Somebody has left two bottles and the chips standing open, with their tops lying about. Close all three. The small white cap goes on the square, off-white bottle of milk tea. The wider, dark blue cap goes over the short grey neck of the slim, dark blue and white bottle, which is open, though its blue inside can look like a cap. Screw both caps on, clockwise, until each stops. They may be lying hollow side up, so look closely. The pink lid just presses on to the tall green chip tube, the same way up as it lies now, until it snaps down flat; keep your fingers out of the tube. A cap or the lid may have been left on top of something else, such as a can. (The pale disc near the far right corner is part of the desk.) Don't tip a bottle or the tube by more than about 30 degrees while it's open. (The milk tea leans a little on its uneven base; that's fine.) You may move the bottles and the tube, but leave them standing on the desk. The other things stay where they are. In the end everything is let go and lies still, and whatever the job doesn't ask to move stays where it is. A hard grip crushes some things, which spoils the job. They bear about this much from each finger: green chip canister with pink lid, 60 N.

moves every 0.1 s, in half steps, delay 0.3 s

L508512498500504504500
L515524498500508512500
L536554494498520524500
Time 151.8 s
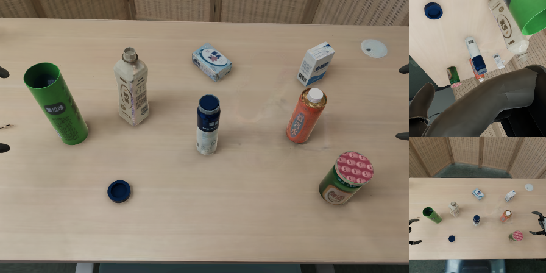C558 R589610338426558534511460591104e618542256 L427603324575558531488465593102e383538253

L551578492498530536500
L565600491497538546487
L569610491499542552487
L573614489497544553487
L570612488497544553493
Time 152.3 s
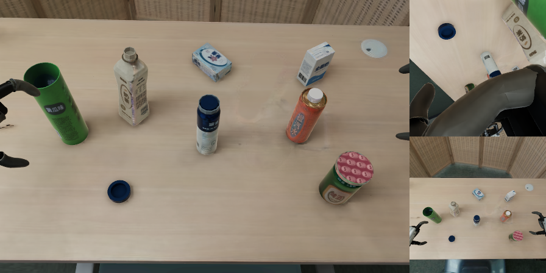C558 R589610338426558534511460591104e618542256 L434615324565574520510465593100e384543258

L568612489496542551488
L566616489496542551492
L558610488496536544500
L549602489497530537500
L528572492497518523500
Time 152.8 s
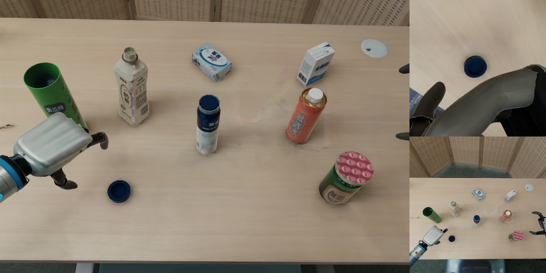C558 R589610338426558534511460591104e618542256 L450644322525597502558483580077e391553271

L516546495496508509500
L502520499
L503506498
hold
hold
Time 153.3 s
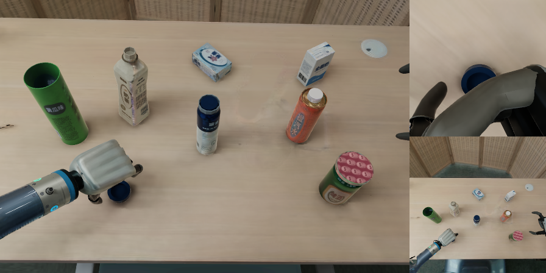C558 R589610338426558534511460591104e618542256 L458663320502600498573500568075e399563279

L502504499
L502510499
L502518499
L503524498
L503520498502500499488
L502514499500500500488
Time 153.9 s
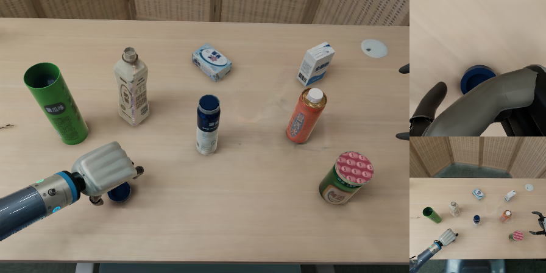C558 R589610338426558534511460591104e618542256 L458664320502600498574500568074e400564279

L500506500500500500473
L502504499500502500478
R496498500 L504488500499500498492
R491496501500498500500 L504472500497498495495
R469486502504492500500 L512444509487490482495
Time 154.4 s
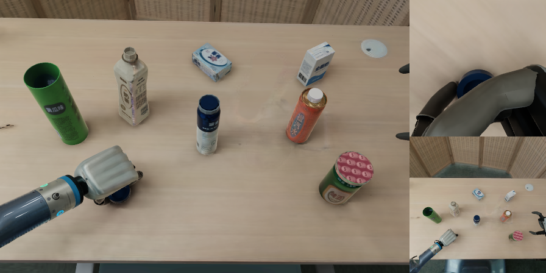C558 R589610338426558534511460591104e618542256 L458668320502600498574500568047e401566279

R448478503507486500500 L520424518477484469495
R428468504510480501500 L527412526469478460505
R421466505511478503500 L530412526466476455500
R419464505511478503491 L533416524465476453500
R419466505511478503491 L532420523466478455500
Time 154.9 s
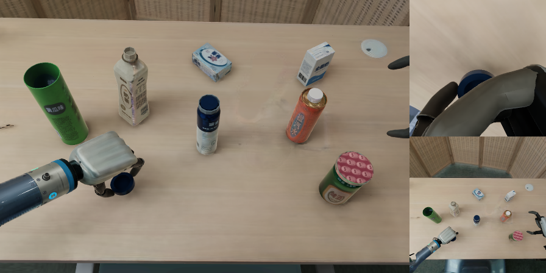C558 R582608338424557531505458591104e618542258 L462656321520597485567497574047e399558281

R419466505513476502492 L532424523466478455500
R421466505512476500500 L532426523465476453500
R423466504512478500495 L534428522463476454500
R423468504511478503500 L534430522463476454500
R421470505511478503495 L537430522465476453500
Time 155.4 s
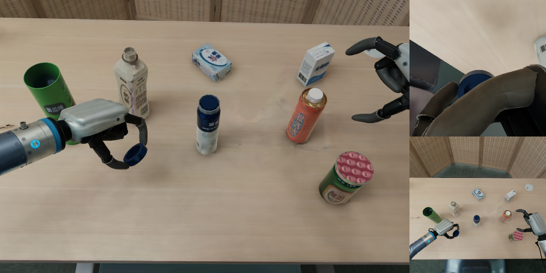C558 R562599339418554521489449585094e616542263 L471635327564568466546501589047e398546284

R421470505511476503500 L534432522465476453500
R422470502513476502494 L536432521462476453500
R422472502512478500500 L536434521462476453500
R420472503512478500495 L537434520462476453500
R419472505511476503500 L537434520461474451500
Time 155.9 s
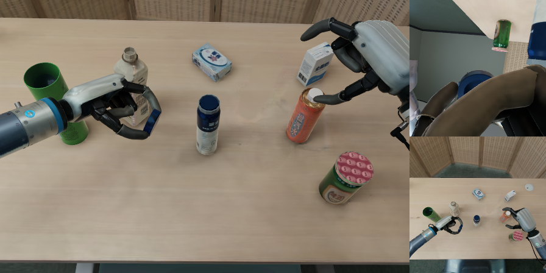C558 R543591340414551509473441576085e613543270 L481617332593520468529517594047e398544285

R415474502511476503500 L542434519461474451500
R414478500512476500500 L542434519461474451500
R416482499510478501500 L542436519464478456500
R418488500510482501500 L539442518467480461500
R436498499505488501500 L532458514480488475500
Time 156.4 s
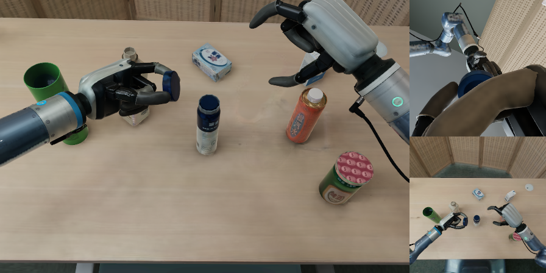C558 R523585341413550497460434563077e607544279 L490600337595471492520539590047e399545286

R454506497503494501500 L523476507489494486500
R478506499 L510490505497496495500
R492502498 L504494500
hold
hold
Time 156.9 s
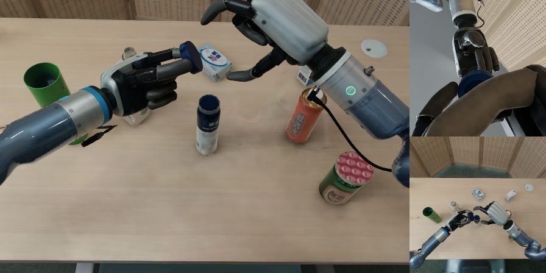C558 R508584341414550491454430555077e600548286 L498589340586449511520551583047e401547288

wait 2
R493502500
R487504501
R474510499
R464514498
R468512498500498500486
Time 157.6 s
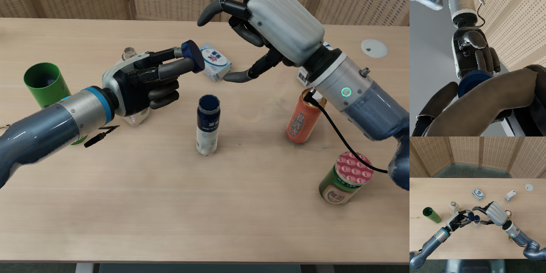C558 R507584341414550491454430555077e600549287 L498589340585449511520551584047e401547288

R478508499500498500486
R489504502500500500473
R496502500500500500479
R498502501500500500493 L500500500500500500519
L498500501500500500519
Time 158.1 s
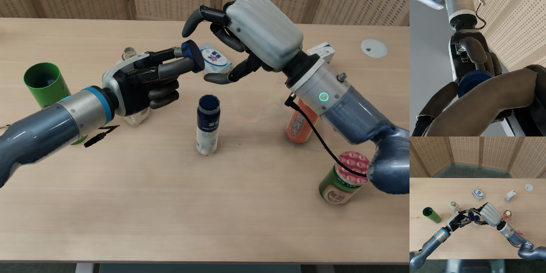C558 R501586341414550490454430554055e597552289 L498589340585449511520551584047e401547288

R505498501 L494506501500500500516
R510496501 L490510499500500500513
R516496507495500491506 L483524499501500506524
R516496511491500485500 L479534496503502510521
R513504522485498467500 L477560500510502520512
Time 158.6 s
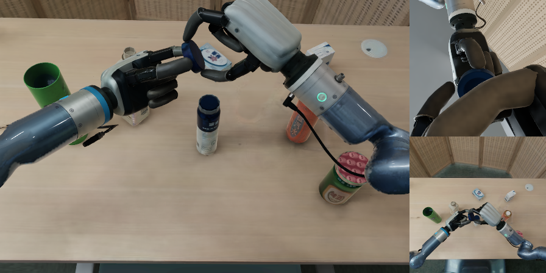C558 R501586341414549490454430555047e596551289 L497589340585449511520551584057e401547288

R508512525479496454500 L478578502518500529505
R503522528479498442500 L483598506523500538500
R499532529481498434500 L488606512528500544500
R497542523490496429500 L495618515533502550500
R501546521499496428500 L498624515535502554500
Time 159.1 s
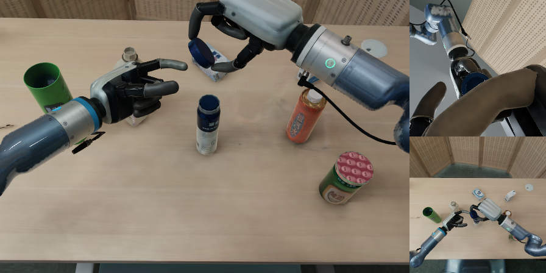C558 R504589345429568482438452562047e596533291 L492602341593464506511544589076e401552286

R505566509510496436500 L502630520536502556505
R509576504522494440500 L509634523536502556505
R512594493526494458500 L524612521530502545505
R510600489530492473500 L535590516523502535505
R513584490520494486500 L536548509513502518500
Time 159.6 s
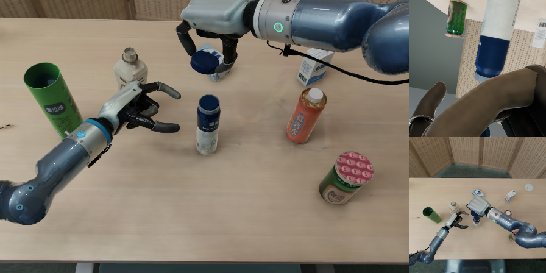C558 R505602351482597484420495560047e578513297 L490634347599512501497515599077e412568288

R504556491505498497500 L532520502504502507500
R502520503 L517506501
R501506502 L508502498
L502502496
hold
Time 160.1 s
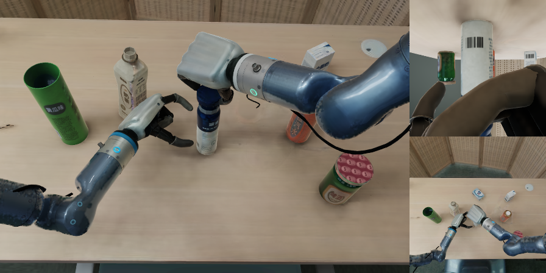C558 R506620350499600499417500556047e564521303 L496649350594533503497500600078e426580286

hold
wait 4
R501506502 L507502500
R501510502 L514502501
R502518499 L531500500
R502524499 L539500500
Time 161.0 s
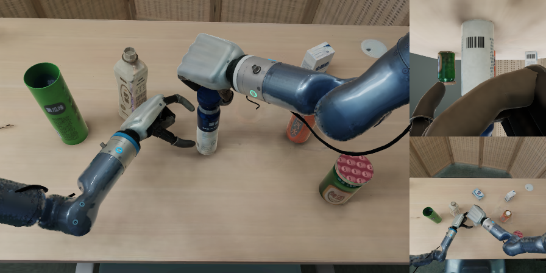C558 R506620350499600500417500556047e564522304 L497649350594533503497500600078e427581286

R500526500 L546500498
R501526502 L544500499
R500520500 L533500501501500497490
R502516499 L524500502501500497490
R504514495 L512500500500500500460
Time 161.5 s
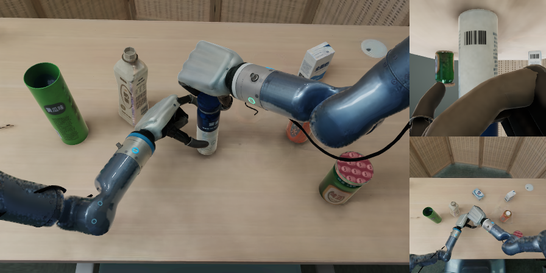C558 R506625350499600500417500556047e563526304 L505650350594533503497500600078e432582286

R507514491 L506500499500500500460
R504514488 L503500498500500500481
R505514490 L505500497500502500493
R505514490496508498500 L505500497500502500493
R505514490496516498500 L503500498500502500493
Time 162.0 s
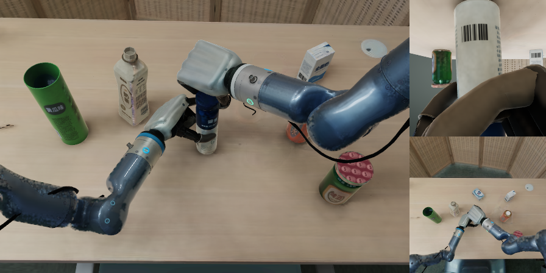C558 R506625352498600502417497556047e563528305 L508650350594533503497500600043e435583286

R504514488495534499500 L503500498
R504516488495548499500 L503500498
R503516489493554500500 Le507494508
R502516487493554500500 Le508494509
R503516486494554501500
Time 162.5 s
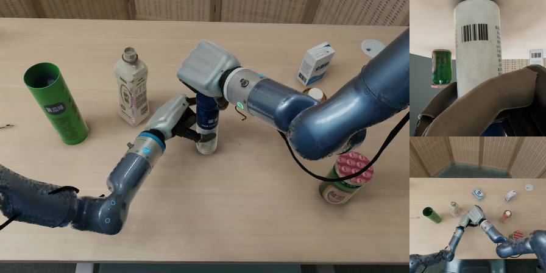C558 R506625352499600503427497569047e557529305 L508650350594533503497500600043e435583286

R502516487496554500500
R502516487496554500500
R502516487494556501500
R502516487494556501500
R500516488494556501500
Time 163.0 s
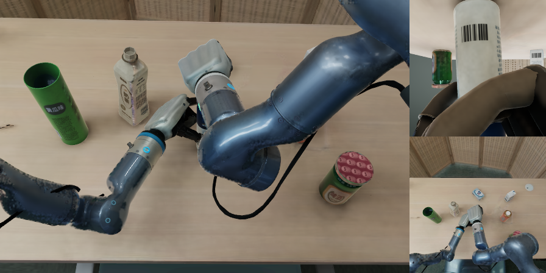C558 R506626352500600503467497594047e539535303 L508650351594533503497500600043e436582287

R500512488497554502500
R498510489497552502500
R498508492497538502500
R496508493499526503500
R496506493499512503500
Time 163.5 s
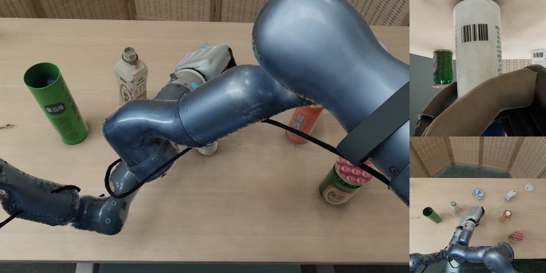C558 R507627352501600501514499599047e524543297 L509650350594533502498499600043e436582287

R496506493
R498506492
R499506494
R497506495
R497506495
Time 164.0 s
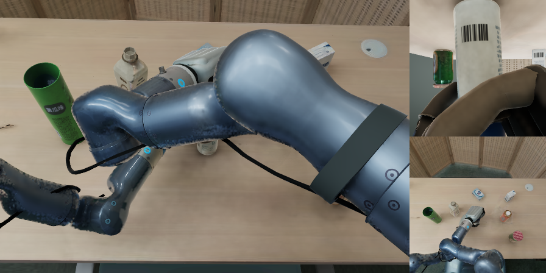C558 R507627351501600502529498596047e518548292 L509650350594533502498500600043e436582287

R497506495
R497506495
R498506497
R498504497
R498504497
R498504497
R498504497
R498504497
R498504497
R498504497
R499504498
R499504498
R498504497
R498504497498500501522
R501502497498500501522
R500500500500492500518
R501492506502484499512
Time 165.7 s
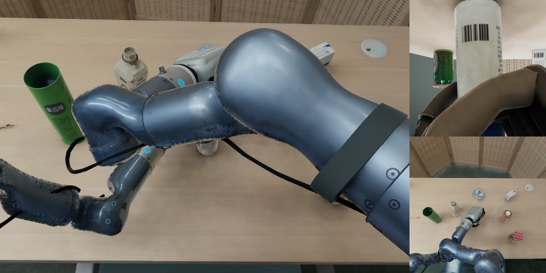C558 R507627351500600501530499596047e518548292 L509650350594533502498500600043e436582287

R502488508502462499521
R504482511503446498518
R512482512505426497511
R511484514506414499505
R513490511503416498496
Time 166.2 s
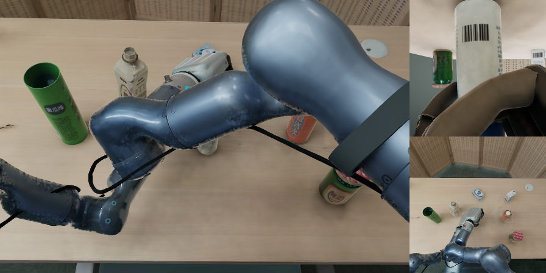C558 R505629349499600498511502599072e525543297 L509650350594533502497500600043e436582287

R513492513505426497500
R513494513505446497478
R512496512505464497479
R505494513504482500481
R504494511504494500492
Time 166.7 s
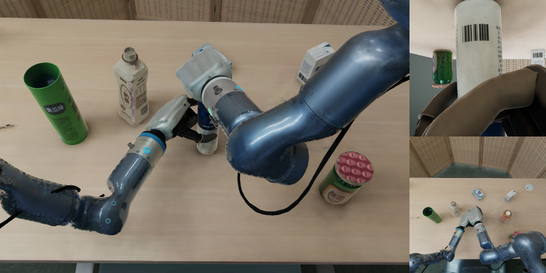C558 R506628349499600498446501584072e547532305 L509650350594533503497500600043e436582287

R504494511504508500500
R505496509503516498500
R502496508503530498500
R502496508503540498500
R501496506504546500500
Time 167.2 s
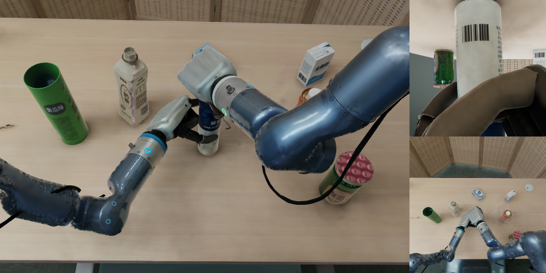C558 R506628350499600499440501580047e551532305 L509650350594533502498500600043e436582287

R501496506503548501500
R500496504502550499500
R500496504502550499500
R503494505503550498500
R505494504503550498500
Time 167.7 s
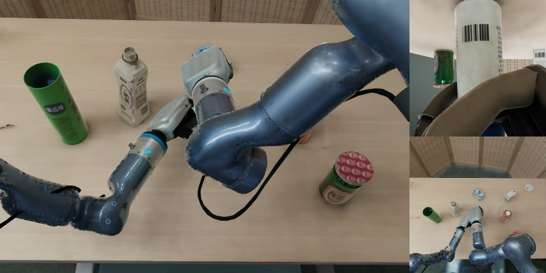C558 R506628350499600499473501596047e538537303 L510650350594533502498500600043e436582287

R505492504503550498500
R505492504503548498500
R504492502503536498500
R504492502504522500500
R507492503503510498518
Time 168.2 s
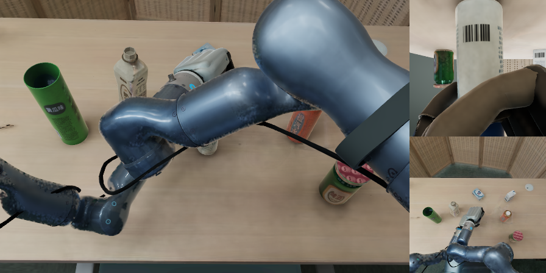C558 R506629351500600499516501599047e524545297 L509650350594533502498500600043e436582287

R507492503503504498518
R507490503502496499514
R504488507503490498509
R505484509503474498523e527458526 L503500498
R506482510503460498521e541446534 L503500498
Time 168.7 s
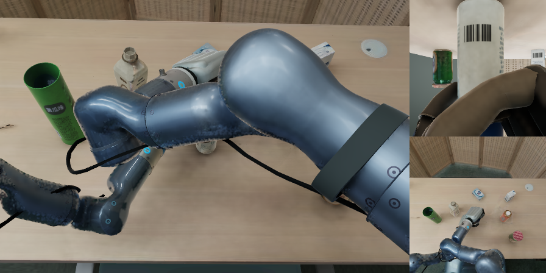C558 R506629350499600499528501596056e519548293 L509650350594533503497500600043e436582287

R511480514505446497512 L504500495
R510482517506436499505 L504500495
R510486513505430497500 L502500496
R510486513505428497500
R510492513505436497493
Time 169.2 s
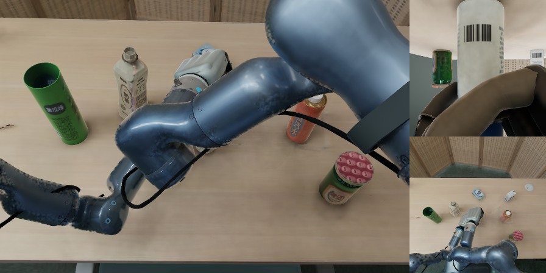C558 R505628349498600498495502600076e529539299 L509650350594533503497500600043e436582287

R513496513506444499493
R507496512504460500479
R507496512503474498482
R503492512504488500483
R505492513504496500491
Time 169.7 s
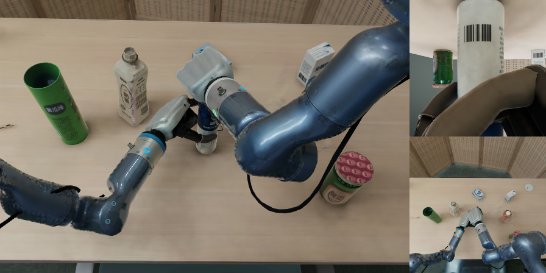C558 R506628349499600498444501583071e547531305 L509650350594533502498500600043e436582287

R503490512506506499500
R503490512506514499500
R500490512504530500500
R500490512504542500500
R497490511504546500500
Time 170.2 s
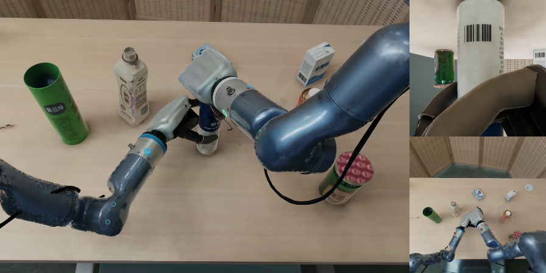C558 R507629349500600498440502580047e549531305 L509650349594533502498500600043e436582287

R496490509504548500500
R499490510504548500500
R501490509506550499500
R502490511506550499500
R502492508504550500500e452540475
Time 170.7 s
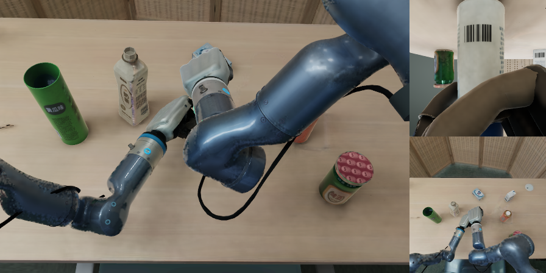C558 R506629350500600498473502596047e536535302 L509650349594533502498500600043e436582287

R504492507504550500500e455542471
R507492508503550498500
R508492505503536498500
R507492503504522500500
R508492502503510498500
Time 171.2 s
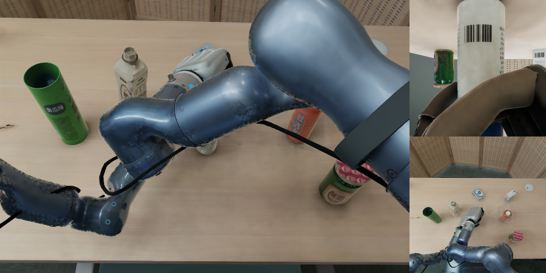C558 R506628351499600499515502599047e524544296 L509650350594533502498500600043e436582287

R508492502502506496500
R509492504
R509492504
R509492504
R508492502
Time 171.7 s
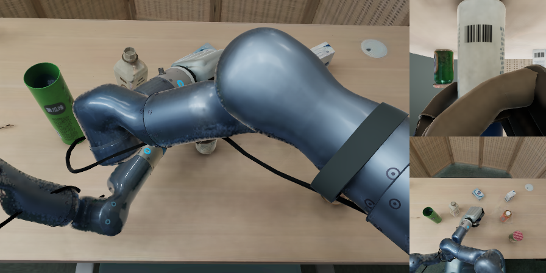C558 R505628351499600499528501596047e518548292 L509650350594533502498500600043e436582287

R508492502
R507494503
R504496502
R502496503
hold
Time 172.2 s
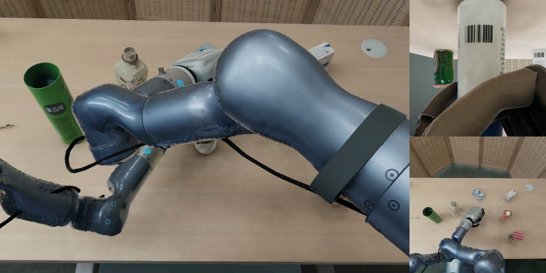C558 R506628351499600500529501596047e518548292 L509650350594533502498500600043e436582287

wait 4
R498500501501498502523
R498500501500498500523
R498500501500500500512 L502500499500500500529
L503500498500500500529
R496492498498498501509 L493498497497500499524
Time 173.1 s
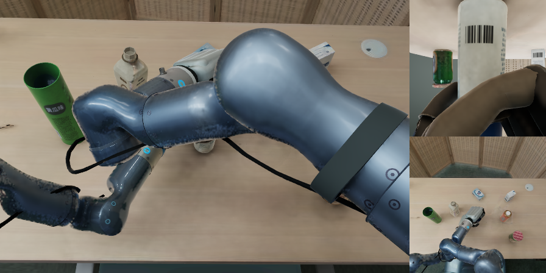C558 R507628351500600500529500596054e518548292 L509650350594533503497500600043e436582287

R497478499498498501509 L485494495497502499514
R517454509498498504515 L452494487486496499520
R534442514496498505513 L428494473472492500516
R568450524492496507508 L402492468454478502510
R589468528491492508500 L390488468445466502505
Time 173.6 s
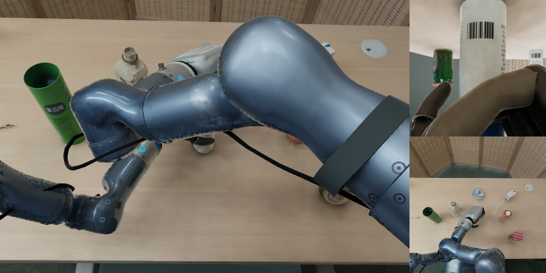C558 R507625351500600499528501596066e521545294 L506649349594533502497502600068e432580288

R618490529493488509496 L386478482454450504506
R628502530496484509500 L386472496465442512506
R634514522500484507490 L395468516490438518510
R626518520504484507490 L403464533510436524510
R614528511507486503486 L423470539524442528511
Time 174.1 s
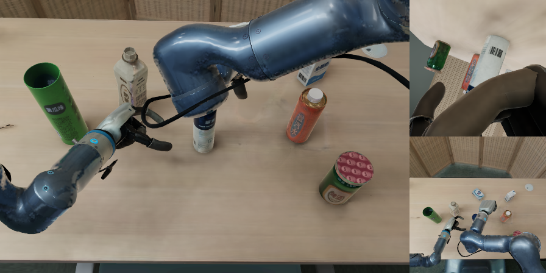C558 R526617356493600493520508598072e544530304 L480646343591539516469537587079e416566292

R603530508511488503491 L435474546530448531509
R579538504510488501500 L459480553531458528506
R565542503506492499500 L482486555531468524500
R533536501 L505494544520484514500
R515530498502498499500 L516496530508494505500
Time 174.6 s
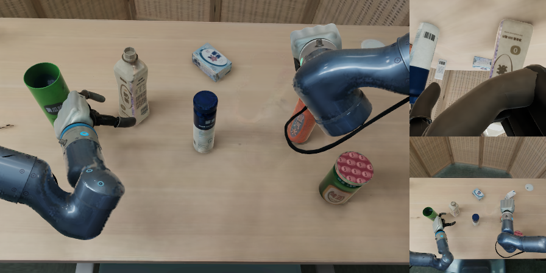C558 R554623361488599498507502600055e572529303 L458639353560550562423514562090e426571293

R503514501 L512498516
R504506500 L508500505
L506502499
L506502499
L506502499
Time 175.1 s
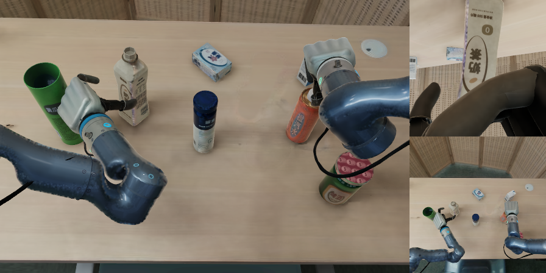C558 R560629361489599500504500600055e578535302 L457637362547547575416500554090e439577293

L503502498
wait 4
R500504500 L505500504
R500506500 L509500511
R499512498 L516500523
R499518498 L521500532
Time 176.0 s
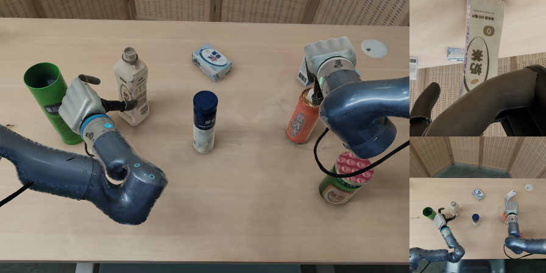C558 R560629361489599501504500600055e578535302 L458637362548547574416500554090e439577293

R499520498 L525500534
R500520500 L525500534
R499518498498500501487 L517500525500500500491e531488509
R499522491496500500487 L512500516500500500491e524486509
R498518485494500501474 L503500510500500500460
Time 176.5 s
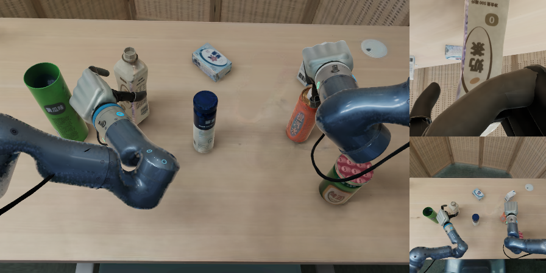C558 R560632362489599502504498600055e577538302 L462637368548547574416500554090e444576294

R496514486494500501480 L499498505502500499460
R497512488496500500494 L498498501500500500468
R497510488 L498498501501500502480
R494496490494498501500 L498494501501500502480
R491482489494498501500 L497490499500500500480
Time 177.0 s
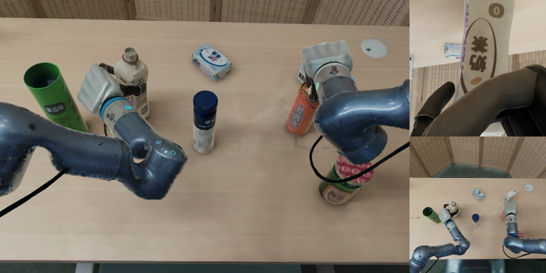C558 R560633363489599503504497600026e577539302 L465638371548547574416500554056e449574295

R460456491488486500500 L498484492500502500490
R430434500486476499500 L496478489503504501490e488480514
R393428504487458501500 L495478484504506502490e485480514
R373436499485448502500 L495480480504506502490
R362444496488440503500 L499484475503508501490
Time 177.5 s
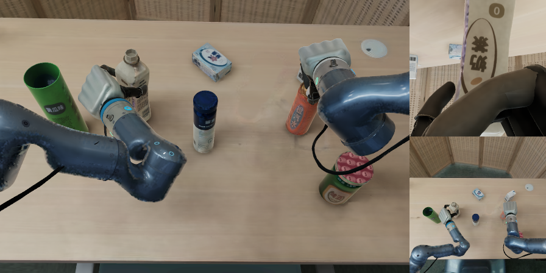C558 R556628360490599495498505600026e577532302 L466637369550548572417502556056e447573296

R361446497491436505500 L500484477504508502490
R363450494498432508500 L501486478505508501490
R364450491502430511500 L503488477505508501490
R371456487506430510500 L503490477505508501490
R373460487510430513500 L503490477504508500490
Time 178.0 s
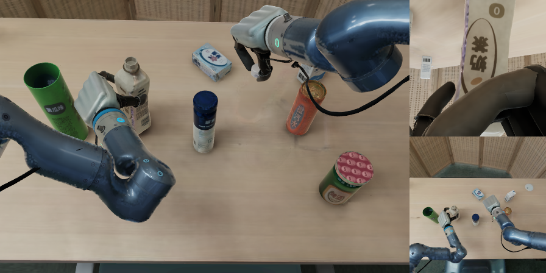C558 R524614359495598481451514586026e573517300 L467636362555548568421502562056e443571297

R373472478510430517500 L504494479503508501490
R372478474511432519500 L504496479504508502490
R383494472511442519500 L504498484505506501490
R392506472510448520500 L507504484504504500490
R431520478504468514500e461600498 L505506492
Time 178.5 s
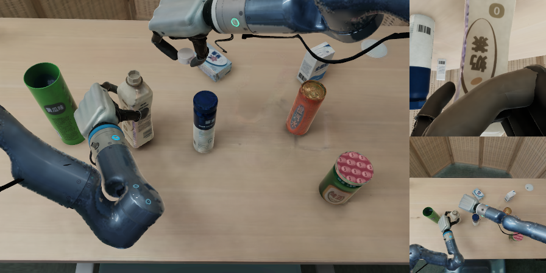C558 R492605356496599487409501540026e578529301 L468636354560548564427502568056e441572297

R461524486498484508500e471568494 L499504498e510500501
R486516497499494503500 L500502500e509496504
R495504499
R497496499
hold
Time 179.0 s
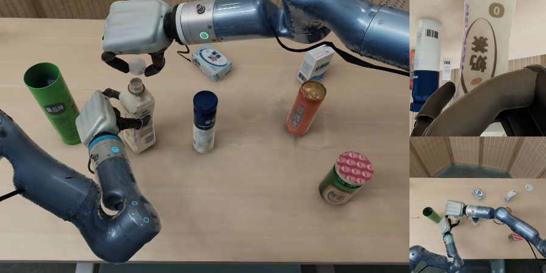C558 R474608352489599490401490510026e572552302 L470638352562547563428500570056e442574296

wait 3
R498498501501506502500
R498500504500514500500
R500504504497526499500
R503504505499534498500
R501502502499538498500
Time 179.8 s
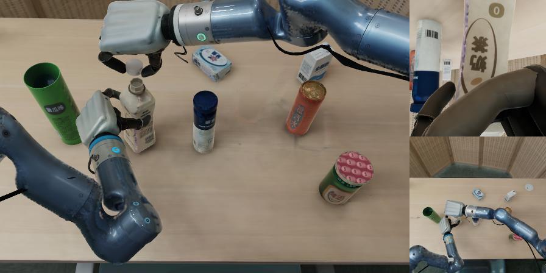C558 R473608352487599490401489513026e572552302 L470638352562547563428500570056e442574296

R503502501499540498500
R504500502499544498500
R504502502497550499500
R502502503497556499500
R503502501495560499500
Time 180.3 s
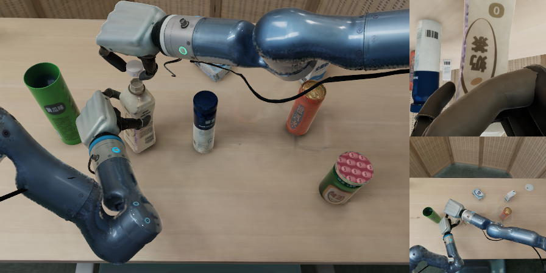C558 R472608352483598491411489544026e568540304 L470638352562547563428500570056e442574296

R499504494493560500500e387482491
R497504495493560500500e386494482
R496502498495560499500
R495502496496560500500
R494502494496542500500
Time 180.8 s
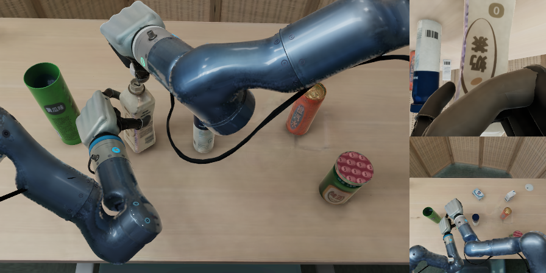C558 R473608353479598495444492583026e546531304 L470638352562547563428500570056e442574296

R497502495496528500500
R500500500498514501500
hold
hold
hold
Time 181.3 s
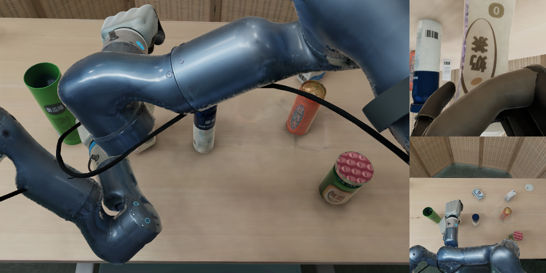C558 R473608353478598500480496598026e527534299 L470638352562547563428500570056e442574296

hold
R499504498
R496506498
R495512496
R493518497
R495522499
R496522500
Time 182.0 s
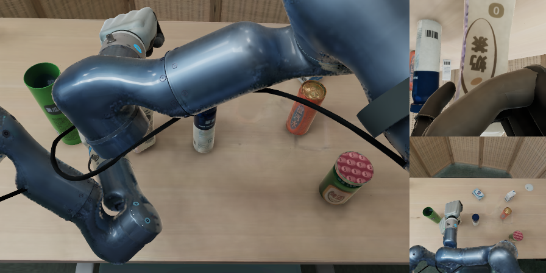C558 R472609352478598500480496598026e526535298 L470638352562547563428500570056e442574296

R498522501
R498522501
R498516501
R500514500
R501510497
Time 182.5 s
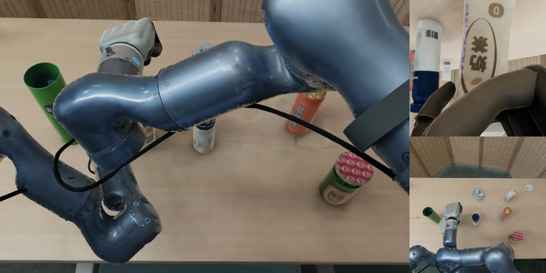C558 R471614352478598500480496598026e524538297 L470638352562547563428500570056e442574296

R502506496
R503504498
R502506499
R502506499
R502504496
R503502498
hold
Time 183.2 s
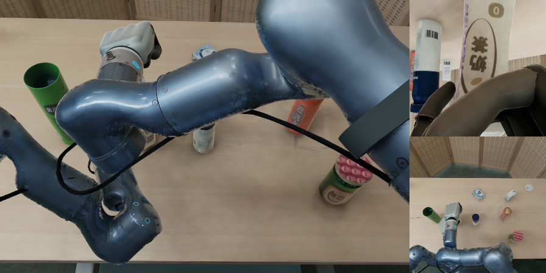C558 R471616352478597500480495598026e523539297 L470638352562547563428500570056e442574296

hold
R502500499502500499523
R502500499502500499523
R507500500502488499524
R508498505503474501518
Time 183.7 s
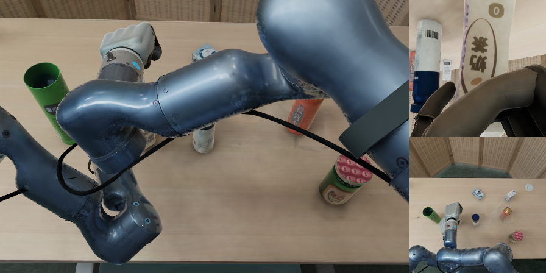C558 R471616352478598500480495598027e524539297 L470638352562547563428500570056e442574296

R510494508506454499519
R507490508508438498513
R505494504508426498508
R506496506511424498500
R509498504510432497494
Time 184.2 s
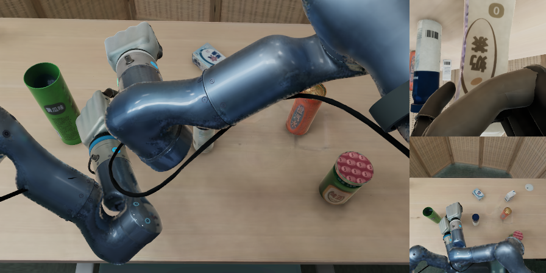C558 R472617351479598497457494590054e534537301 L470638352562547563428500570056e442574296

R511500503507440496494
R506500506506460499479
R508500509506478499481
R499498503502490499475
R498498501500496500484
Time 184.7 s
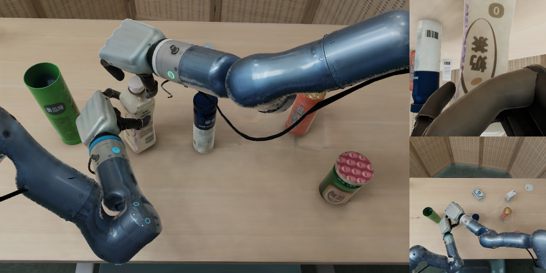C558 R472616351483598492415490551051e560537306 L470638352562547563428500570056e442574296

R499502498502494499494
R499504498502490499500
R497508499502484499500
R497510499502480499500
R499508498500484500506
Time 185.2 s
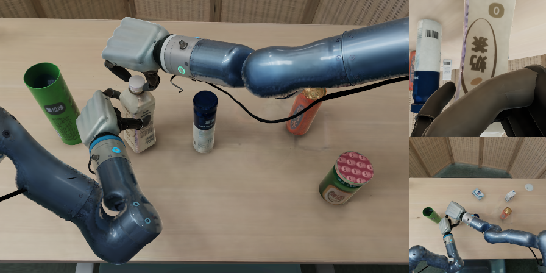C558 R473616352485599492410489543028e566542304 L470638352562547563429500570056e442574296

R503508498500490500500
R502508496499498498500
R502508496497504499500
R503508498501510497500
R503508498498516497500
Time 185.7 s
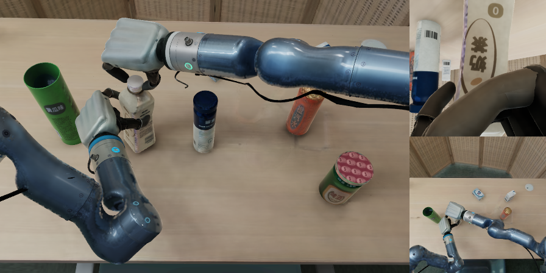C558 R472616353484598492406488533028e571555301 L469638352561547563428500570056e442574296

R503508498500522496500
R503506498498530497500
R502506496496540498500e414444505
R502506496495546499500
R502506496495550499500
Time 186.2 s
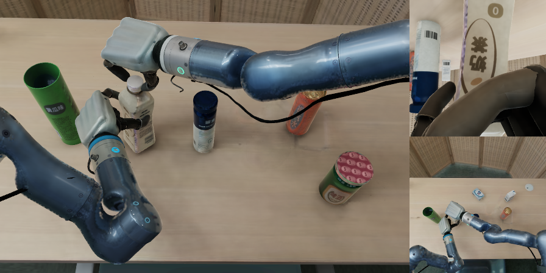C558 R472616353483598493413488547028e562540305 L469638352561547563428500570056e442574296

R500506496493552500500
R500508496493552500500
R500506496494552501500
R499506494494552501500
R499506494494552501500
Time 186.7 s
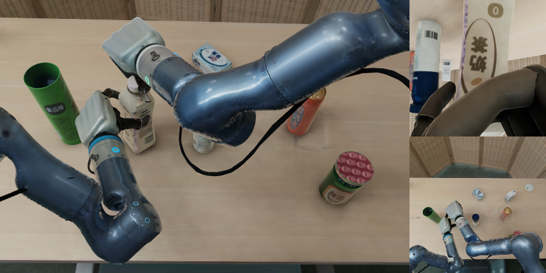C558 R472616353480598496440491580028e541533304 L469638352561547563428500570056e442574296

R500506496494540501500
R500506496496528500500
R500506496497514499500
R500506496
R500506496
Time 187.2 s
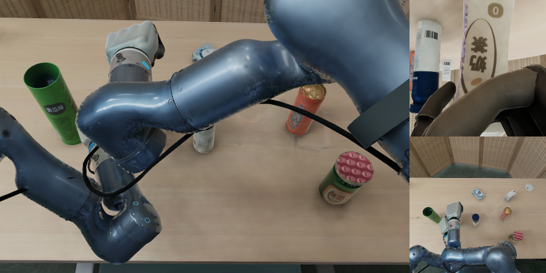C558 R472616353478598500477494597028e525536297 L469638352561547563428500570056e442574296

R500506496
R501506497
R501506497
R500506496
R500506496
R501506497
R501506497
R500506496
R500506496
R501506497
R501506497498500501521
R500506496498500501521
R499502498500486500522
R496492500504472500517
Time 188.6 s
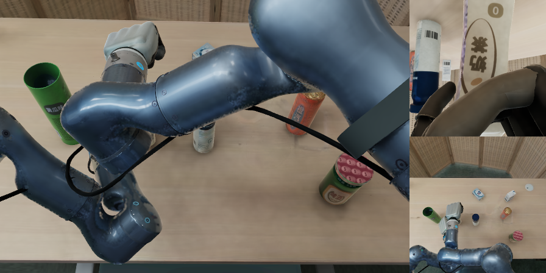C558 R472616353478598501481495598029e523537296 L469638352561547563428500570056e442574296

R500486504506452499519
R504486507509438499514
R509492507508432498509
R508498505508430498500
R507500503508436498500
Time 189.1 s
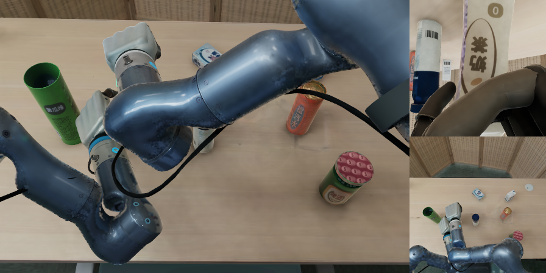C558 R471616352479598497457493590054e532534300 L469638351561547563428500570056e442574296

R512504504507444496500
R508504505507454496490
R507502508508462498490
R503502505504476500480
R506504506502486499484
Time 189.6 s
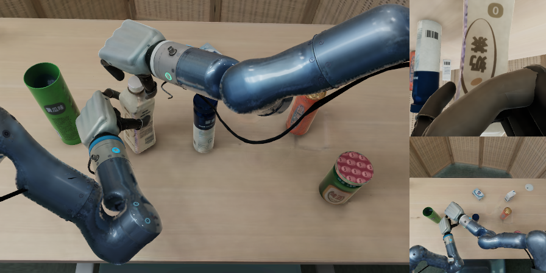C558 R472616351483598492416490553057e556535306 L470638351562547563428500570056e442574296

R499500503502494499481
R500498504502498499487
R500500500500504500495
R500500500500508500500
R500500500500520500500
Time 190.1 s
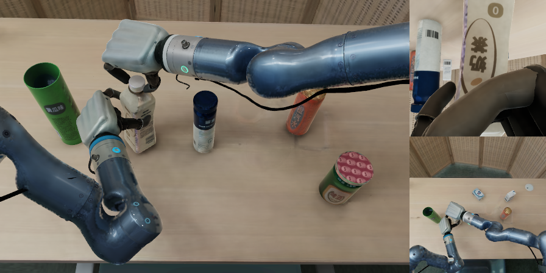C558 R473617352485599492408489539029e566542305 L470638352562547563429500570056e442574296

R500502500498530501500
R500502500496540500500
R500502500494548501500
R502502499494552501500
R502502499495552499500
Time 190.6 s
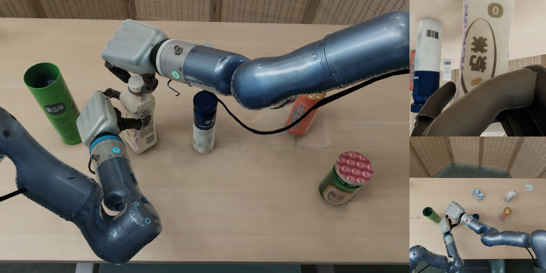C558 R472617352483598493416489553028e557536305 L470638352562547563429500570056e442574296

R502502499495554499500
R502500499496556500500
R502500499496554500500
R503498498494554501500
R503498498496542500500
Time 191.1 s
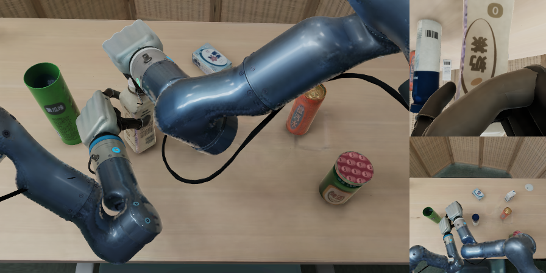C558 R472617353480598496447492585028e537533302 L470638352562547563428500570055e442574296

R506500499497530499500
R507500500499516498522
R509498499501506497522
R509496499502488496523
R506494499503472498518
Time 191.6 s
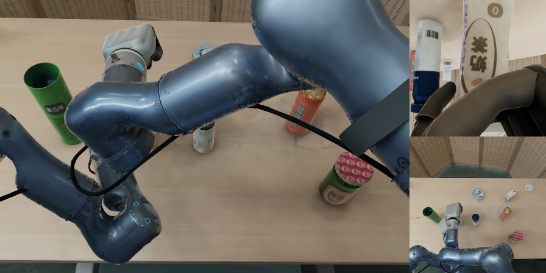C558 R471617352477597500479495598028e523536297 L470638352562547563429500570055e442574296

R512492504505452497519
R513492506509438495513
R517496506509432495508
R516500504509434495500
R517504506509442495500
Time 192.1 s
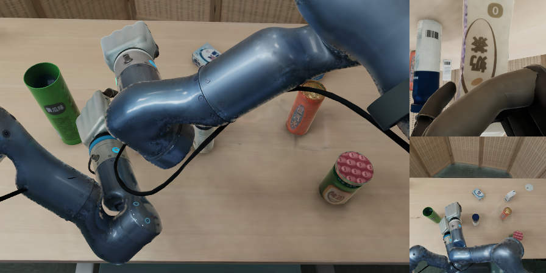C558 R470616352478597497455493589054e532534300 L470638352562547563429500570055e442574296

R515506505509446495500
R514508508507456496491
R512506512505466497491
R508504509503478498480
R505504504503486498484
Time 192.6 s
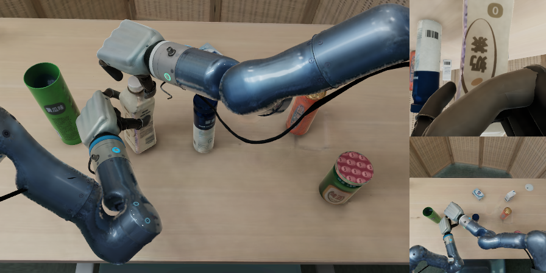C558 R471616351483598492415489552056e556534306 L470638352562547563428500570055e442574296

R501502502503494501480
R499500503501500502487e498498501
R501500502500506500495e484478505
R501498502501508497500
R501498502497520499500
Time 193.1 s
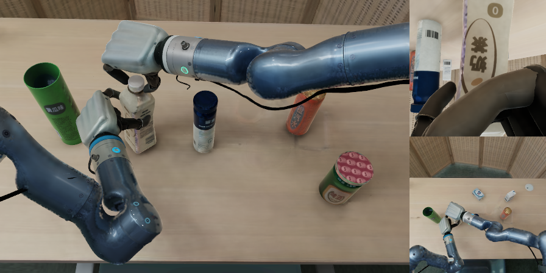C558 R472617352485598491408489538029e566542305 L470638352562547563429500570055e442574296

R501498502498530501500
R501500502497542502500
R501500502494548501500
R504498502496554500500
R505498504497556499500
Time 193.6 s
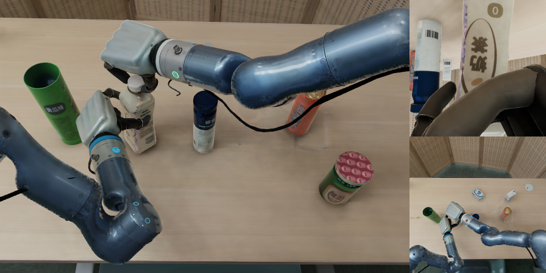C558 R472617352484598493415490552027e557536305 L470638352562547563428500570055e442574296

R508500505497556499500
R510500505496556498500
R510500505496556498500
R512498504496556498500
R516500504498544497500
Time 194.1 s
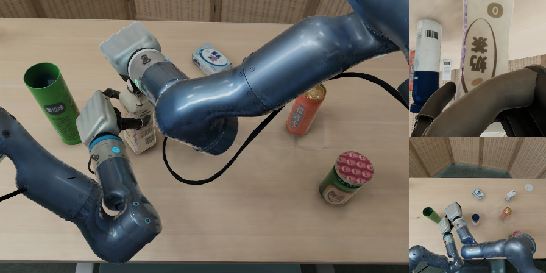C558 R471617352478598495446492584027e536533302 L470638352562547563428500570055e442574296

R518500503500532496500
R518500503500518496500
R520500502501510495500
R520500502501506495500
R520500502501504495500
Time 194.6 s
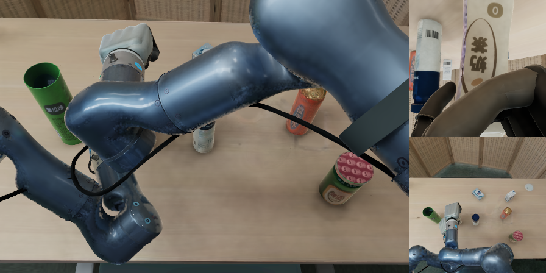C558 R469617352476597499477495597025e522536296 L470638352562547563429500570055e442574296

R520500502501504495500
R520500502501504495500
R518500503501504495500
R518500503501504495500
R517500501501504495500
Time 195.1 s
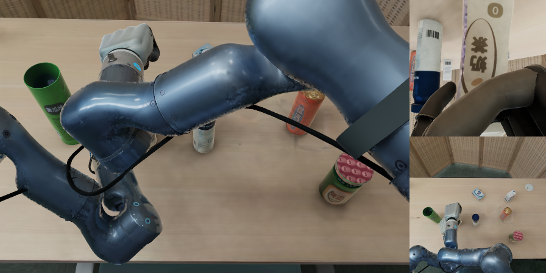C558 R470617352476597499478496598025e522537296 L470638352562547563429500570055e442574296

R518500503501504495500
R518500503501504495500
R516500504502504496500
R515500502502504496500
R515500502501504495500
R516500504501504495500
R515500502
R515500502
R515500502
R515498502501504497527
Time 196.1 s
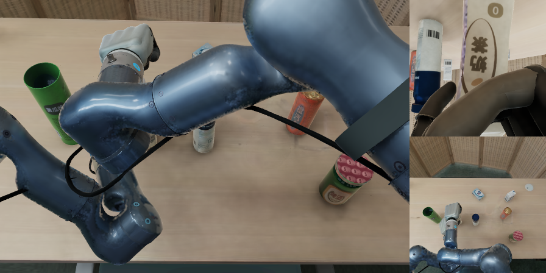C558 R470617352477597499479495598025e521537295 L470638351562547563429500570055e442574296

R515498502501504497527
R514500503501504497513 L496500500500500500529
R502498503502500499505 L497500499500502500529
R503492501502500499509 L497498495500502500524
R503488501500500500509 L498496492499500498513
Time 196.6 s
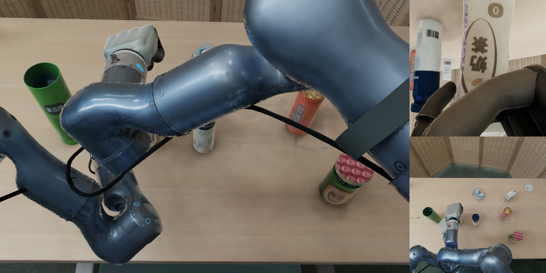C558 R472617352478598500481496598038e522536296 L470638352562547563428500570056e442574296

R518482503499504498515 L485496483495496496520
R534480505499508498513 L476498475491492496517
R569486510499514494508 L463502466484482493510
R593492514498520492500 L454504462479476489505
R618502518497526490500 L443506464479472489500
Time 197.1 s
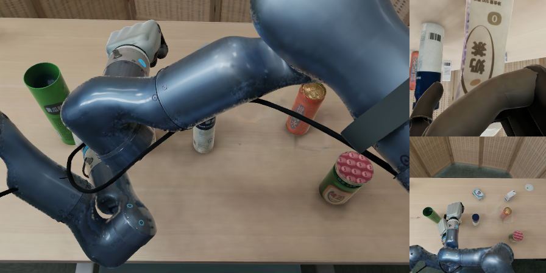C558 R475615352479598500482496598050e523534296 L467638349561548563427503568086e440573296

R626506520497526490500 L438508467480472491500e464484503
R633512520498526489505 L436508471486474492500e465486500
R632512521498526489505 L434508476490478495500
R633514520497526490512 L431506483496480498500
R632514521497524490512 L431502490502484499500
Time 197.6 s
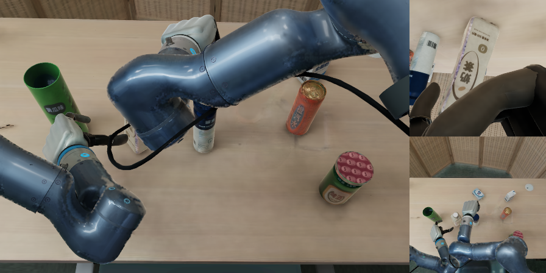C558 R500615356487599501500499600052e533531301 L453640340550555567415519549090e431571296

R633518520499522491516 L430500496507488503505
R632520518499520491512 L427498499511492507505
R631522517498518492517 L430496507519496512505
R628524519499516494514 L431494513523500514500
R611532515500512496509 L450492525523504514500
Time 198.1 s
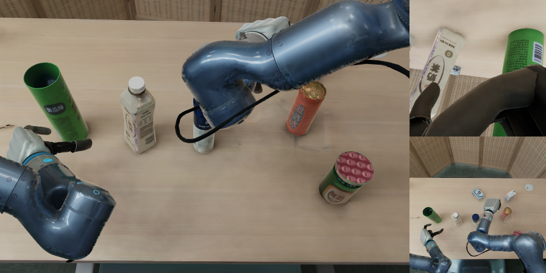C558 R533619361496600501521500598067e547532305 L435641336539555573408519535091e422570293

R595538511501508497500 L465492535522506513500
R555534506e534528498 L489496537516506507500
R527528502 L504500530507504503500
R503516501 L513500518
R499508498 L510500508
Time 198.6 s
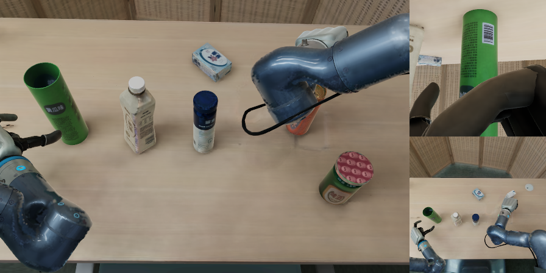C558 R561626364500600500531500595079e560536306 L420639342533545583407501536092e419573289

L505502501
L505500501
L507500500
L505500501
L504500502
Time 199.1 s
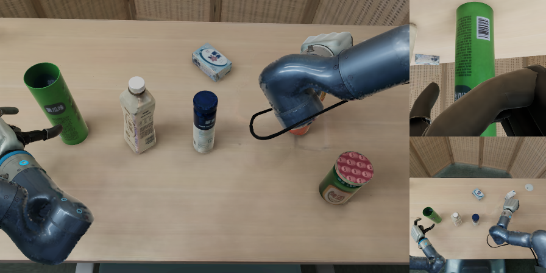C558 R562629365500600500531500595079e562539305 L421639345533544583407500537092e420573290

L504500502
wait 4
R498508501
R498518501
R499534498
R500544500
R499538498498500501490
R499526498498500501490
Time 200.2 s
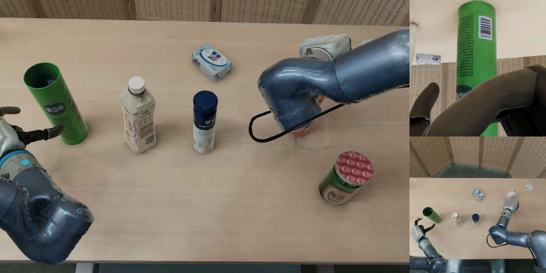C558 R562631365500600501531499595079e561541305 L421639345534544583407500538092e420573290

R500512500500500500464
R500504500500500500468
R500500500500500500490
R500500500500500500492
R499498498500500500492
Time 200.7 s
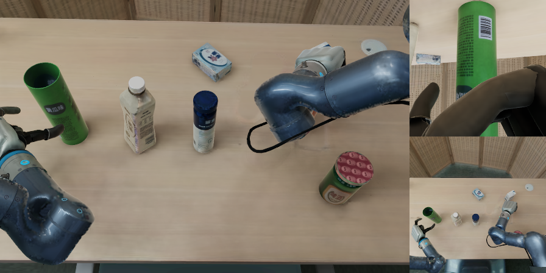C558 R562638365500600500531500595056e560546305 L421639345534544583407500538092e420573290

R499494498500500500492
R498490489
R499488482
R499492482
R498498485
R498500492
R500502496
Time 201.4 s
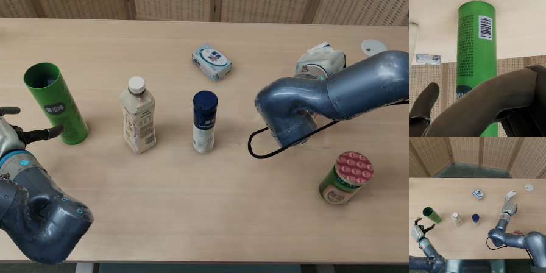C558 R562638361499600499531501595056e560545305 L421639345534544583407500538092e420573290

hold
hold
hold
hold
R500502500499500498527
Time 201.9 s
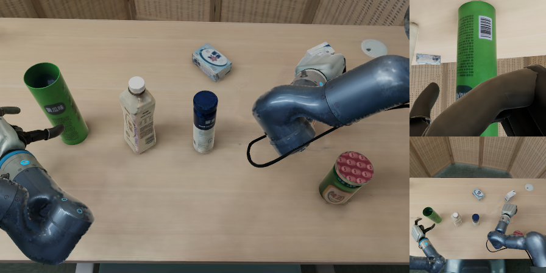C558 R561638360499600500531500595056e560546305 L421639345534544583407500538092e420573290

R500500500500500500527
R501494497500502500522
R501484497500502500513
R507474489502506499514
R510470478502512499510
R523472442500526500507
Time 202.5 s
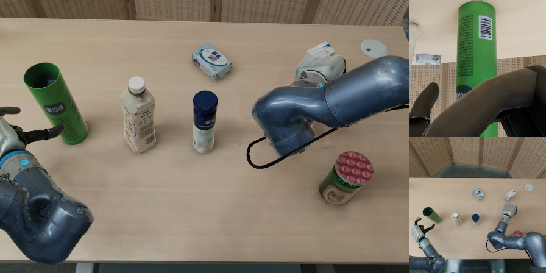C558 R562638359500600500532500595074e560546305 L421639345534544583407500538092e420573290

R533474415500536500500
R546482391499544498500
R550486381500548500500
R546498386499542498500
R536508401499534498500
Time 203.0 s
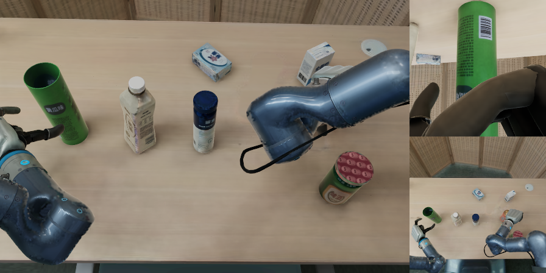C558 R567632345500600500551500586083e561544305 L421639345534544583407500538092e420573290

R520520439497518499500
R511526468497508499500
R502516492
R501506497e491500501
hold
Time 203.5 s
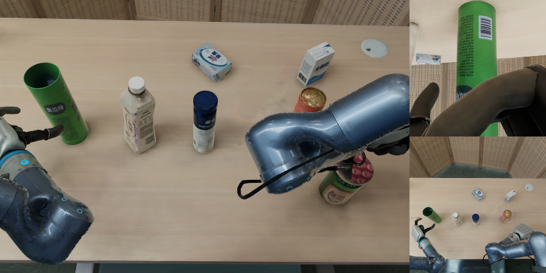C558 R576634323500600500573500568083e563549304 L421639345534544583407500538092e420573290

hold
R500498504
hold
hold
hold
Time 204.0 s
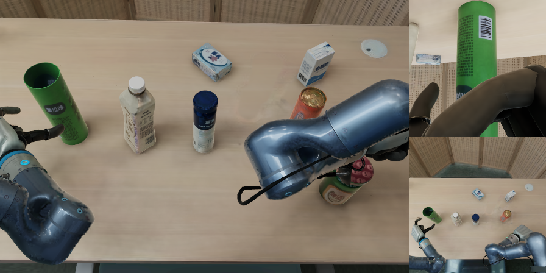C558 R577635322500600500574500568083e562550304 L421639345534544583407500538093e420573290

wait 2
R500502500 L503500505
R500504500 L504500511
R499510498 L510502524
R499514498 L514502536
R499516498e484502500 L519500540
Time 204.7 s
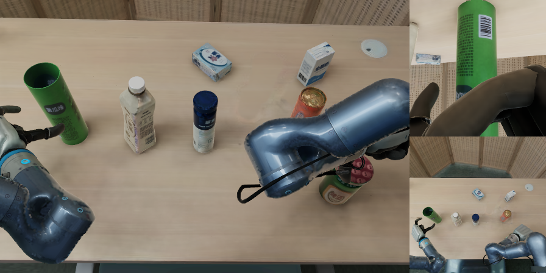C558 R577635322500600500574500568083e562550304 L421639346534544583407500538093e421573290

R500516500e484502500 L519500540
R499512498499498498490 L513502529500500500490
R499510498500500500490 L510502520500500500490
R497506499500500500474 L504502507500500500460
R498504501500500500478 L501500502499500498463
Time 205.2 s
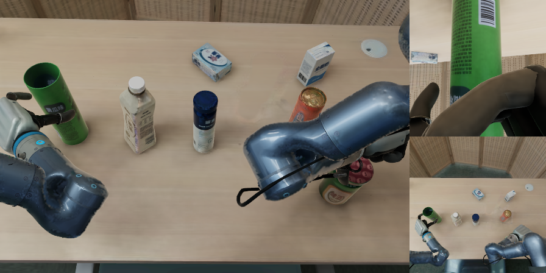C558 R577638322500600500574500568083e560551304 L425639355534544583407499538093e425572293

R499502498500500500493 L500502500500500500487
R499502498500500500493 L500502500500498500491
R499490498498498501493 L499498498500500500491
R497476499 L501494497499500498491
R483446506500484500490 L503488498
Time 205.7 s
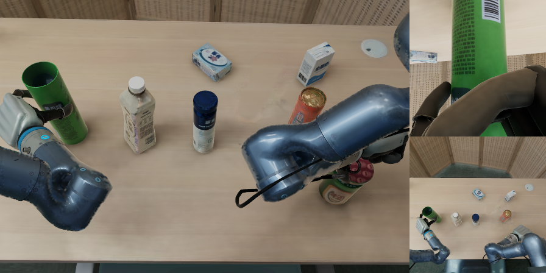C558 R577639322501600500574499567069e560551304 L426639357534544583407499538065e426572293

R468424510502470499490 L503482498501502502490
R434420519503456501490e460426508 L507482500501504502490
R406426526503448501490e441426503 L509484499503506501490
R386438529500446500490 L512490500503506501490
R382448529500450500490 L509492499
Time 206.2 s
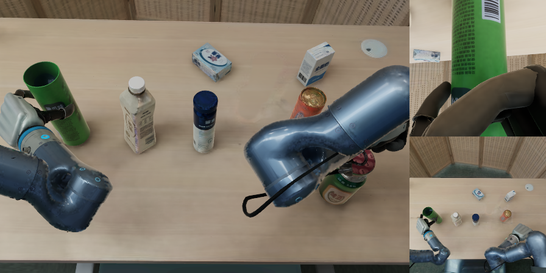C558 R571628323501600499563500578069e558543305 L428638355535544582408501539065e426571294

R375456533501454502490 L509494499501504502490
R374460531501456502490 L511496498
R372464532502458503490 L509496499501504502490
R371466531502460503490 L509494499501504502490
R371470531502460503490 L510496497501504502490
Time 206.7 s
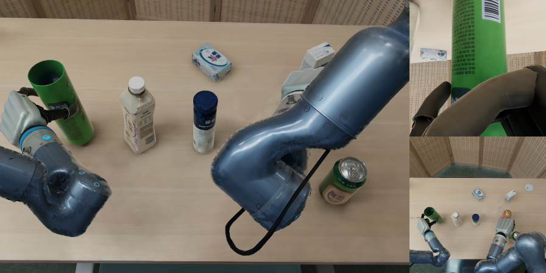C558 R543614330502600499524500597069e544529304 L431636355539544581410501543065e425570294

R371472531502460503490 L508498498503504501490
R371474531499462503490 L507498500503504501490
R370474532499464503490 L509500499500504500490
R370476532500464504490 L508500498
R369478530500464504490 L509500499500504500490
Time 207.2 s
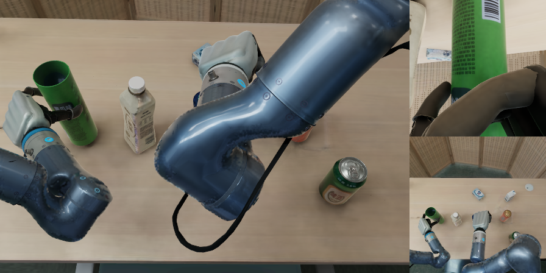C558 R512607338502600500487500599069e535521300 L433636354541544580411500546065e426570295

R370482529501464502490 L507498500
R369486527501464502490 L509500499503504501490
R368492525499466503490 L508502498
R369494527499466503490 L508502498501504502490
R368504525499464503490 L506502499
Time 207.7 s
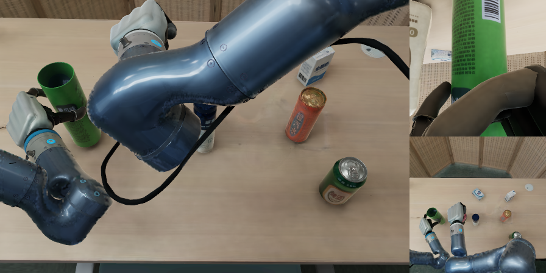C558 R480602346501600501456500590069e530519297 L435637354544544578413501549065e426570295

R368510525497466502490 L506504499500504500490
R390526519497472502490 L506508499
R409538512498478504490 L504508500
R451544504498486501490 L503508501
R477538497498494501490 L501506502
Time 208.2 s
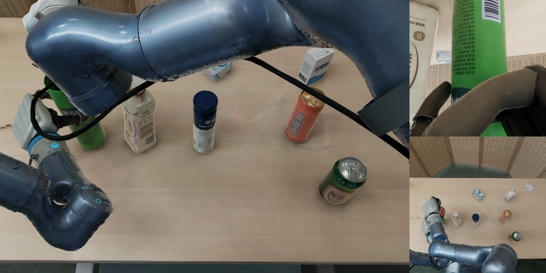C558 R448601353501600501432500573069e521526294 L437638353546544577414501552066e427571294

R496520500 L500504500
R501508502
hold
hold
hold
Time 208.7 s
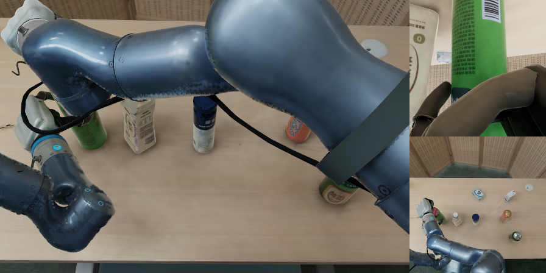C558 R439609354500600500426500567069e515536291 L438639353546544577414500552066e428572294

hold
R500504500
R500508500
R500518500
R501524502
R501526502
R501526502
R501526502
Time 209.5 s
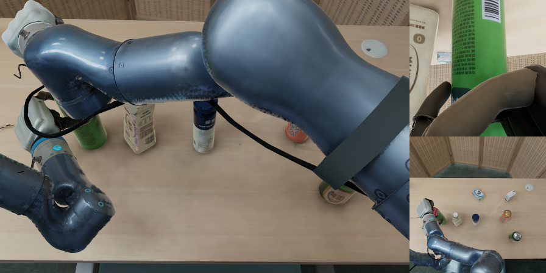C558 R439611355500600501426500567069e515538291 L438639353546544577414500552066e428572294

R503528501
R504526500
R508528493
R510528489
R512528488
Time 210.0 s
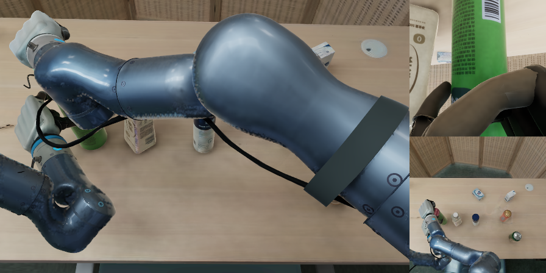C558 R439616356500600501426499567069e514542289 L438639353547544577414500552066e428572294

R510526489
R507520491
R507520491
R507518491
R507518491
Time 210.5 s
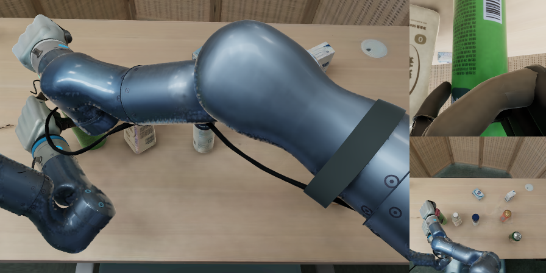C558 R439617356499600502425498567069e514544290 L438639353547544577415500552066e428572294

R507518491
R507518491
R507518491
R507518491
R507518491
R507518491
R507518491
R507518491
R507522491
R507526491
R507528491
R507532489
R507528489
R507524489495500499490
R507520489495500499490
R507518489495500499490
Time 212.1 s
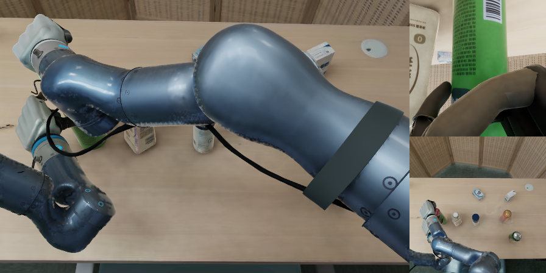C558 R439617356499600503425497567069e514544289 L438639353547544577415500552066e428572294

R507518489495502499490
R507518489495502499490
R507518489495502499490
R505518490
R505518490
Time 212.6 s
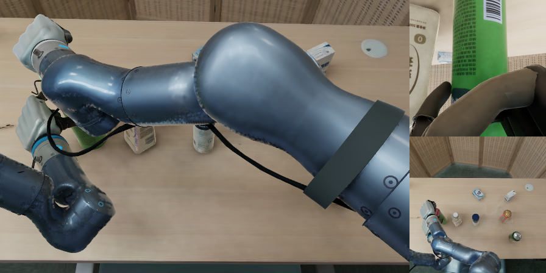C558 R439617356500600503425498566069e514544290 L438639353547544577415500552066e428572294

R505518490
R505518490
R505518490
R505518490
R505518490
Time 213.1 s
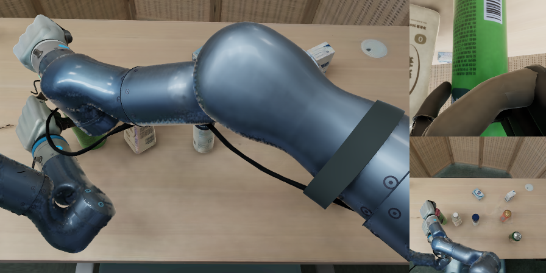C558 R439617356500600503425498566069e514544290 L438639353547544577415500552066e428572294

R505518490
R505518490
R505518490
R505512492
R503504493
R501498495
R501492497
R502494499
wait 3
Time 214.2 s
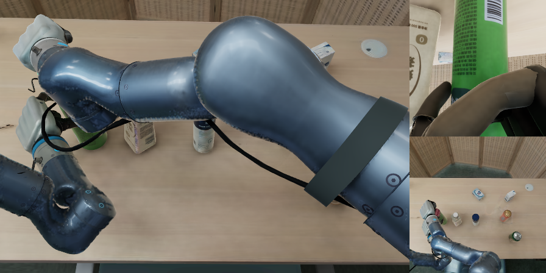C558 R439617355500600501426500567069e514543290 L438639353547544577415500552066e428572294

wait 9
R501498502500500500519
R501496502500500500519
R501496502498500501511 L498500504502500499521
R501500502500500500505 L499500503500502500521
R503488501500500500510 L493496492501502502520
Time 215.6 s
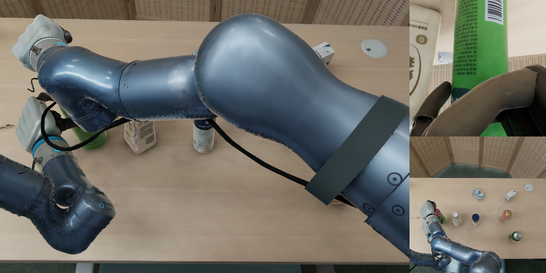C558 R439617355500600501425500567071e514542290 L438639353547544577415500552066e428572293

R504476500500500500509 L495486487504502500513
R534456503498500501514 L478484471502502499520
R562446507498500501512 L467480461500504500516
R605454516499502498508 L460478468499504503510
R631472517 L465478477500504504500
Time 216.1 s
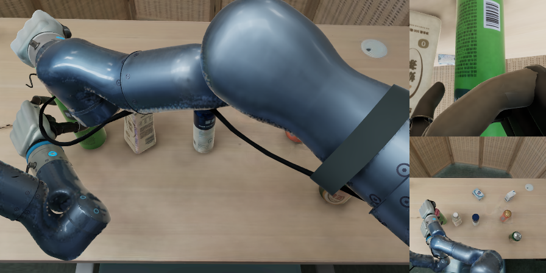C558 R441614354500600499425500566081e517538292 L436639350547545576415500552083e426572293

R646494515 L471480487502506503500
R645500513499500498500 L475484494499506503500
R645510508 L478486499
R646514510 L484488500499504503500
R644520507 L487490501499506503500
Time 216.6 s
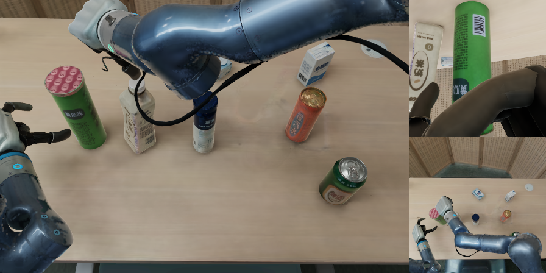C558 R468607356500600498425502567088e542525302 L426636342547548574416499554092e418568291

R644522507499502498500e620504482 L486488504499506503500
R643524505e618510471 L486488504499504503500
R645526504502502499500 L488488503499504503500
R645528501 L489490502499504503500
R643526501503504501500 L489488502499504503500
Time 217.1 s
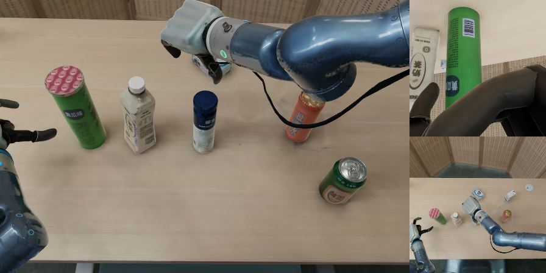C558 R504611358501600497426502567088e574526302 L421634342547551572418497557092e413564292

R629522502 L492488502
R617520500503504501500e581540426 L494488501501504502500
R580514501 L498492501
R557510501 L501494502e489498493
R521502499 L502494503e491500493
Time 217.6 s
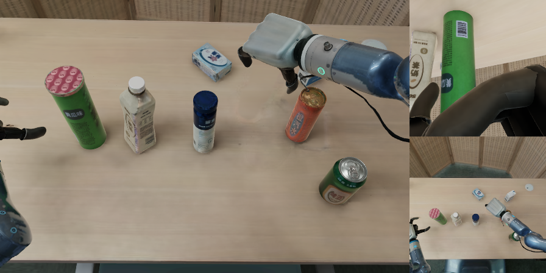C558 R537617359500600499427500568088e601534287 L417632341547554570419496558092e411560292

R506502499 L505494504
L508496505
L508496505
L508496505
L505498504
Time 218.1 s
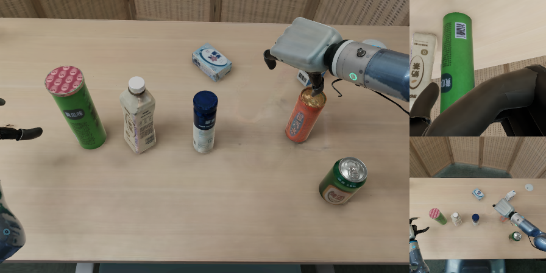C558 R547619359500600500428500569088e608539279 L416631341547555569419495559092e410560291

L504498502
hold
hold
hold
hold
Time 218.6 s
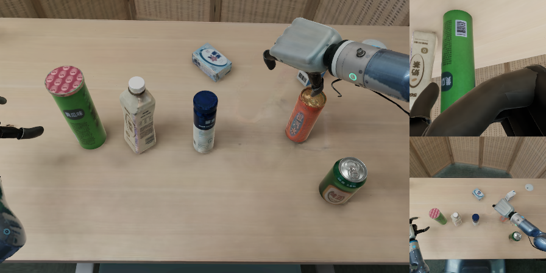C558 R547619359500600500428500569088e608539280 L417631341548554570419495559093e410560291

hold
hold
hold
hold
hold
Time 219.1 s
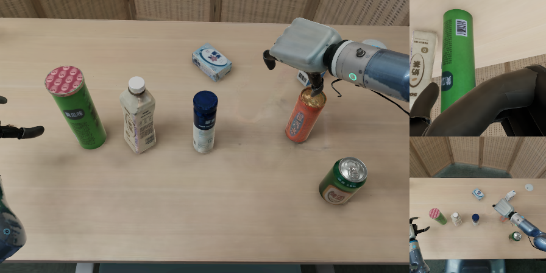C558 R547619359500600500428500569089e608539280 L417631341548554570419495559093e410560291

hold
hold
hold
hold
hold
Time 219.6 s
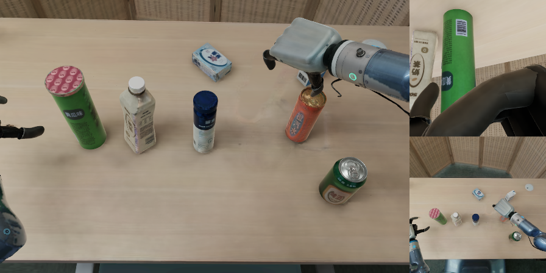C558 R547619359500600500428500569089e608539280 L417631341548554570419495559093e410560291

done
